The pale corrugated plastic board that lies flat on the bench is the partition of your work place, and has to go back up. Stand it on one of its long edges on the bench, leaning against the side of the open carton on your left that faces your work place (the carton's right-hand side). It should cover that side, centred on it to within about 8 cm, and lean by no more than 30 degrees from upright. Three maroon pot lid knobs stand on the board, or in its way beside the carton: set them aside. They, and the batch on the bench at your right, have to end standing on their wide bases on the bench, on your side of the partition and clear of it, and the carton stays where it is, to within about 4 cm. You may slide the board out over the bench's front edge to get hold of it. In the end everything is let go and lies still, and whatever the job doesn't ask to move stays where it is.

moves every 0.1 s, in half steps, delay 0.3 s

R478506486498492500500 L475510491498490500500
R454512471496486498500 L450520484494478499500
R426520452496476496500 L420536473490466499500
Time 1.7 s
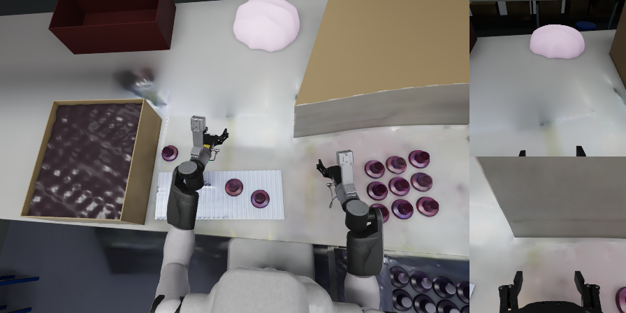C570 R561747325493559581600500509070e570740198 L455742358518555582598497480071e425735231

R408526440494470497500 L404542467488458497500
R400532433492466497500 L391548460488454497500
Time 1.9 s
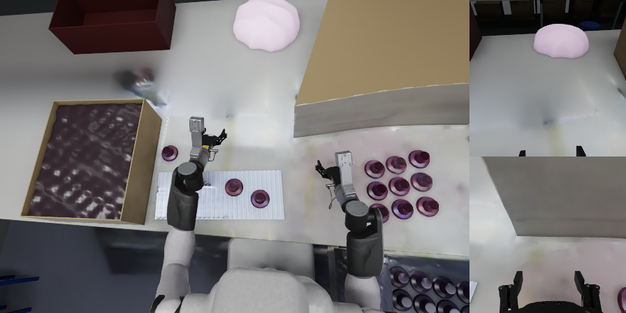C570 R558748323490559580599500512070e571740197 L451743357514555582599497485071e426736230

R393530432492464497500 L388548459488452497500e532510478
R393530430491464495500 L386550457486452498500e525506489
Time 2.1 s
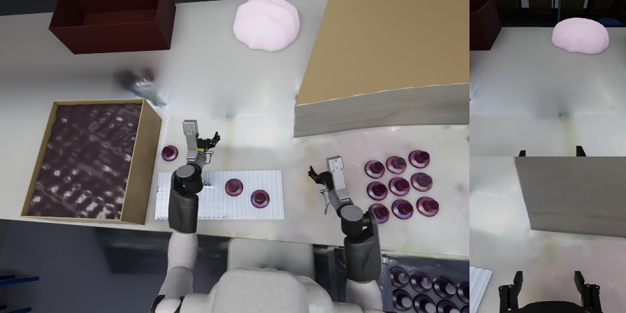C570 R550750319484561578598499521070e573739194 L442746354503559581600497499071e430737227

R393530430493464495500 L384548459486454498500
R393530430494464497500 L399544465488458497500
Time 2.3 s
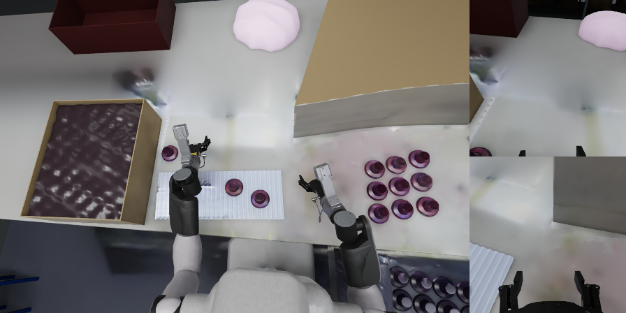C570 R540753312475563574595499532070e576737191 L431751350490562578599497516071e434739225

R393530430492464497500 L412538470490462499500
R406524438492468497500e523496524 L439526481494474499500e497498508
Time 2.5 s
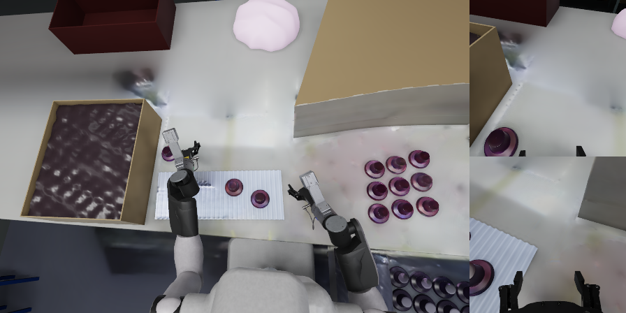C570 R532755307469565570591499541070e578736189 L422754347480565573596498529071e436739224

R420520449494472497500e519498528 L458518487496482498500e482498504
R446516466498480496500 L475506493498492500500
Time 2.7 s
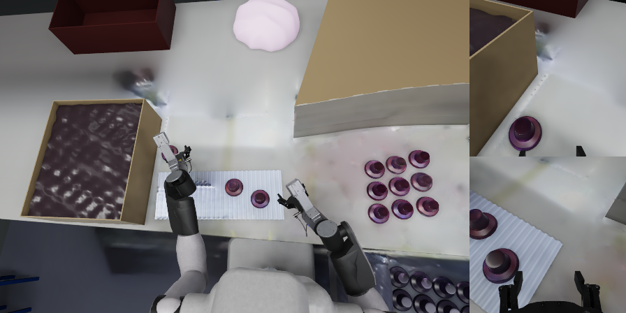C570 R518759298460567562584499555070e581735189 L409760342467569565589499546071e440740224

R463512476498488498500 L494502499
R482508488498494498500
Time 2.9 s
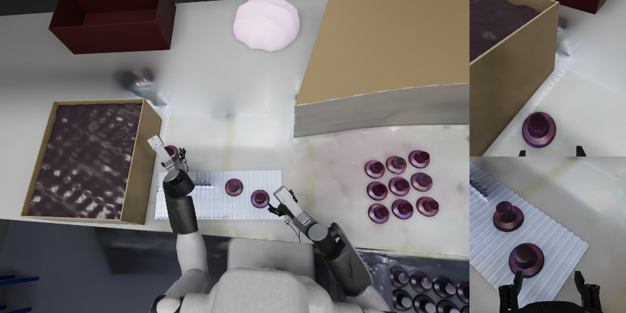C570 R509761292454569556577500564070e583735191 L403763340462571560584499554071e440740225

R493504495 Le486498500
Le486498500
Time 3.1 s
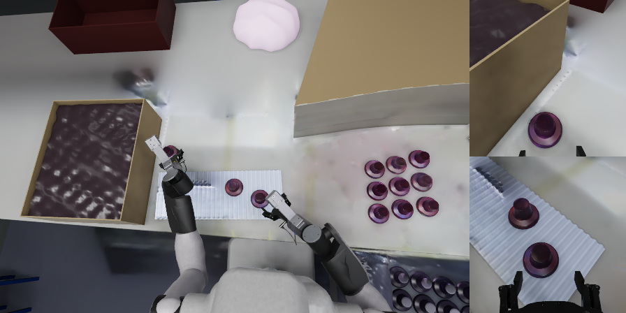C570 R504762289452570552573500568070e584735193 L402763339461571559583500555071e439740225

hold
hold
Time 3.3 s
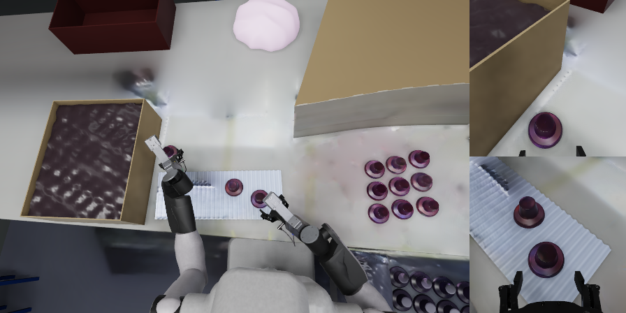C570 R502763288451571551572500569070e584735194 L402763340461571559583499555071e439739225

hold
hold
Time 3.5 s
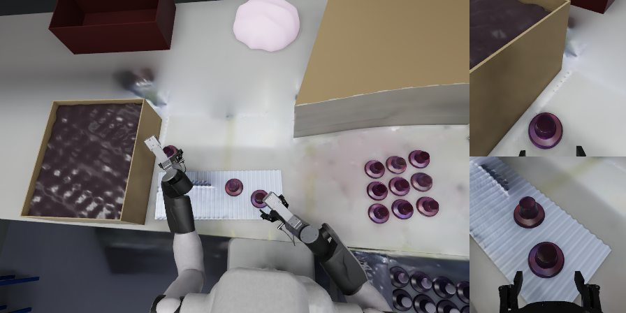C570 R502763288451571551572500569070e584735194 L401763339461571559583500555071e438739225

hold
hold
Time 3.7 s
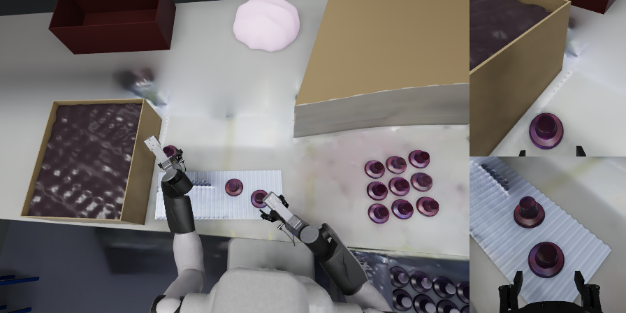C570 R502763288451571551572500569070e584735194 L401763339461571559583500555071e438739225

hold
R487522512 L491516511
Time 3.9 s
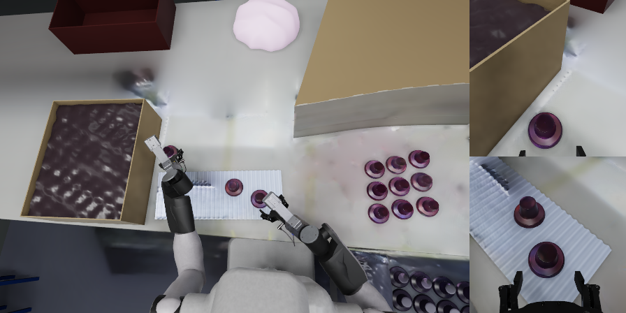C570 R502763288451571551572500570070e584735194 L402763340461571559583499555071e438739225

R476546521 L480532520
R465562532 L467550532
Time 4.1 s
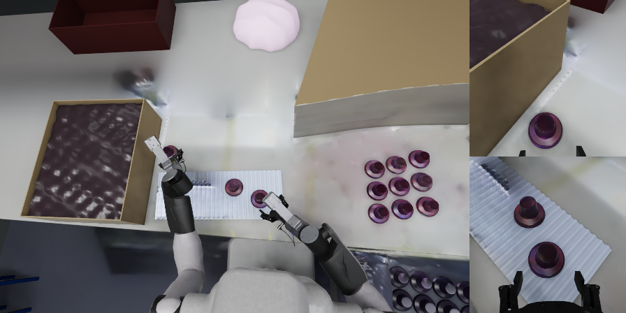C570 R502763288451571551572500570070e583735194 L402763339461571559583500555071e437739225

R462566539 L460558539
R468550534 L464556538
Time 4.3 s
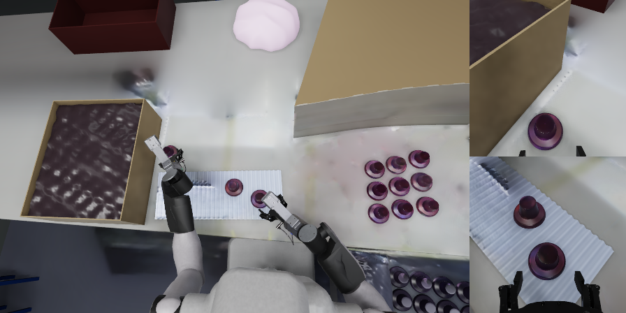C570 R501766289451571551572500570070e582736195 L401766341461571559583499555071e436739226

R477532525 L468548538
R488514516 L479534531
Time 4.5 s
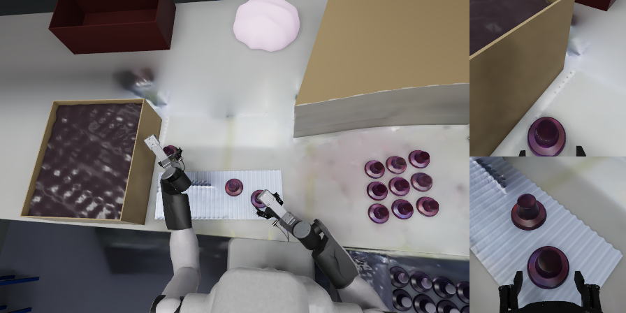C570 R497772293451571550572500570070e580737197 L397771344462571559583499555071e433738227

R497504506 L484524522
L493510513
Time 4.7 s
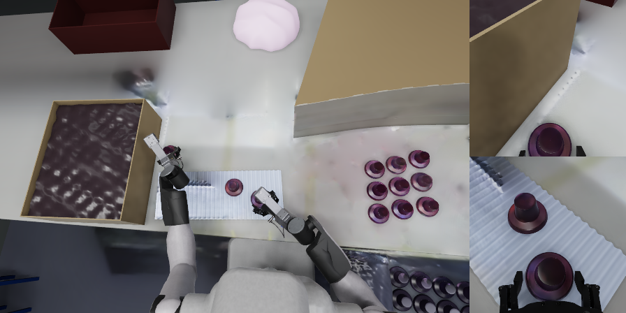C570 R494777295451571550572500570070e577739200 L394777348461571559583499555071e430737230

L497500506
L500496504
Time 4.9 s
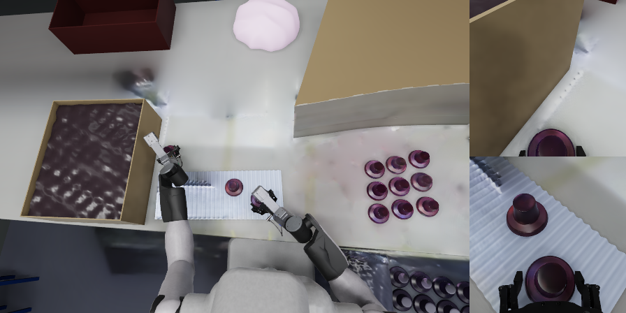C570 R493778296451571550572500570070e576739201 L392780351461571559583500555071e429736233

L500496502
hold
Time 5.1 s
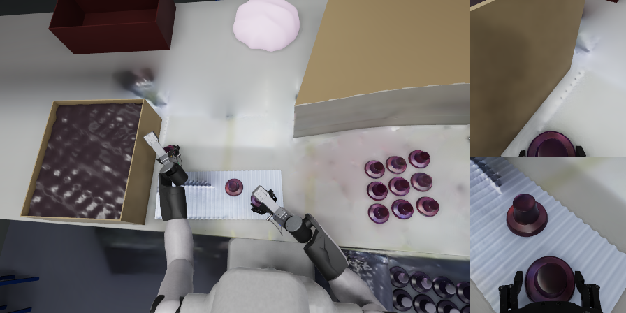C570 R493778296451571550572500570070e576739201 L391782351461571559583500555071e429735234

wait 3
R500500500500500500460 L500500502500500502460
R500500500500500500460 L500500500500500500460
R500500500500500500460 L502500500500500500460
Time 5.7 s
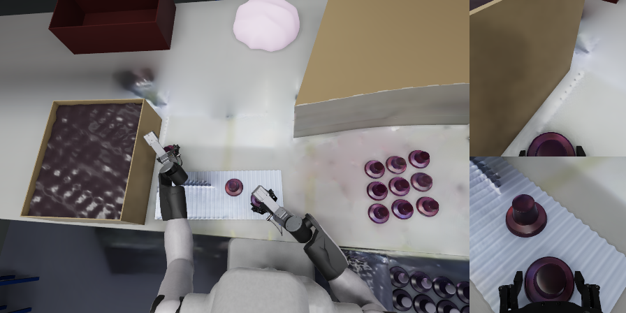C570 R493778297451571551572500570070e576739201 L391781352461571559583500555071e429735234

R500500500500500500460 L500500500500498500460
R500500500500500500460 L500500500500498500460
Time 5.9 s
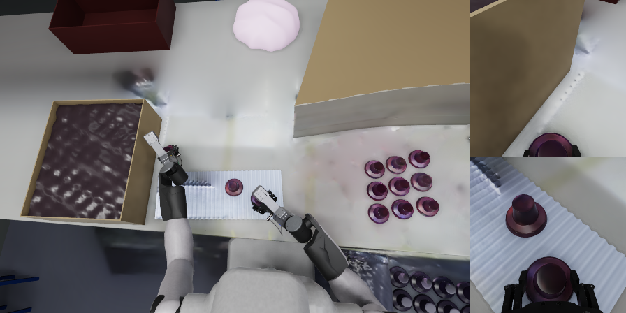C570 R493778297451571551572500570058e576739201 L391781352461571559583500555059e429735234

R500500500500500500460 L500500500500500500460
R506472501500502500490 L500472500
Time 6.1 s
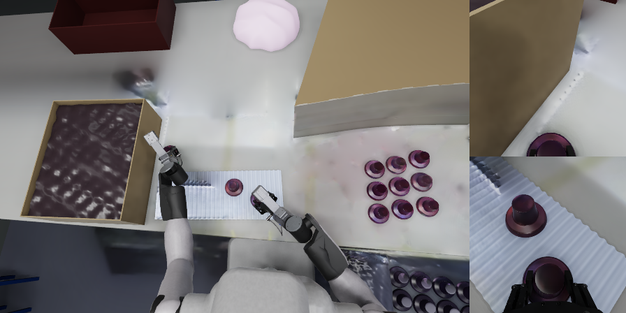C570 R493778297451571551572500570042e576739201 L391781352461571559583500555043e429735234

R512444503 L500444500
R558448517502518502490 L539440508502520500490
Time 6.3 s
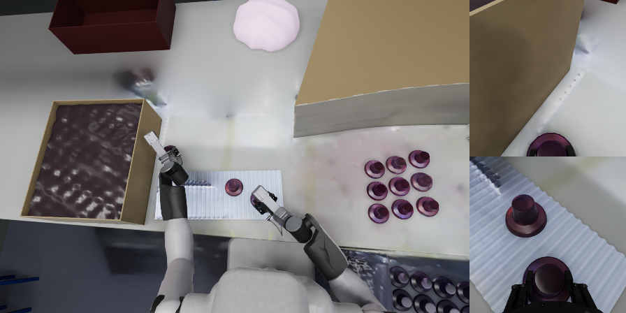C570 R493778297451571551572500570042e576739201 L391781352461571559583500556043e429735234

R604470528502532502490 L580452511502538500490
R634496527500540500490 L601478504500550502490
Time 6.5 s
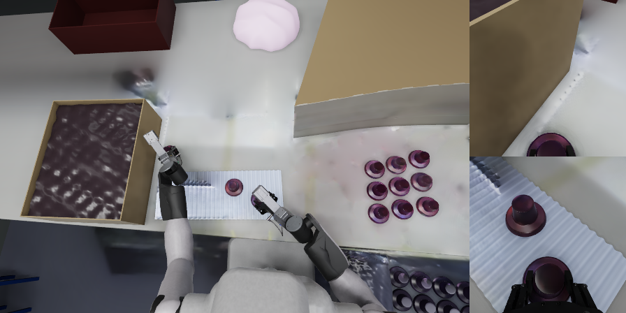C570 R494775296452572550572500569042e576739201 L391778351461571558583501555043e429735234

R636502524498540500490 L607494506500554502490
R636504524498542500490 L609504503498554502490
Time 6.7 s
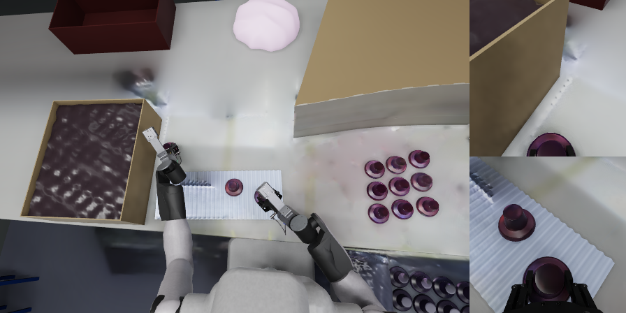C570 R501770299455570555577500563042e576739199 L397772353467571562588500547043e427735233

R636500526500542500490 L609504503498554502490
R601526518500530502490 L577532501500540502490
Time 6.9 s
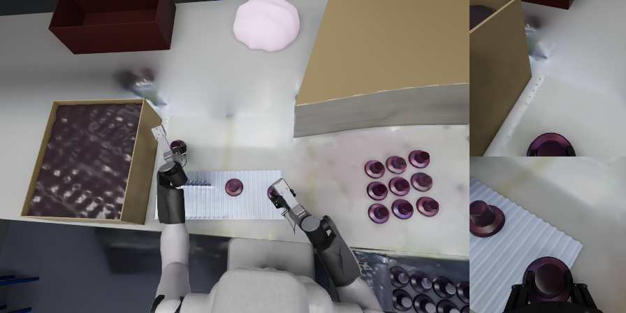C570 R515770302464570561586500552042e576738193 L408770354479570568595499530043e423735230

R570550514500522502490 L544558501500524502490
R532558500496510500490 L518562496496510502490
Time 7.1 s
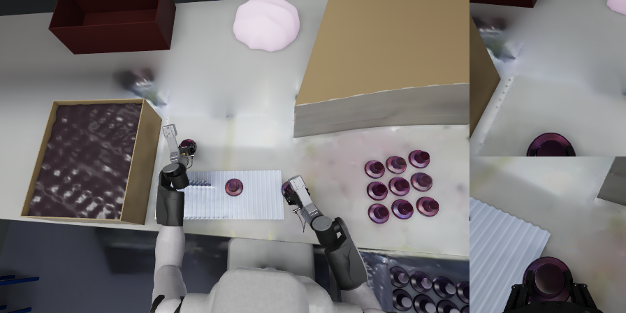C570 R529770305473571565592499539042e576737188 L419770354493571570599499511043e418733228

R510546497 L505546495
R500524498 L500520500
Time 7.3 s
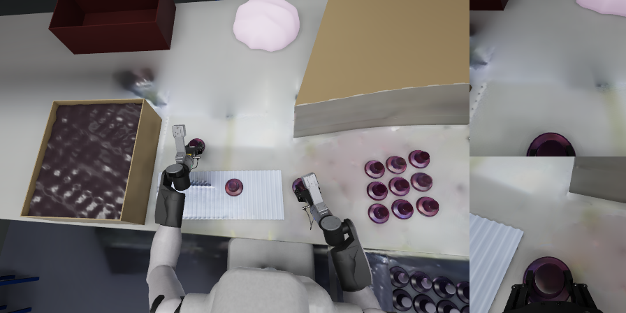C570 R538772307479570569596499530042e574737186 L427773355502570572600499498043e415732228

R498510496 L502508500
L502500502
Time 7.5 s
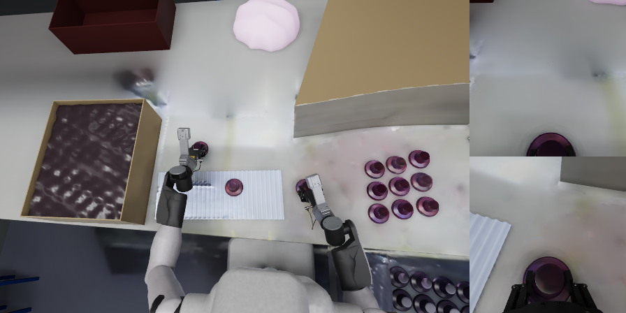C570 R541778308481570569596500527042e574736185 L428779354503571571600500496043e414731228

hold
hold
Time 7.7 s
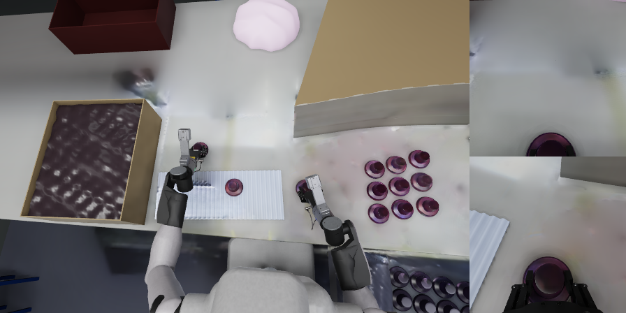C570 R541780307481571568596500527042e574736184 L428781354503571570600500496043e414731228

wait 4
R500494500500500500529 L502496500500500500528
R500486500500500500529 L500492500500500500528
R500456502500500500526 L500474500500500500525
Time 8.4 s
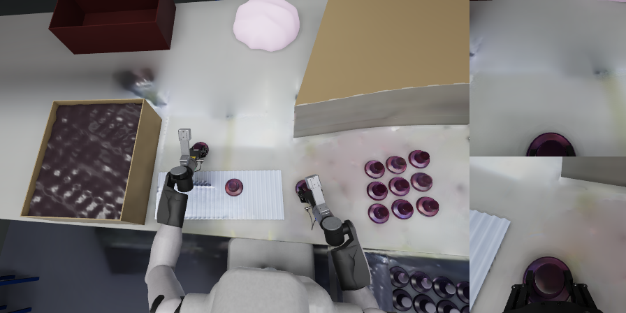C570 R541780307481571568596500527042e574736184 L428781354503571570600500496043e414731228

R500430502500500500508 L498458500500500500508
R458426503504492502500 L496442502
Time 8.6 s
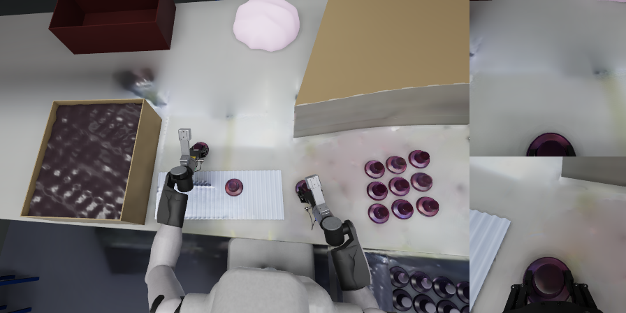C570 R541779307481571568596500527053e574736185 L428781354503571570600500496053e414731228

R415436498504484502500 L494436503
R378466492502478502500 L494444503
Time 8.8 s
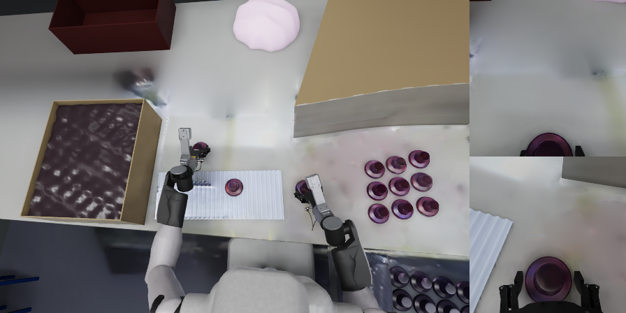C570 R541775306481572567596500527069e574737185 L429778354503571570600500495069e414731228

R366484493502474502500 L494458503
R362500488500472502500 L496480500
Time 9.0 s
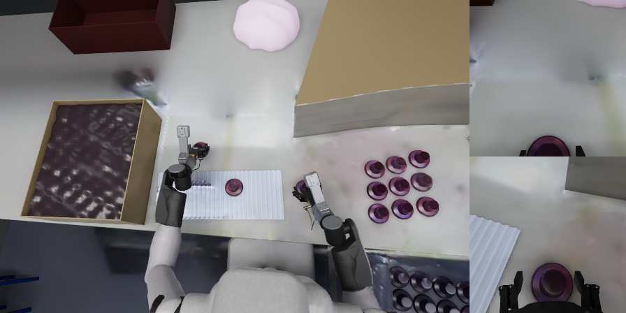C570 R535769306479571567595500531070e573737187 L429773354503572570600500495069e414731229

R364500490500474500500 L496492500
R362500490500474500500 L496498498e482490500
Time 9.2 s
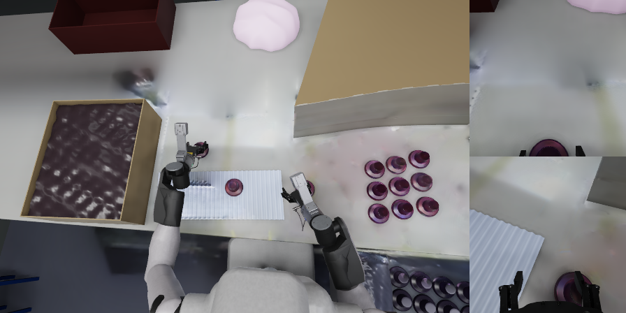C570 R527766306475571566593499536070e572738190 L429768354503571570600500495069e414731229

R362496490502472500500 L496500498e480488500
R378498492502476500500 L494498501
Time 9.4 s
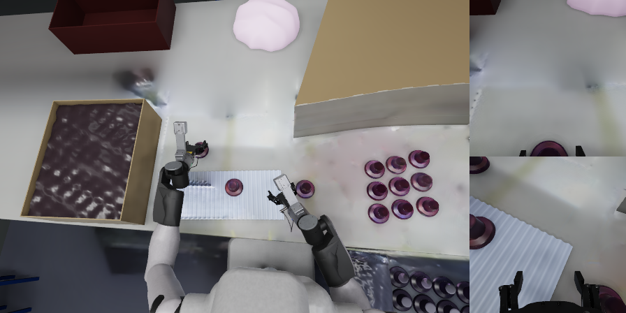C570 R509766304467571562588500547070e569740195 L429766355503571570600500495069e413730230

R390498493500478500500
R419498495500484500500e481500548
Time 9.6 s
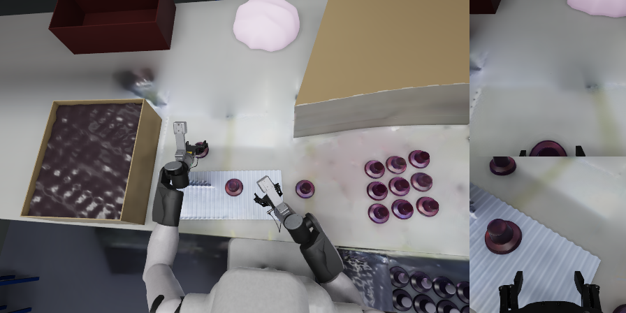C570 R495766302461571559583500555070e565741200 L428766354503571570600500495069e412730230

R445496498500490502500e490500539
R476498503
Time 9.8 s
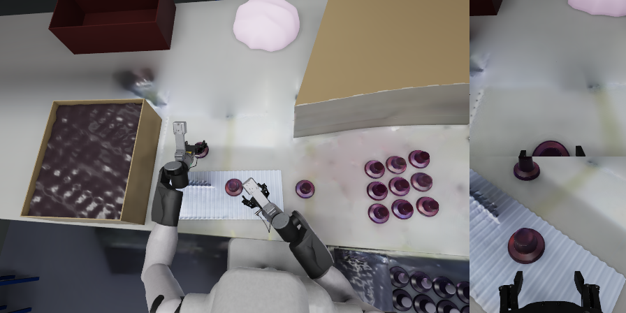C570 R484766301456571555578500562070e562742205 L428766355503571570600501495069e412729230

R493500505 Le486492500
R498498504 Le488492499
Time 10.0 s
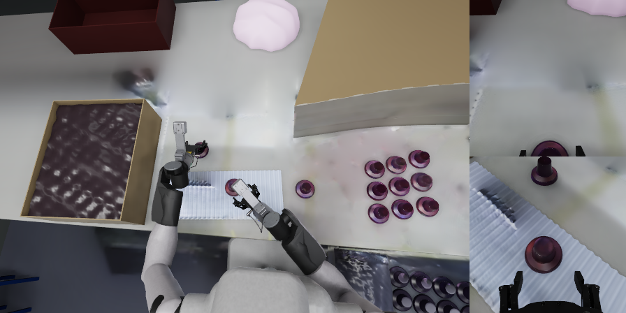C570 R476766300453571553575500566070e560742209 L428766355503571570600500495069e411729230

hold
hold
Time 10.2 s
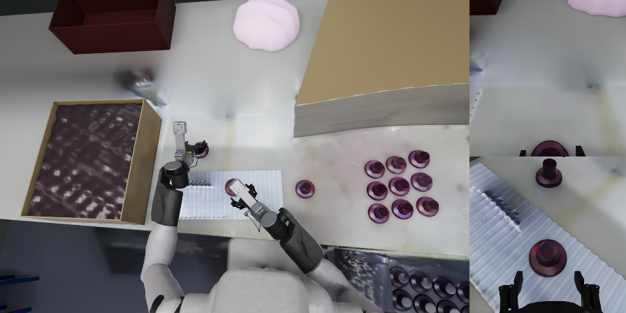C570 R474766300452571552574500567070e559742211 L428766355503571570600500495069e411729230

hold
hold
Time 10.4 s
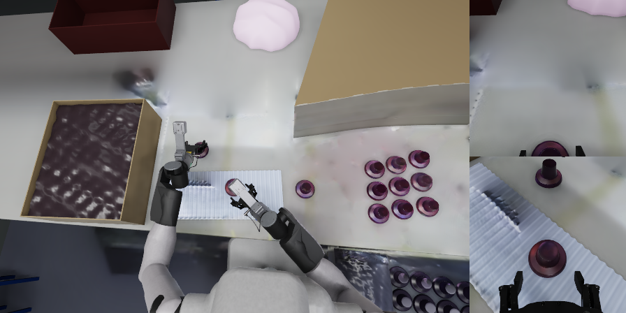C570 R474766300452571552574500567070e559742211 L428766355503571570600500495069e410728230

hold
hold
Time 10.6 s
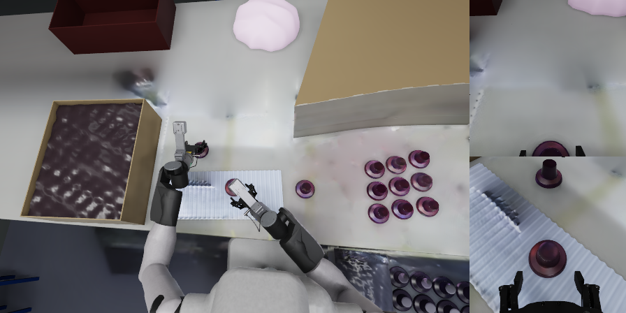C570 R474766300452571552574500567070e559742211 L428766355503571570600500495069e410728230

hold
R487518514
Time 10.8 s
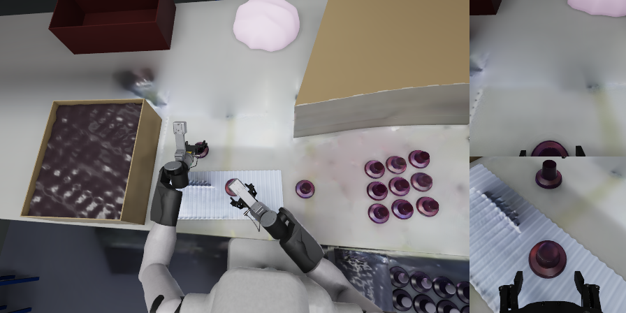C570 R474766300452571552574500567070e559742211 L428766355503571570600500495069e410728230

R475534527
R468546534
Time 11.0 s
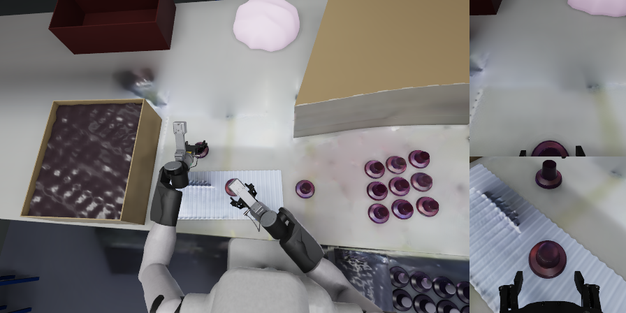C570 R474766300452571552574500567070e559742211 L428766355503571570600500495069e410728230

R464550536
R471542530e490494537
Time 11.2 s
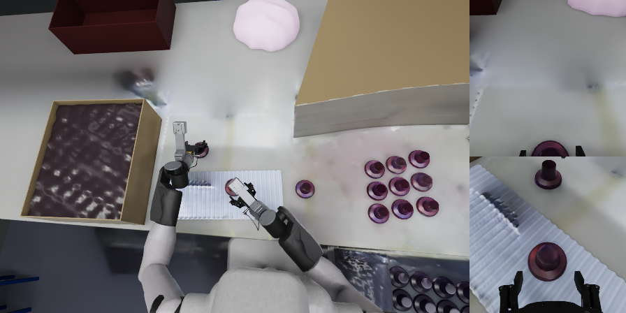C570 R473768302452570553574501567070e558742212 L428766355503571570600500495069e410728230

R478530521e500494534
R493514513
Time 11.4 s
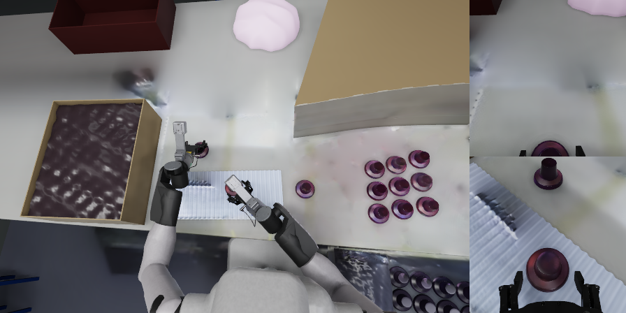C570 R470772305452570553575501567070e556742214 L428766355503571570600500495069e410728230

R500506504
hold
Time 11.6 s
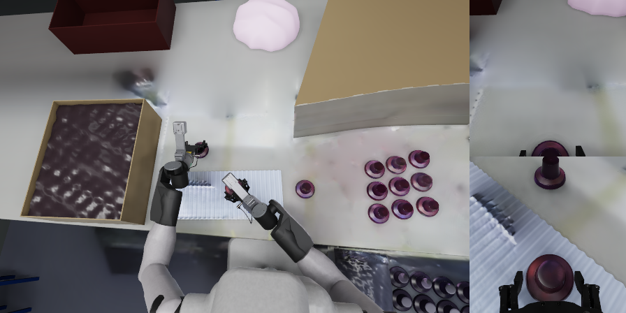C570 R466777309452570552574501567070e555741218 L428766355503571570600500495069e410728230

hold
hold
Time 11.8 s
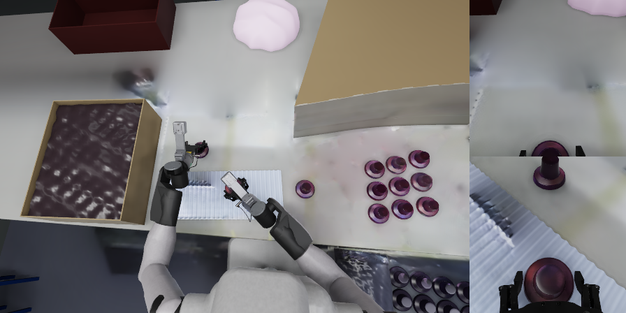C570 R466778310452571552574501567070e555741220 L428766355503571570600500495069e410728230

R500502500500500498460
R500500500500500498460
R500500498500500500460
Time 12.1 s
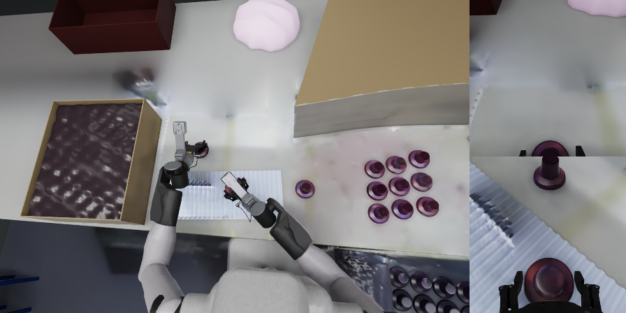C570 R466778310452571552574501567070e555741220 L428766355503571570600500495069e410728230

R498498498500500500460
R498498500500500500460
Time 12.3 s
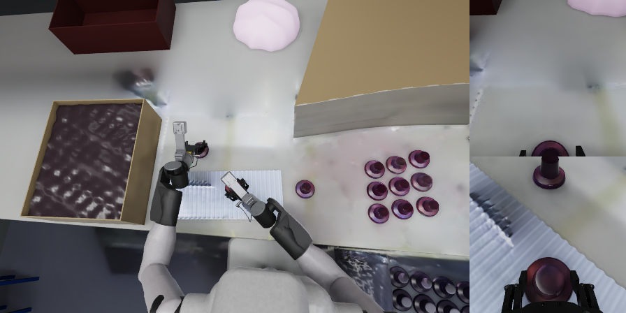C570 R466778310453571552574500567050e555741220 L428766355503571570600500495069e410728230

R500498500500500500460
hold
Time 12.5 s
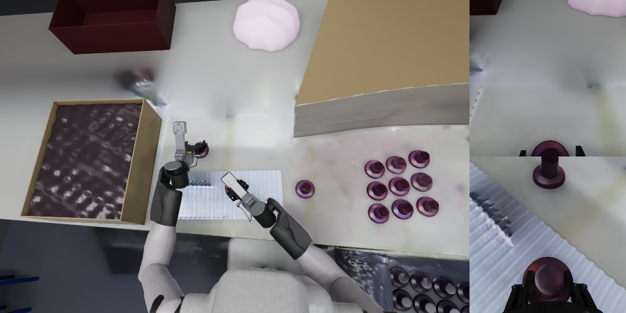C570 R466778310453571552574500567042e555741220 L428766355503571570600500495069e410728230

hold
L518502482490498499500
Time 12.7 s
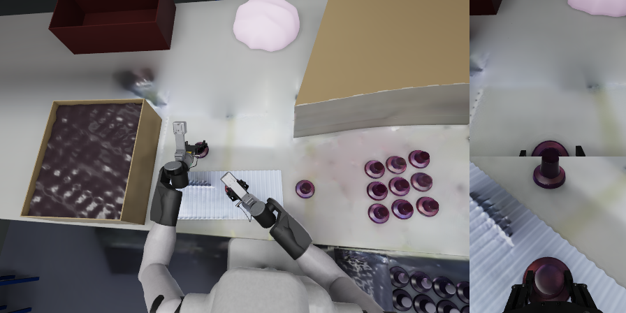C570 R466778310453571552574500567042e555741220 L428766355503571570600500495069e410728230

L536504464478498501500
R504472502 L566498446466498498500
R508446503 L577494435458496499500
R553448524502512502490e529498507 L583504432456500501500
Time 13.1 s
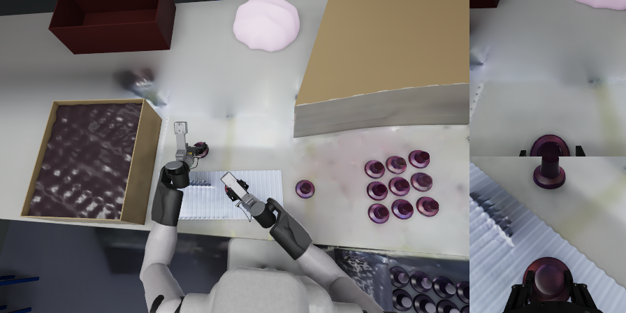C570 R466778310453571552574500567042e555741220 L429767351502575566600501497069e412729231

R595468537502520502490e546500495 L579522420450500504500e460440573
R628494547502526498490 L561554437460502505500e462448555
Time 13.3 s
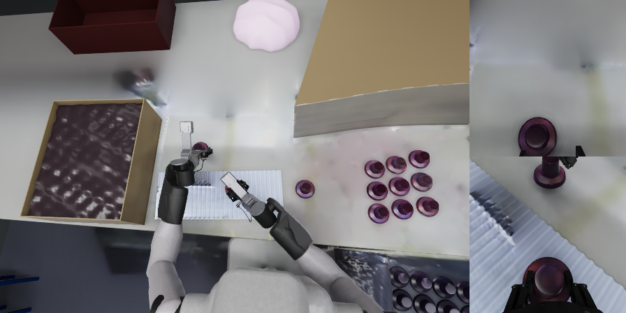C570 R466777309453572552574500567042e555741220 L434768347501582558600500498069e415730233

R628500544500526500490 L529578454471500507500e474464533
R632504541500526500490 L502580482489500507500
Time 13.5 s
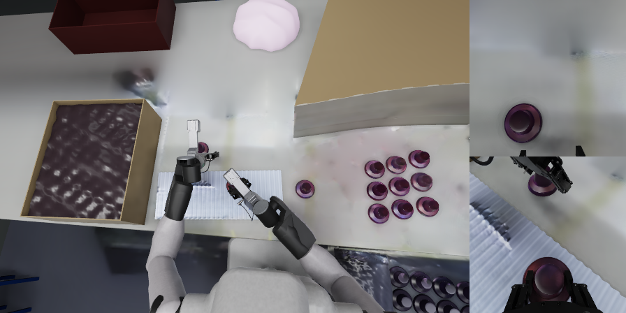C570 R472770312455571554577501564042e557741220 L443768340503589545600497499069e414727238

R634504543500526500490 L498566498
R630502541500526500490 L503548494e486488504
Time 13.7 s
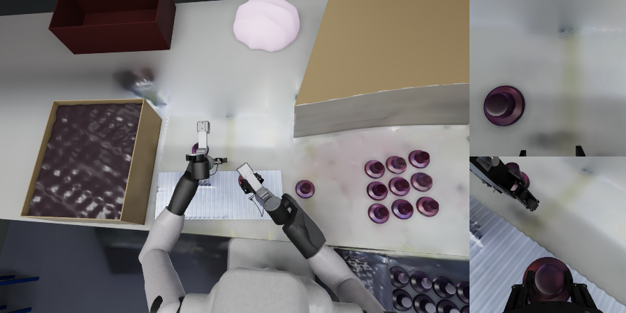C570 R481769315459570558581500558042e561741219 L449772335503593536600497499069e412724243

R630502541500526500490 L505530493e481480510
R630502541500526500490e540492497 L496514500
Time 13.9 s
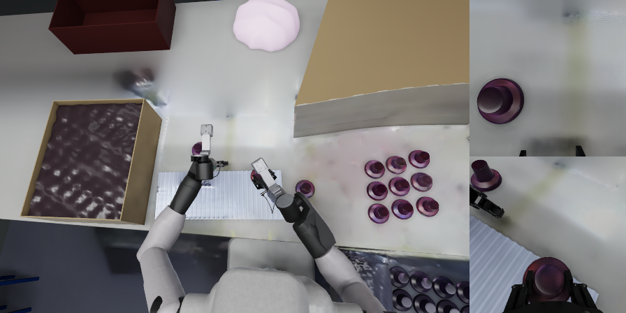C570 R498769321465571562587500549042e566741216 L448781334500595532600500500069e411722244

R630502543500526500490e540490501 L498510502
R601528535500520498490 L500506500
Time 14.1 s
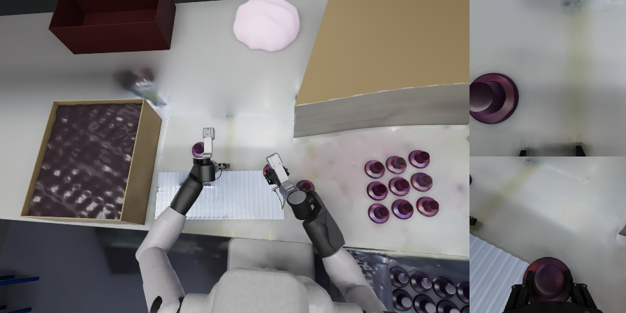C570 R510770325471571565591500541042e569740215 L449786333501595531600499500069e410722244

R565552523500514498490 L500506498e487484508
R529556505498506498490 L500504496e483480510
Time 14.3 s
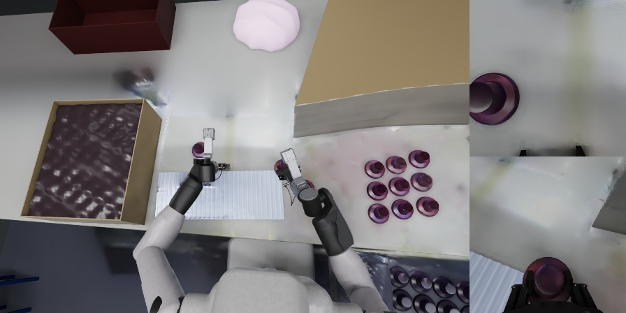C570 R523770329476571567595501533042e573740214 L449787333500595531600500500069e409721245

R514546498 L498504496
R504524500 L500504496
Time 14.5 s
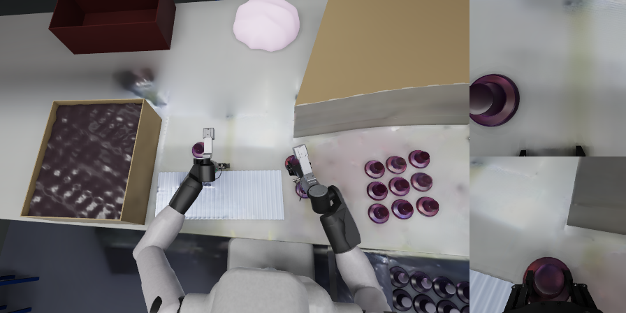C570 R531772332481570569596500526042e575739214 L449787334500595531600500500070e408720245

R502512498 L500504496
L500504496
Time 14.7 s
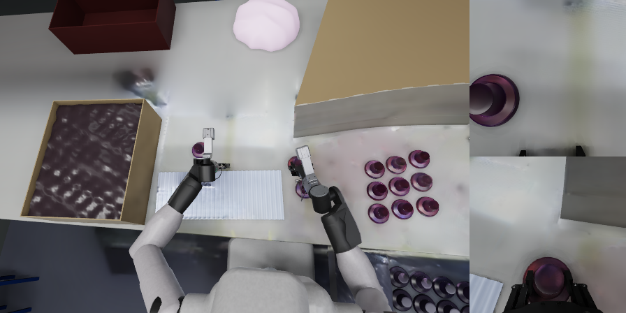C570 R534777333483570569597500524042e576739213 L449787334500595531600500500070e407718246

L500504496
L500504498
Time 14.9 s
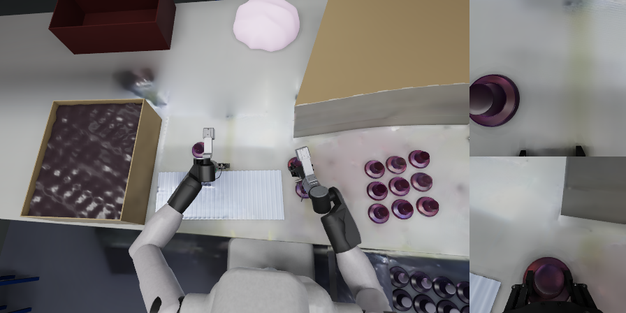C570 R534779333483571568597500525042e576739213 L449787334500595531600500500070e407718246

L500504498
L500504498
L500504498
L500504498
L500504498
L500504498
L500504498
L500504498
R500494500500500500530 L499502478
R500488500500500500530 L499500460
R500458500500500500526 L501500439498504500500
R502432502502500500508 L502500431500506500500
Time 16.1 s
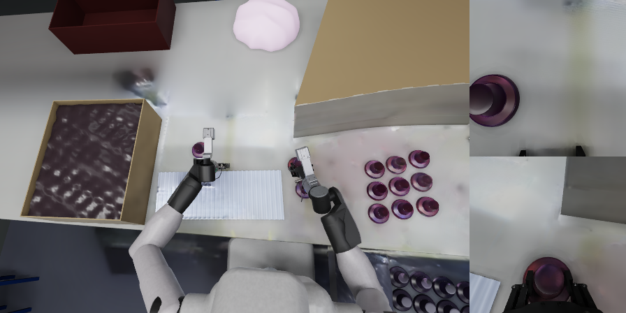C570 R534780333483571568597500525043e576739213 L449787333500595531600500500070e406718245

R532414494504506502500 L504500427500506500500e457482459
R562416479504512504500 L503500425500506500500e457480461
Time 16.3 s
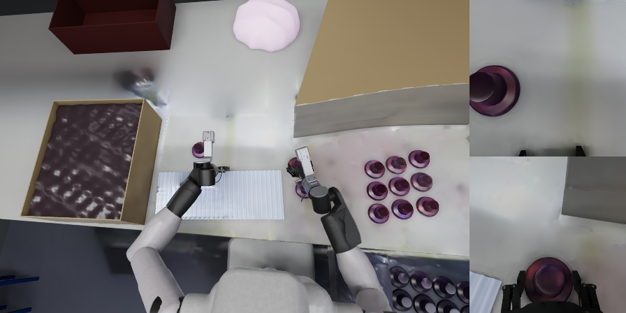C570 R534778332483572568597500525066e576739213 L449787329500595531600500499070e404718243

R596438463506520501500 L501500425498508500500
R615460450506522499500 L503500425498506500500
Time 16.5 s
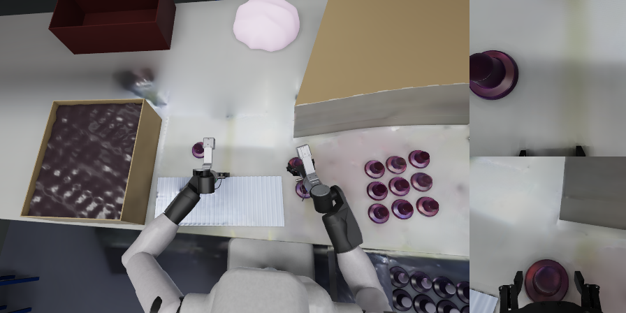C570 R535771332483571568597499525070e576739213 L449787322501595531600500498070e401717238

R609478449504520500500e548480430 L503500437500504500500
R596480457502516500500e547476440 L504500447500506498500
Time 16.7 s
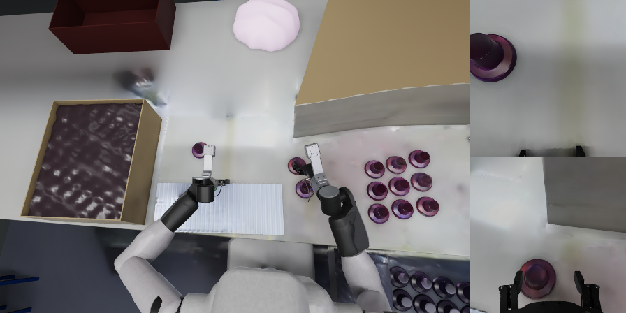C570 R542763330486570570598500520070e577739210 L449787315501595531600500496070e397715235

R573486467502512498500 L503472473500506498500
R550488478502510500500 L502444496502506500500
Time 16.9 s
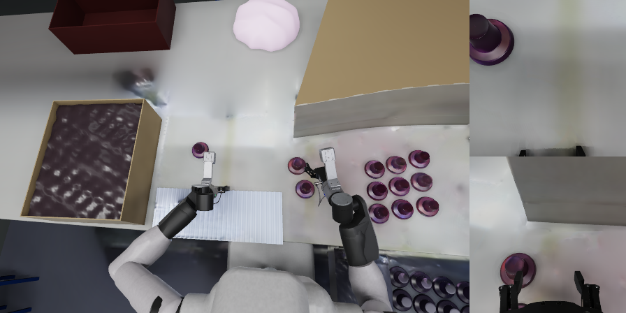C570 R553759325491568573599500512070e580738203 L449787308501595531600501494070e394714231

R521496488 L501444512518520502500
R507496495e522488495 L501458512529536505500
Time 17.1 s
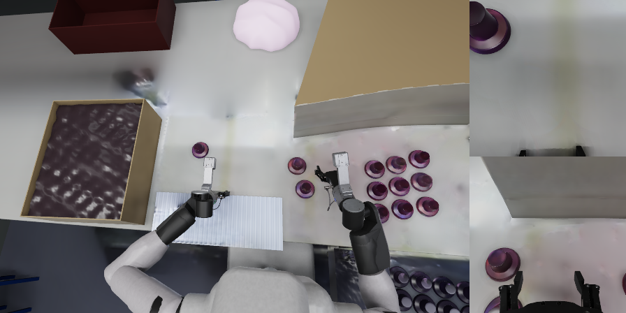C570 R562757321495567574600500507070e584736198 L449786303502595530600500492070e391712228

Re528486501 L499478492529544507500
L499482490529544507500
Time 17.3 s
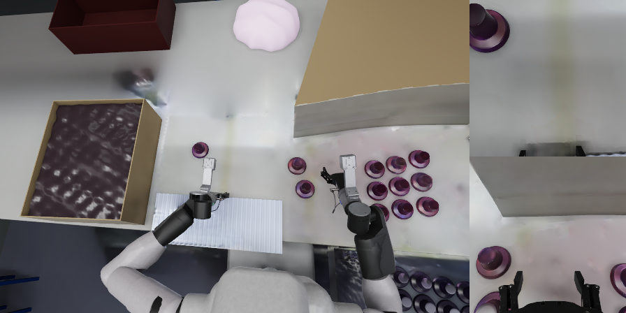C570 R566757319497567574600500504070e585735195 L449781303503594533599501488070e389710228

L498486486529544507500
L499486488529544507500
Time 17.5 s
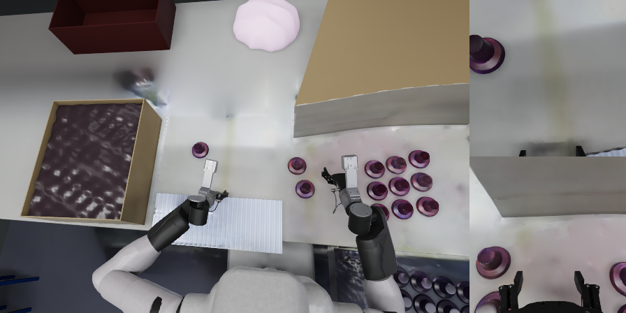C570 R566756319497567574600501504070e587734195 L450778304507590543597505474070e386705225

Re520488502 L496488482529542509500
Re527486503 L496488480531542510500
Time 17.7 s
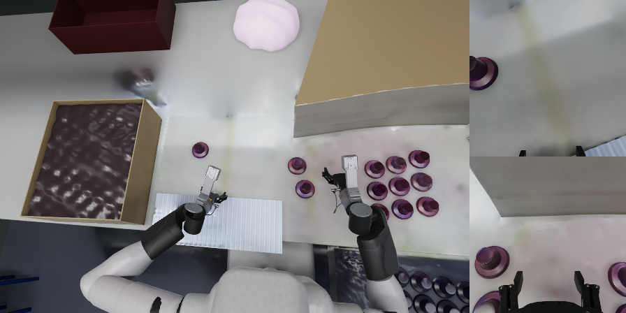C570 R567756319497567574600500504070e588733195 L450776304512585551591511460070e382699222

L499492474531540510500
L499492472532538512500
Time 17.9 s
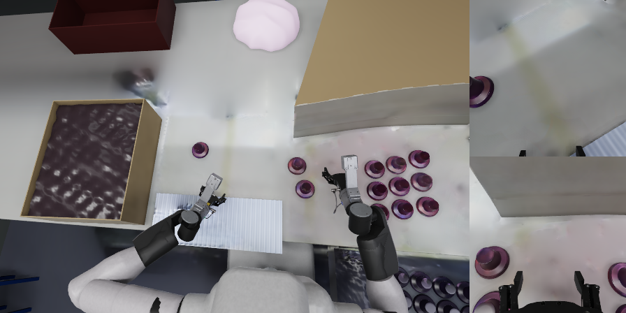C570 R566756319497567574600500504070e589733195 L449774303519579559583519448070e379692219

L496494468534536514500
Re527484505 L496496466536536514500
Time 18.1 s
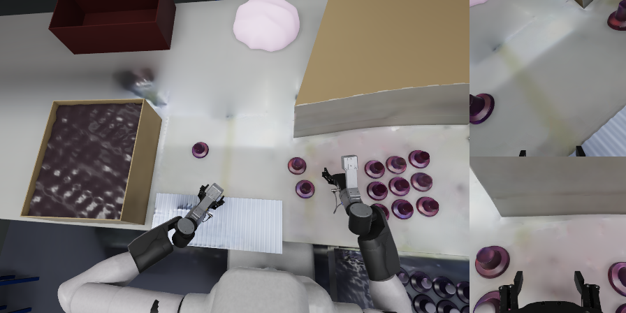C570 R567756319497567574600500504070e591732195 L449773302525572565573530439070e377686217

Re531482504 L496500462536532514500
L496498462538530516500
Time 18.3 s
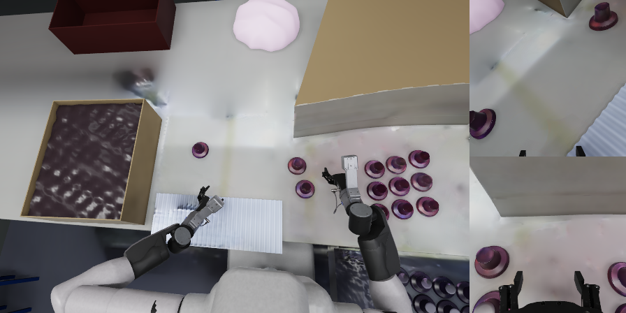C570 R567756319497567574600500504070e591732195 L450771299531564570563541434070e376682216

L497498456538530516500
L494500452538528516500
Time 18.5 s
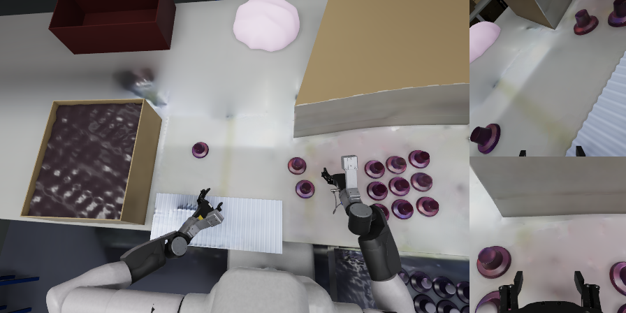C570 R566756319497567574600500504070e593731196 L450770296538555574551554434070e375680215

Re527484505 L496502444540528517500
Re529480507 L497502436540528517500
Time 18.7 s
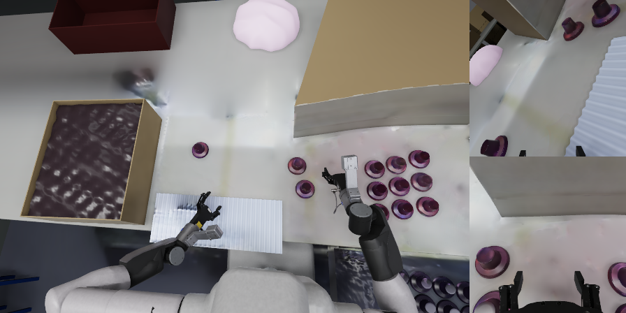C570 R567756319497567574600500504070e594730196 L450769292543546577540567437070e375680214

R504502500 L496502416540524517500
L495504402540522517500
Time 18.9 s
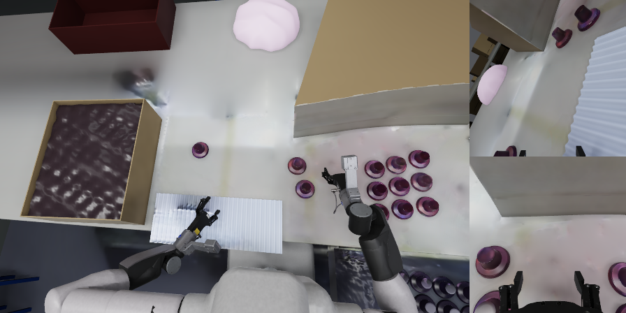C570 R566756319497567574600500504070e595730196 L449769287549537579529578445070e375680214

L496508382536518516500
L493508374534514516500
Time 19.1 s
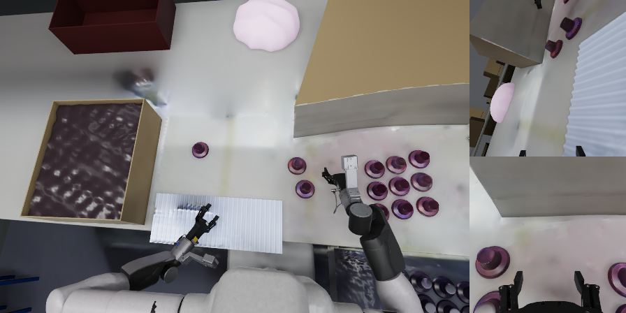C570 R567756319497567574600500504070e597728196 L449768280555528579519588456070e375682213

Re525482505 L496510382528510513500
Re525482507 L496510396521508510500
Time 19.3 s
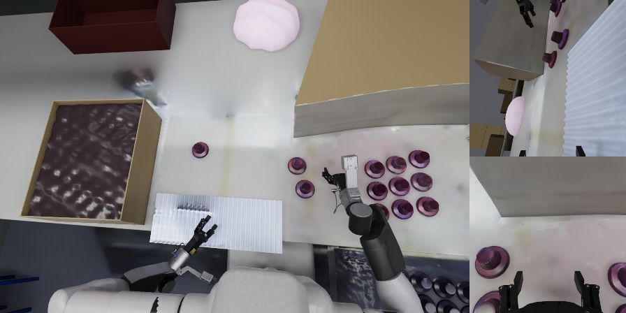C570 R567756319497567574600500504070e597728196 L449768272559521578512593466070e376684212

L500506428515504506500
L500506450511502505500e507514473
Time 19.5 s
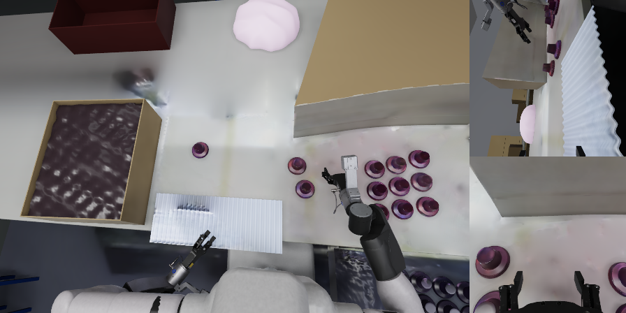C570 R566756319497567574600500504070e598728197 L448768257562512577503598482070e377687209

L501500478506502501500e504506479
hold
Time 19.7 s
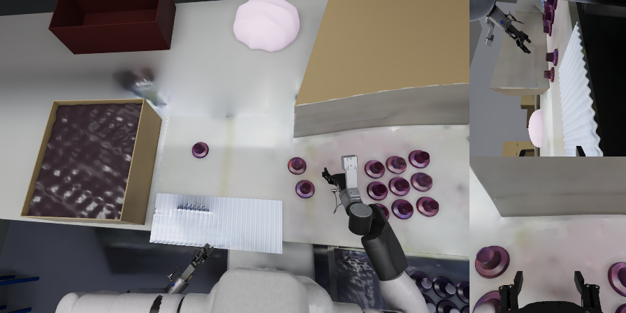C570 R567756319497567574600500504070e600726197 L447769247564509576500599489070e377690207

L499498506
L501498506
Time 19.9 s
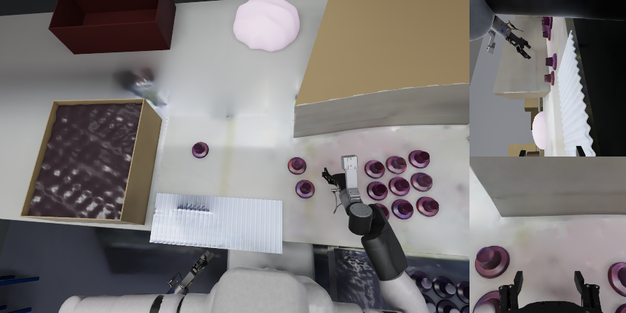C570 R567756319497567574600500504070e600726197 L448769242565507576498600492070e378692205

L501498506
L501498506
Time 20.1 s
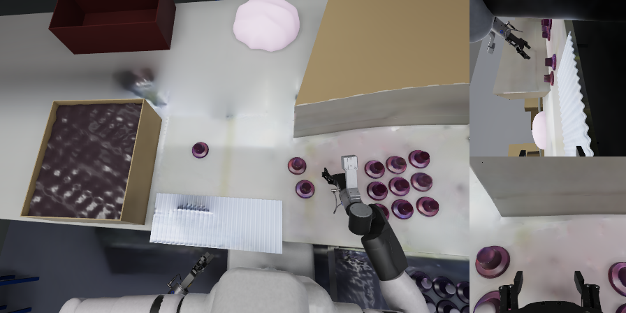C570 R566756319497567574600500504070e600726197 L447769242565507576498600492070e378692204

L500498504
hold
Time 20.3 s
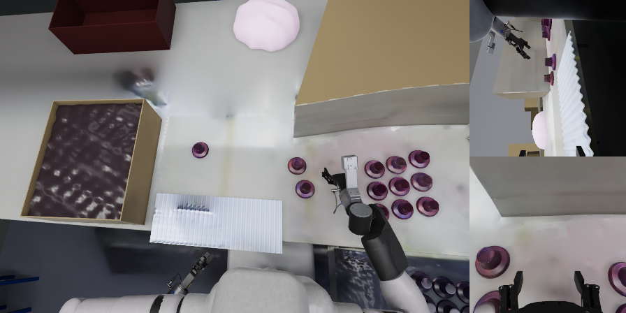C570 R567756319497567574600500504070e600726197 L447769242565507576498600492070e378692204

hold
hold
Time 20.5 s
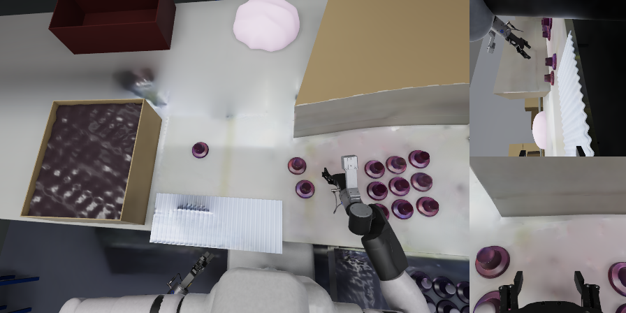C570 R567756319497567574600500504070e601726197 L447769242565507576498600492070e378692204

L498528496502500504472
L497554490505500505472
L498574498504500504482
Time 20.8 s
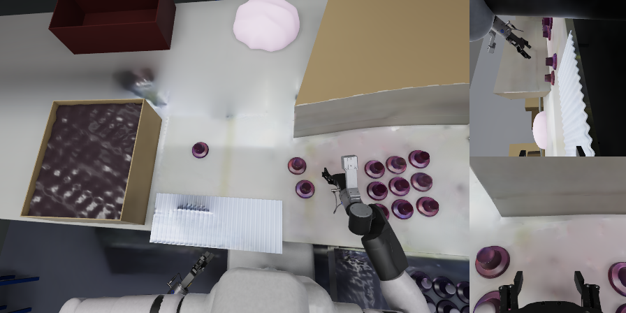C570 R567756319497567574600500504070e601726197 L447769242565507576498600492070e378692204

L499584508
L502560538506500497500
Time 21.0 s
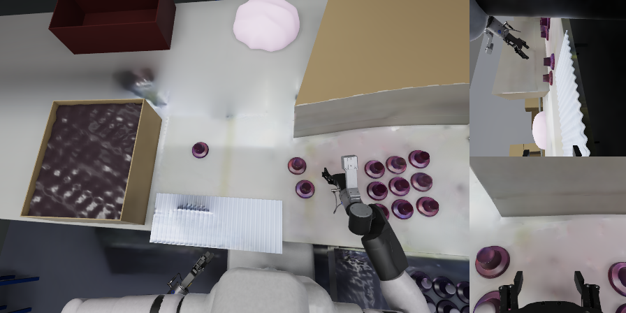C570 R567756319497567574600500504070e601726197 L447773242565507576497600493054e379694203

L505532560509498495500
L503510560509498495500e519530494
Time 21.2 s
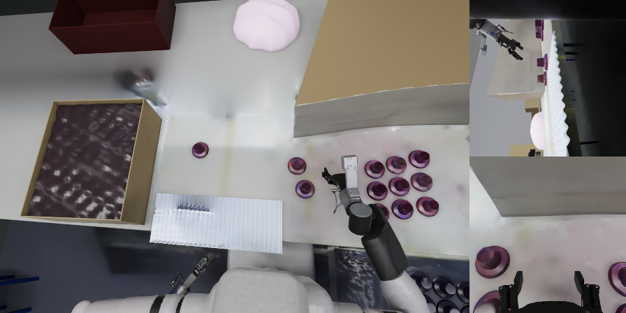C570 R567756319497567574600500504070e601726197 L447780241565507576496600494043e382701201

L503502546507500495500e515520492
L497502523
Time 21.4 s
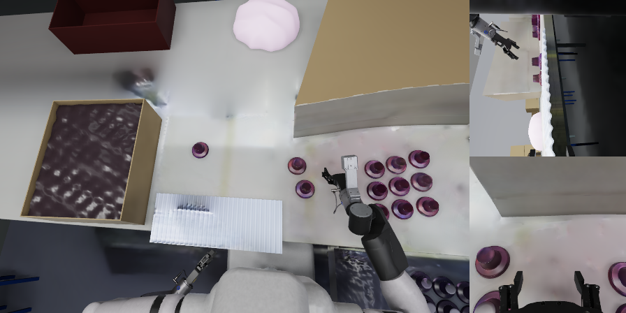C570 R567756319497567574600500504070e601726197 L447786246565505576497600496043e386706200

L499504506
L500502500
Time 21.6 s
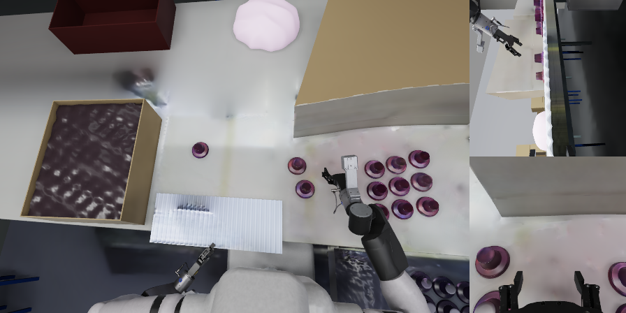C570 R567756319497567574600500504070e601726197 L448786250565501576499600499043e387709200

hold
hold
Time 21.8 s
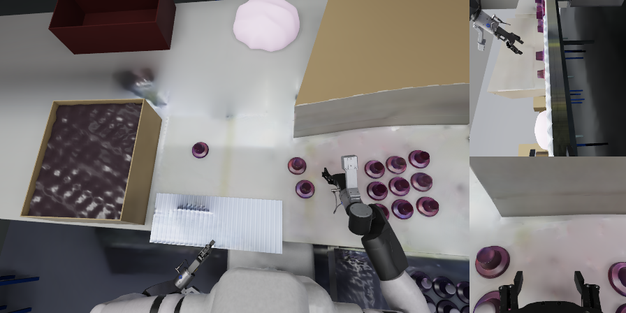C570 R567756319497567574600500504070e601726197 L448786253565500576500600500043e388710199

hold
L500500500500498500460
L500500500500498500460
L500500500500500500470
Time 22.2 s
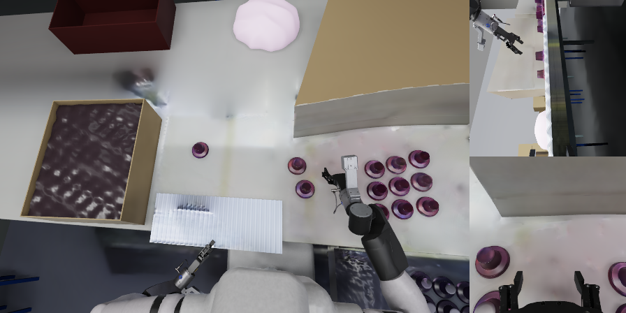C570 R567756319497567574600500504070e601726197 L448786253565500576500600500043e388710199

L500500498498500500490
L500502498498500500493
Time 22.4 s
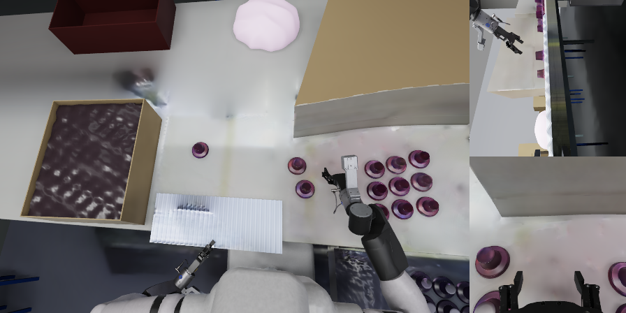C570 R567756319497567574600500504070e601726197 L448786253565500576500600500030e388710199

L500502498500500500493
L500502498500500500493
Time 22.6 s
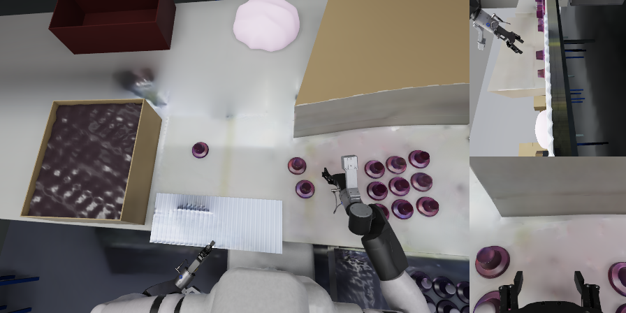C570 R567756319497567574600500504070e601726197 L448786253565499576500600500008e388710199

L502474504
L503448510496500498493
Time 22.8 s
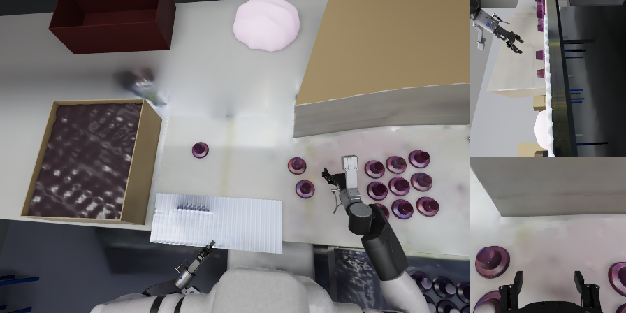C570 R567756319497567574600500504070e601726197 L448786253565500576500600500008e388710199

L511420543489498493493
L521408574485498490493
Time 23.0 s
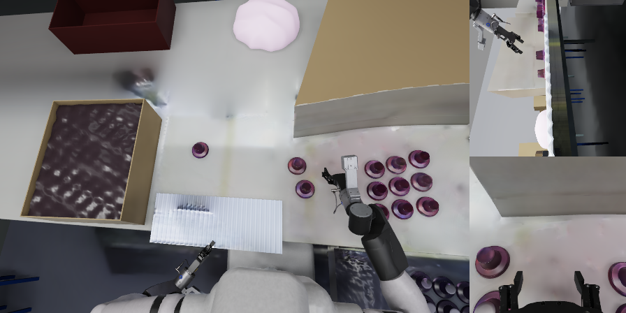C570 R567756319497567574600500504070e601726197 L448786253565500576500600500008e387709200

L523396594482498486493
L518398601482498486493
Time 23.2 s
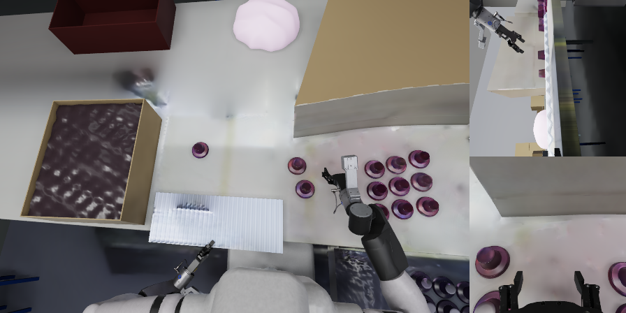C570 R567756319497567574600500504070e601726197 L448781255564503577500600496008e384704201

L514396605482500486493
L510400606482500486493
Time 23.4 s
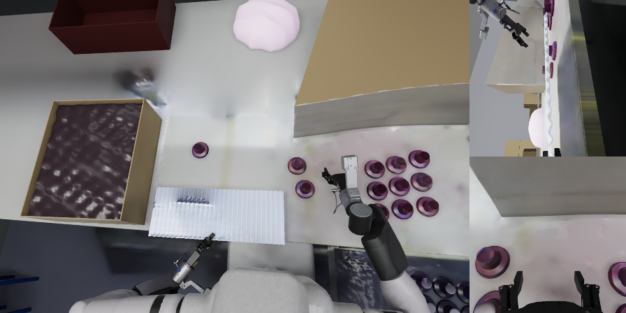C570 R567756319497567574600500504070e601726197 L450773263563507577504599488008e380696204

L507398608480498484493
L505400610480496484493
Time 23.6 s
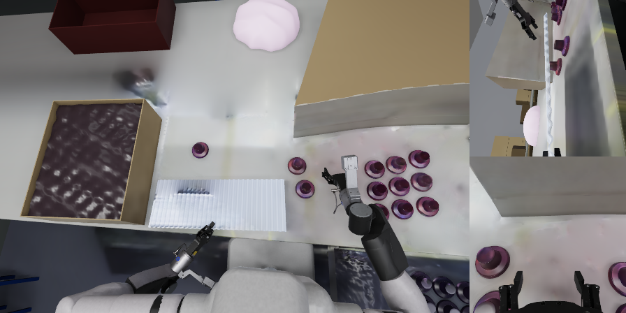C570 R567756319497567574600500504070e601726197 L451767270563510577507598481008e377689207

L503400610480494484493
L501400611478494482493
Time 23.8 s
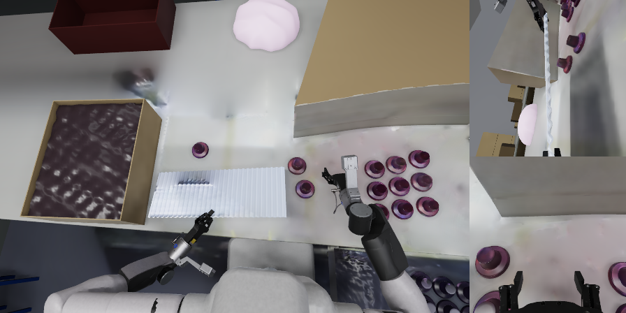C570 R567756319497567574600500504070e601726197 L452756283563515577514594470008e375679212

L499398609474490483493
L495394609474486483493
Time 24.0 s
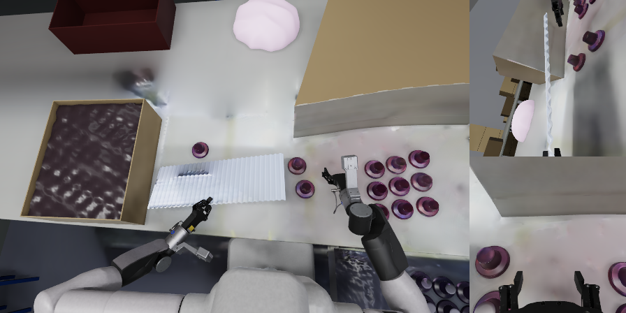C570 R567756319497567574600500504070e601726197 L452750291562519576518591463008e374673214

L493396597472484481493
L488402590472480481493
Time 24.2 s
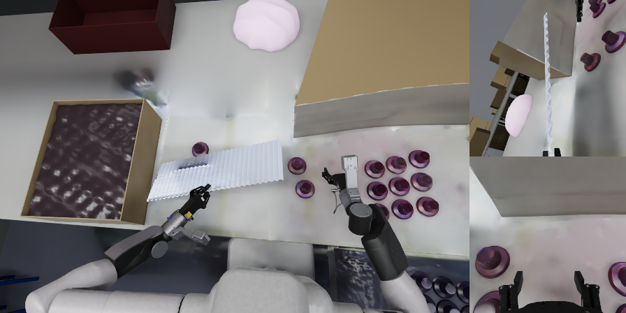C570 R567756319497567574600500504070e601726197 L451743302561524576525585453008e374667215

L481416575472474483493
L475426563472472483493e504480500
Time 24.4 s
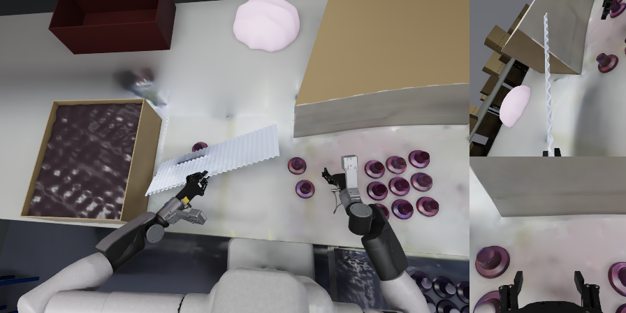C570 R567756319497567574600500504070e601726197 L450733314557532576536574443008e375661215

L467442546472470485493e504476500
L458454537474468487493
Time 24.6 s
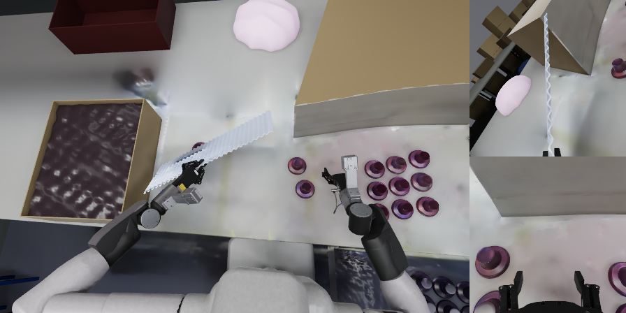C570 R567756319497567574600500504070e601726197 L448727321554537576543565438008e375659215

L446472524473466489493
L438476519475466489493
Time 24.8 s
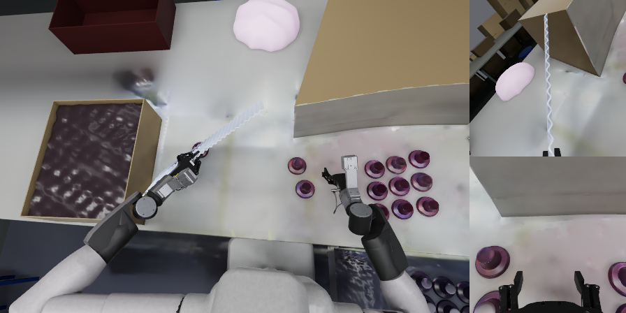C570 R567756319497567574600500504070e601726197 L444720328546545577557551436008e375657215

L425488515477464489493
L417496512477462489493
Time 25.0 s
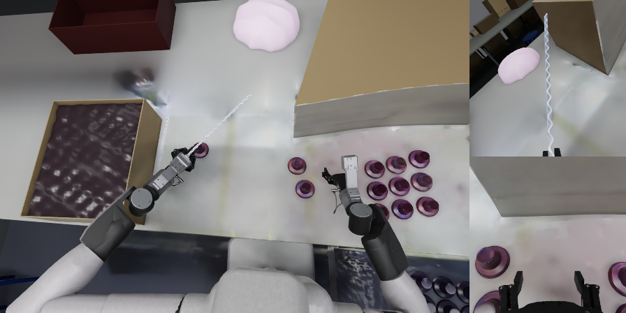C570 R567756319497567574600500504070e601726197 L439719330539552576567540438008e375655214

L405510511477462489493
L398516510477462489493
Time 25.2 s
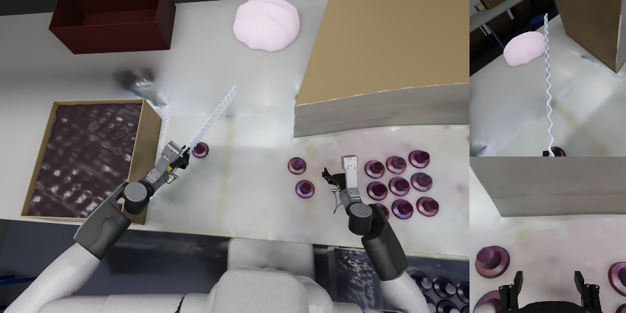C570 R567756319497567574600500504070e601726197 L433718331532559574576530443008e376654214

L388528509476460487493
L388534509476458487493
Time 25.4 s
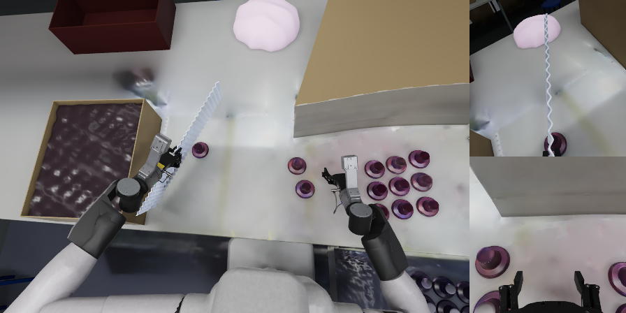C570 R567756319497567574600500504070e601726197 L424720331525565572585521451008e376653213

L386548509478458484493e491552509
L394556510482460482493
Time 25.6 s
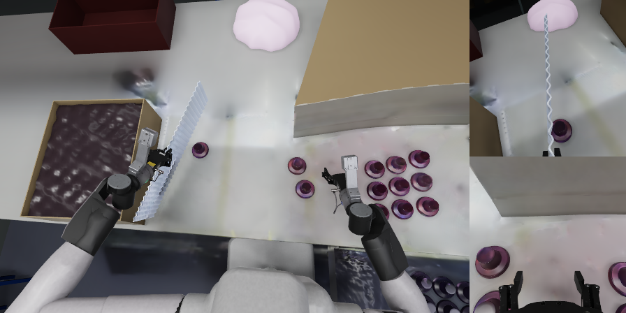C570 R567756319497567574600500504070e601726197 L414723331519571568592512462008e376653213

L417556512488472485493
L441550511493482489493
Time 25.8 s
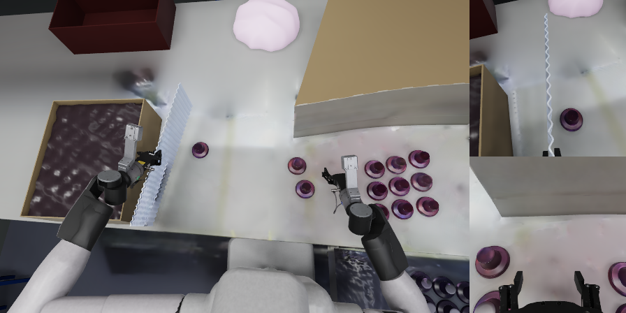C570 R567756319497567574600500504070e601726197 L402728331513576563597505475008e375656214

L471536507497492492493
L489524505
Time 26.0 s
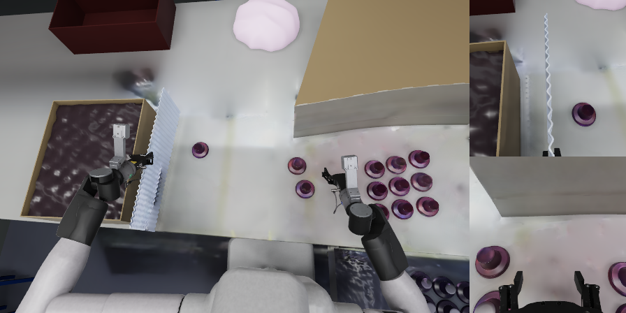C570 R567756319497567574600500504070e601726197 L392734332509580559599498488008e375663215

L496508504
hold
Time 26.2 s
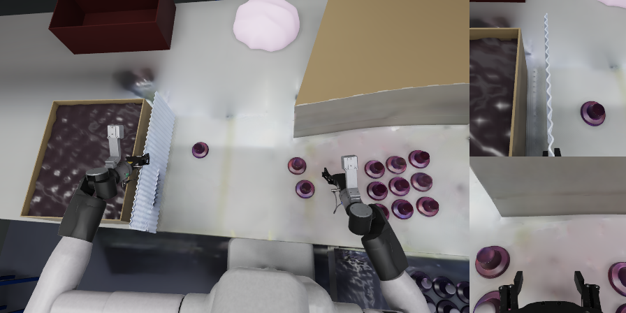C570 R567756319497567574600500504070e601726197 L387739332509581558600494492008e374668216

L498498502
hold
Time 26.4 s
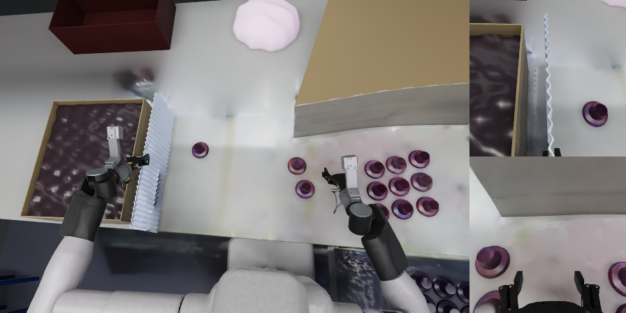C570 R567756319497567574600500504070e601726197 L387741333510581558599493493008e374670216

L498498504
hold
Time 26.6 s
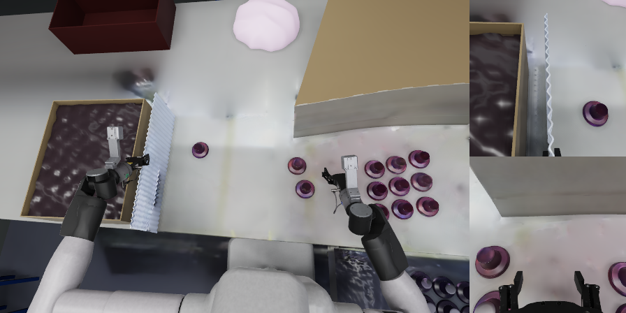C570 R567756319497567574600500504070e601726197 L386742333510581558599493493008e374670216

hold
hold
hold
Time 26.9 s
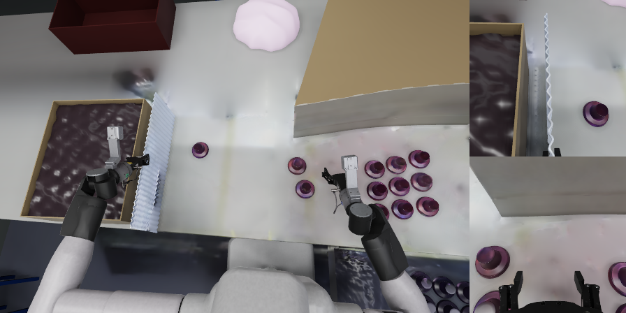C570 R567756319497567574600500504070e601726197 L386742333510581558600493493008e374670216

L500496500500500500540
L500494500500500500540
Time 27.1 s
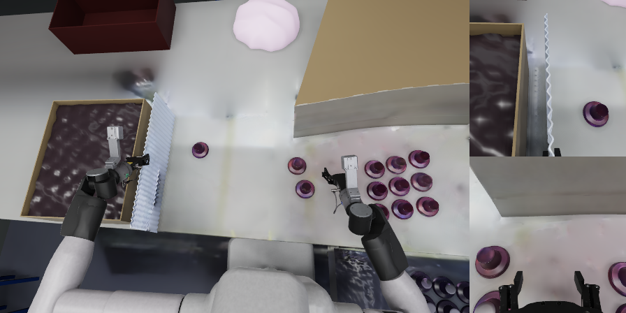C570 R567756319497567574600500504070e601726197 L386742333510581558600493493008e374670216

L498484500500500500540
L498474498500500500535
L492462499500500500522
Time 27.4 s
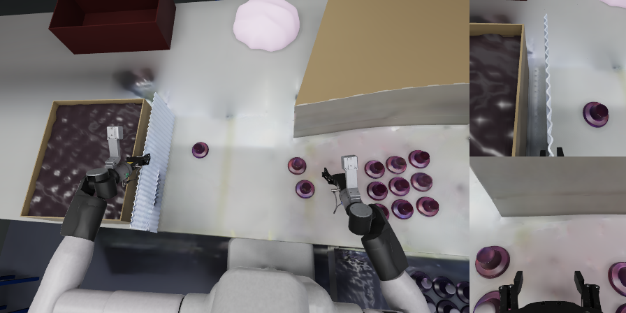C570 R567756319497567574600500504070e601726197 L386741333510581558600493493015e374670216

L488458499500500500511
L494446499
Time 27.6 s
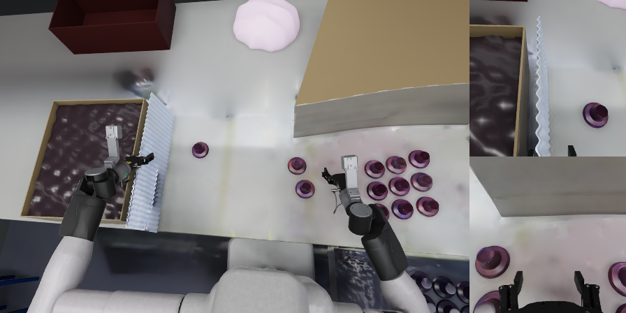C570 R567756319497567574600500504070e601726197 L386739333510581558600493493053e374669216

L501438494
L530434482
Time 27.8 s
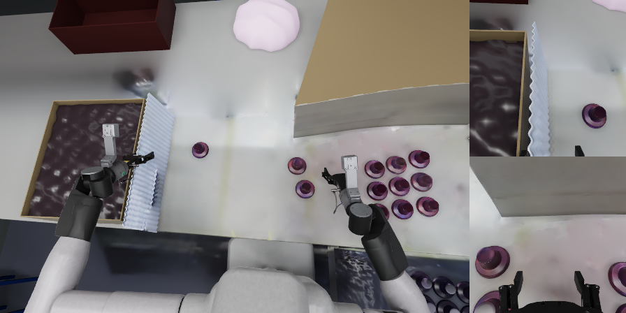C570 R567756319497567574600500504070e601726197 L385736333510581558600493493068e374666215

L555438471
L555460469
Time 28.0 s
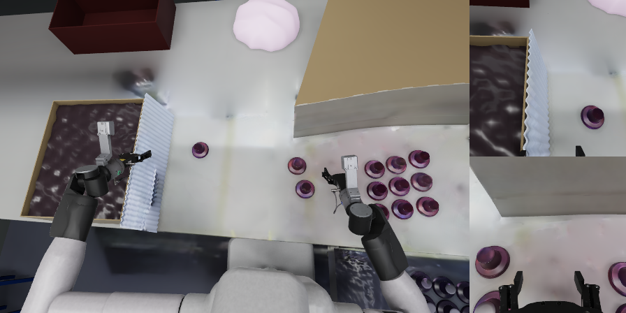C570 R567756319497567574600500504070e601726197 L385730333510581558599492494069e375663215

L544476477
L522492485
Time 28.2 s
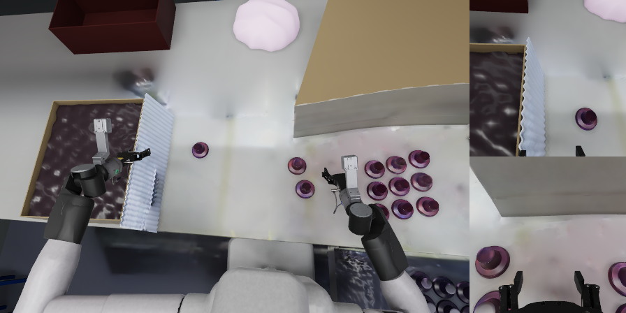C570 R567756319497567574600500504070e601726197 L389723331510580559599492494069e375657213

L507498493
L500504496
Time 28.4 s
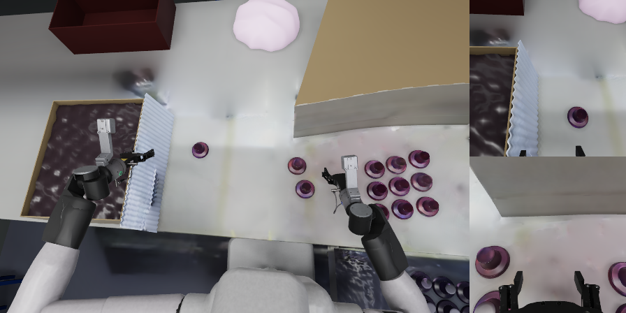C570 R567756319497567574600500504070e601726197 L394719329510580559600492494069e376652211

L502504498
L502504498
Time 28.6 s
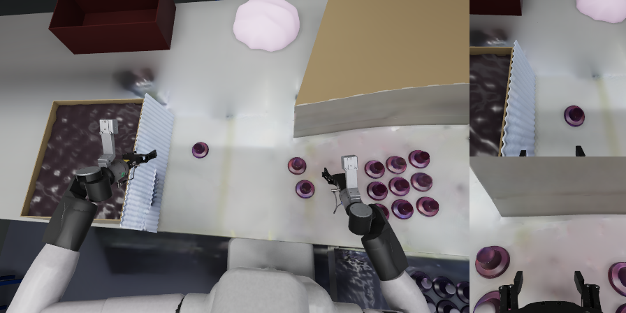C570 R567756319497567574600500504070e601726197 L396718328510580559600493493069e376651211

L502504498
L502504498
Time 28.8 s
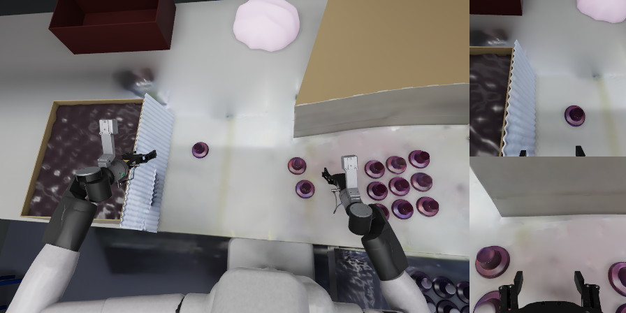C570 R567756319497567574600500504070e601726197 L396718328509580559600493494069e376651211

L502504498
hold
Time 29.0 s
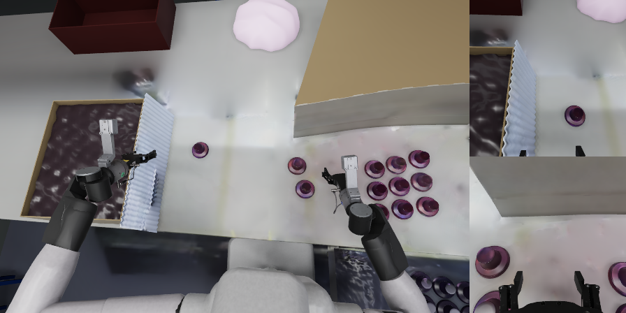C570 R567756319497567574600500504070e601726197 L396718328509580559600493494069e376651211

hold
hold
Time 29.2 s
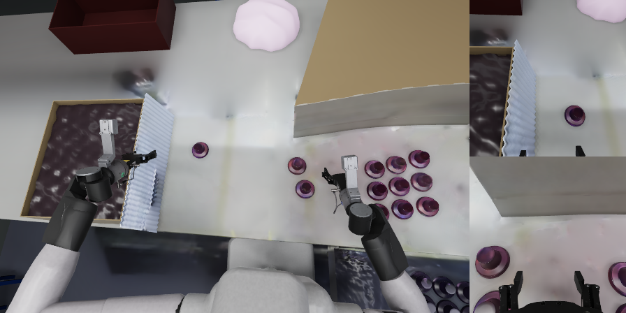C570 R567756319497567574600500504070e601726197 L396718328509580559600493493069e376651211

hold
hold
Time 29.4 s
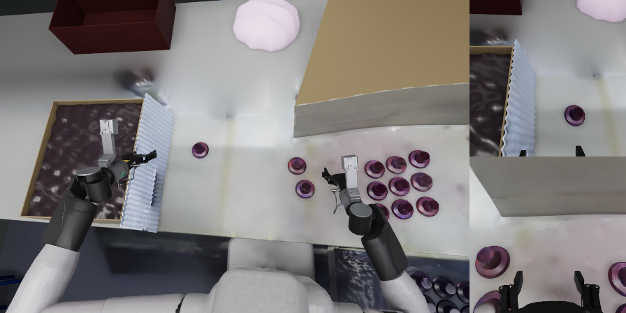C570 R567756319497567574600500504070e601726197 L396719328510580559600493493069e376651211

hold
hold
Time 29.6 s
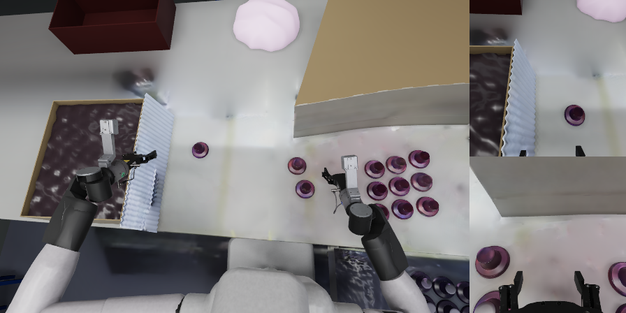C570 R567756319497567574600500504070e601726197 L396719328510581559600493493069e376651211

hold
hold
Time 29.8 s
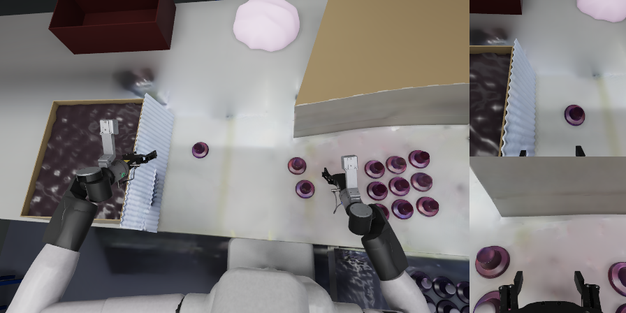C570 R567756319497567574600500504070e601726197 L396719328510581559600493493069e376651211

done
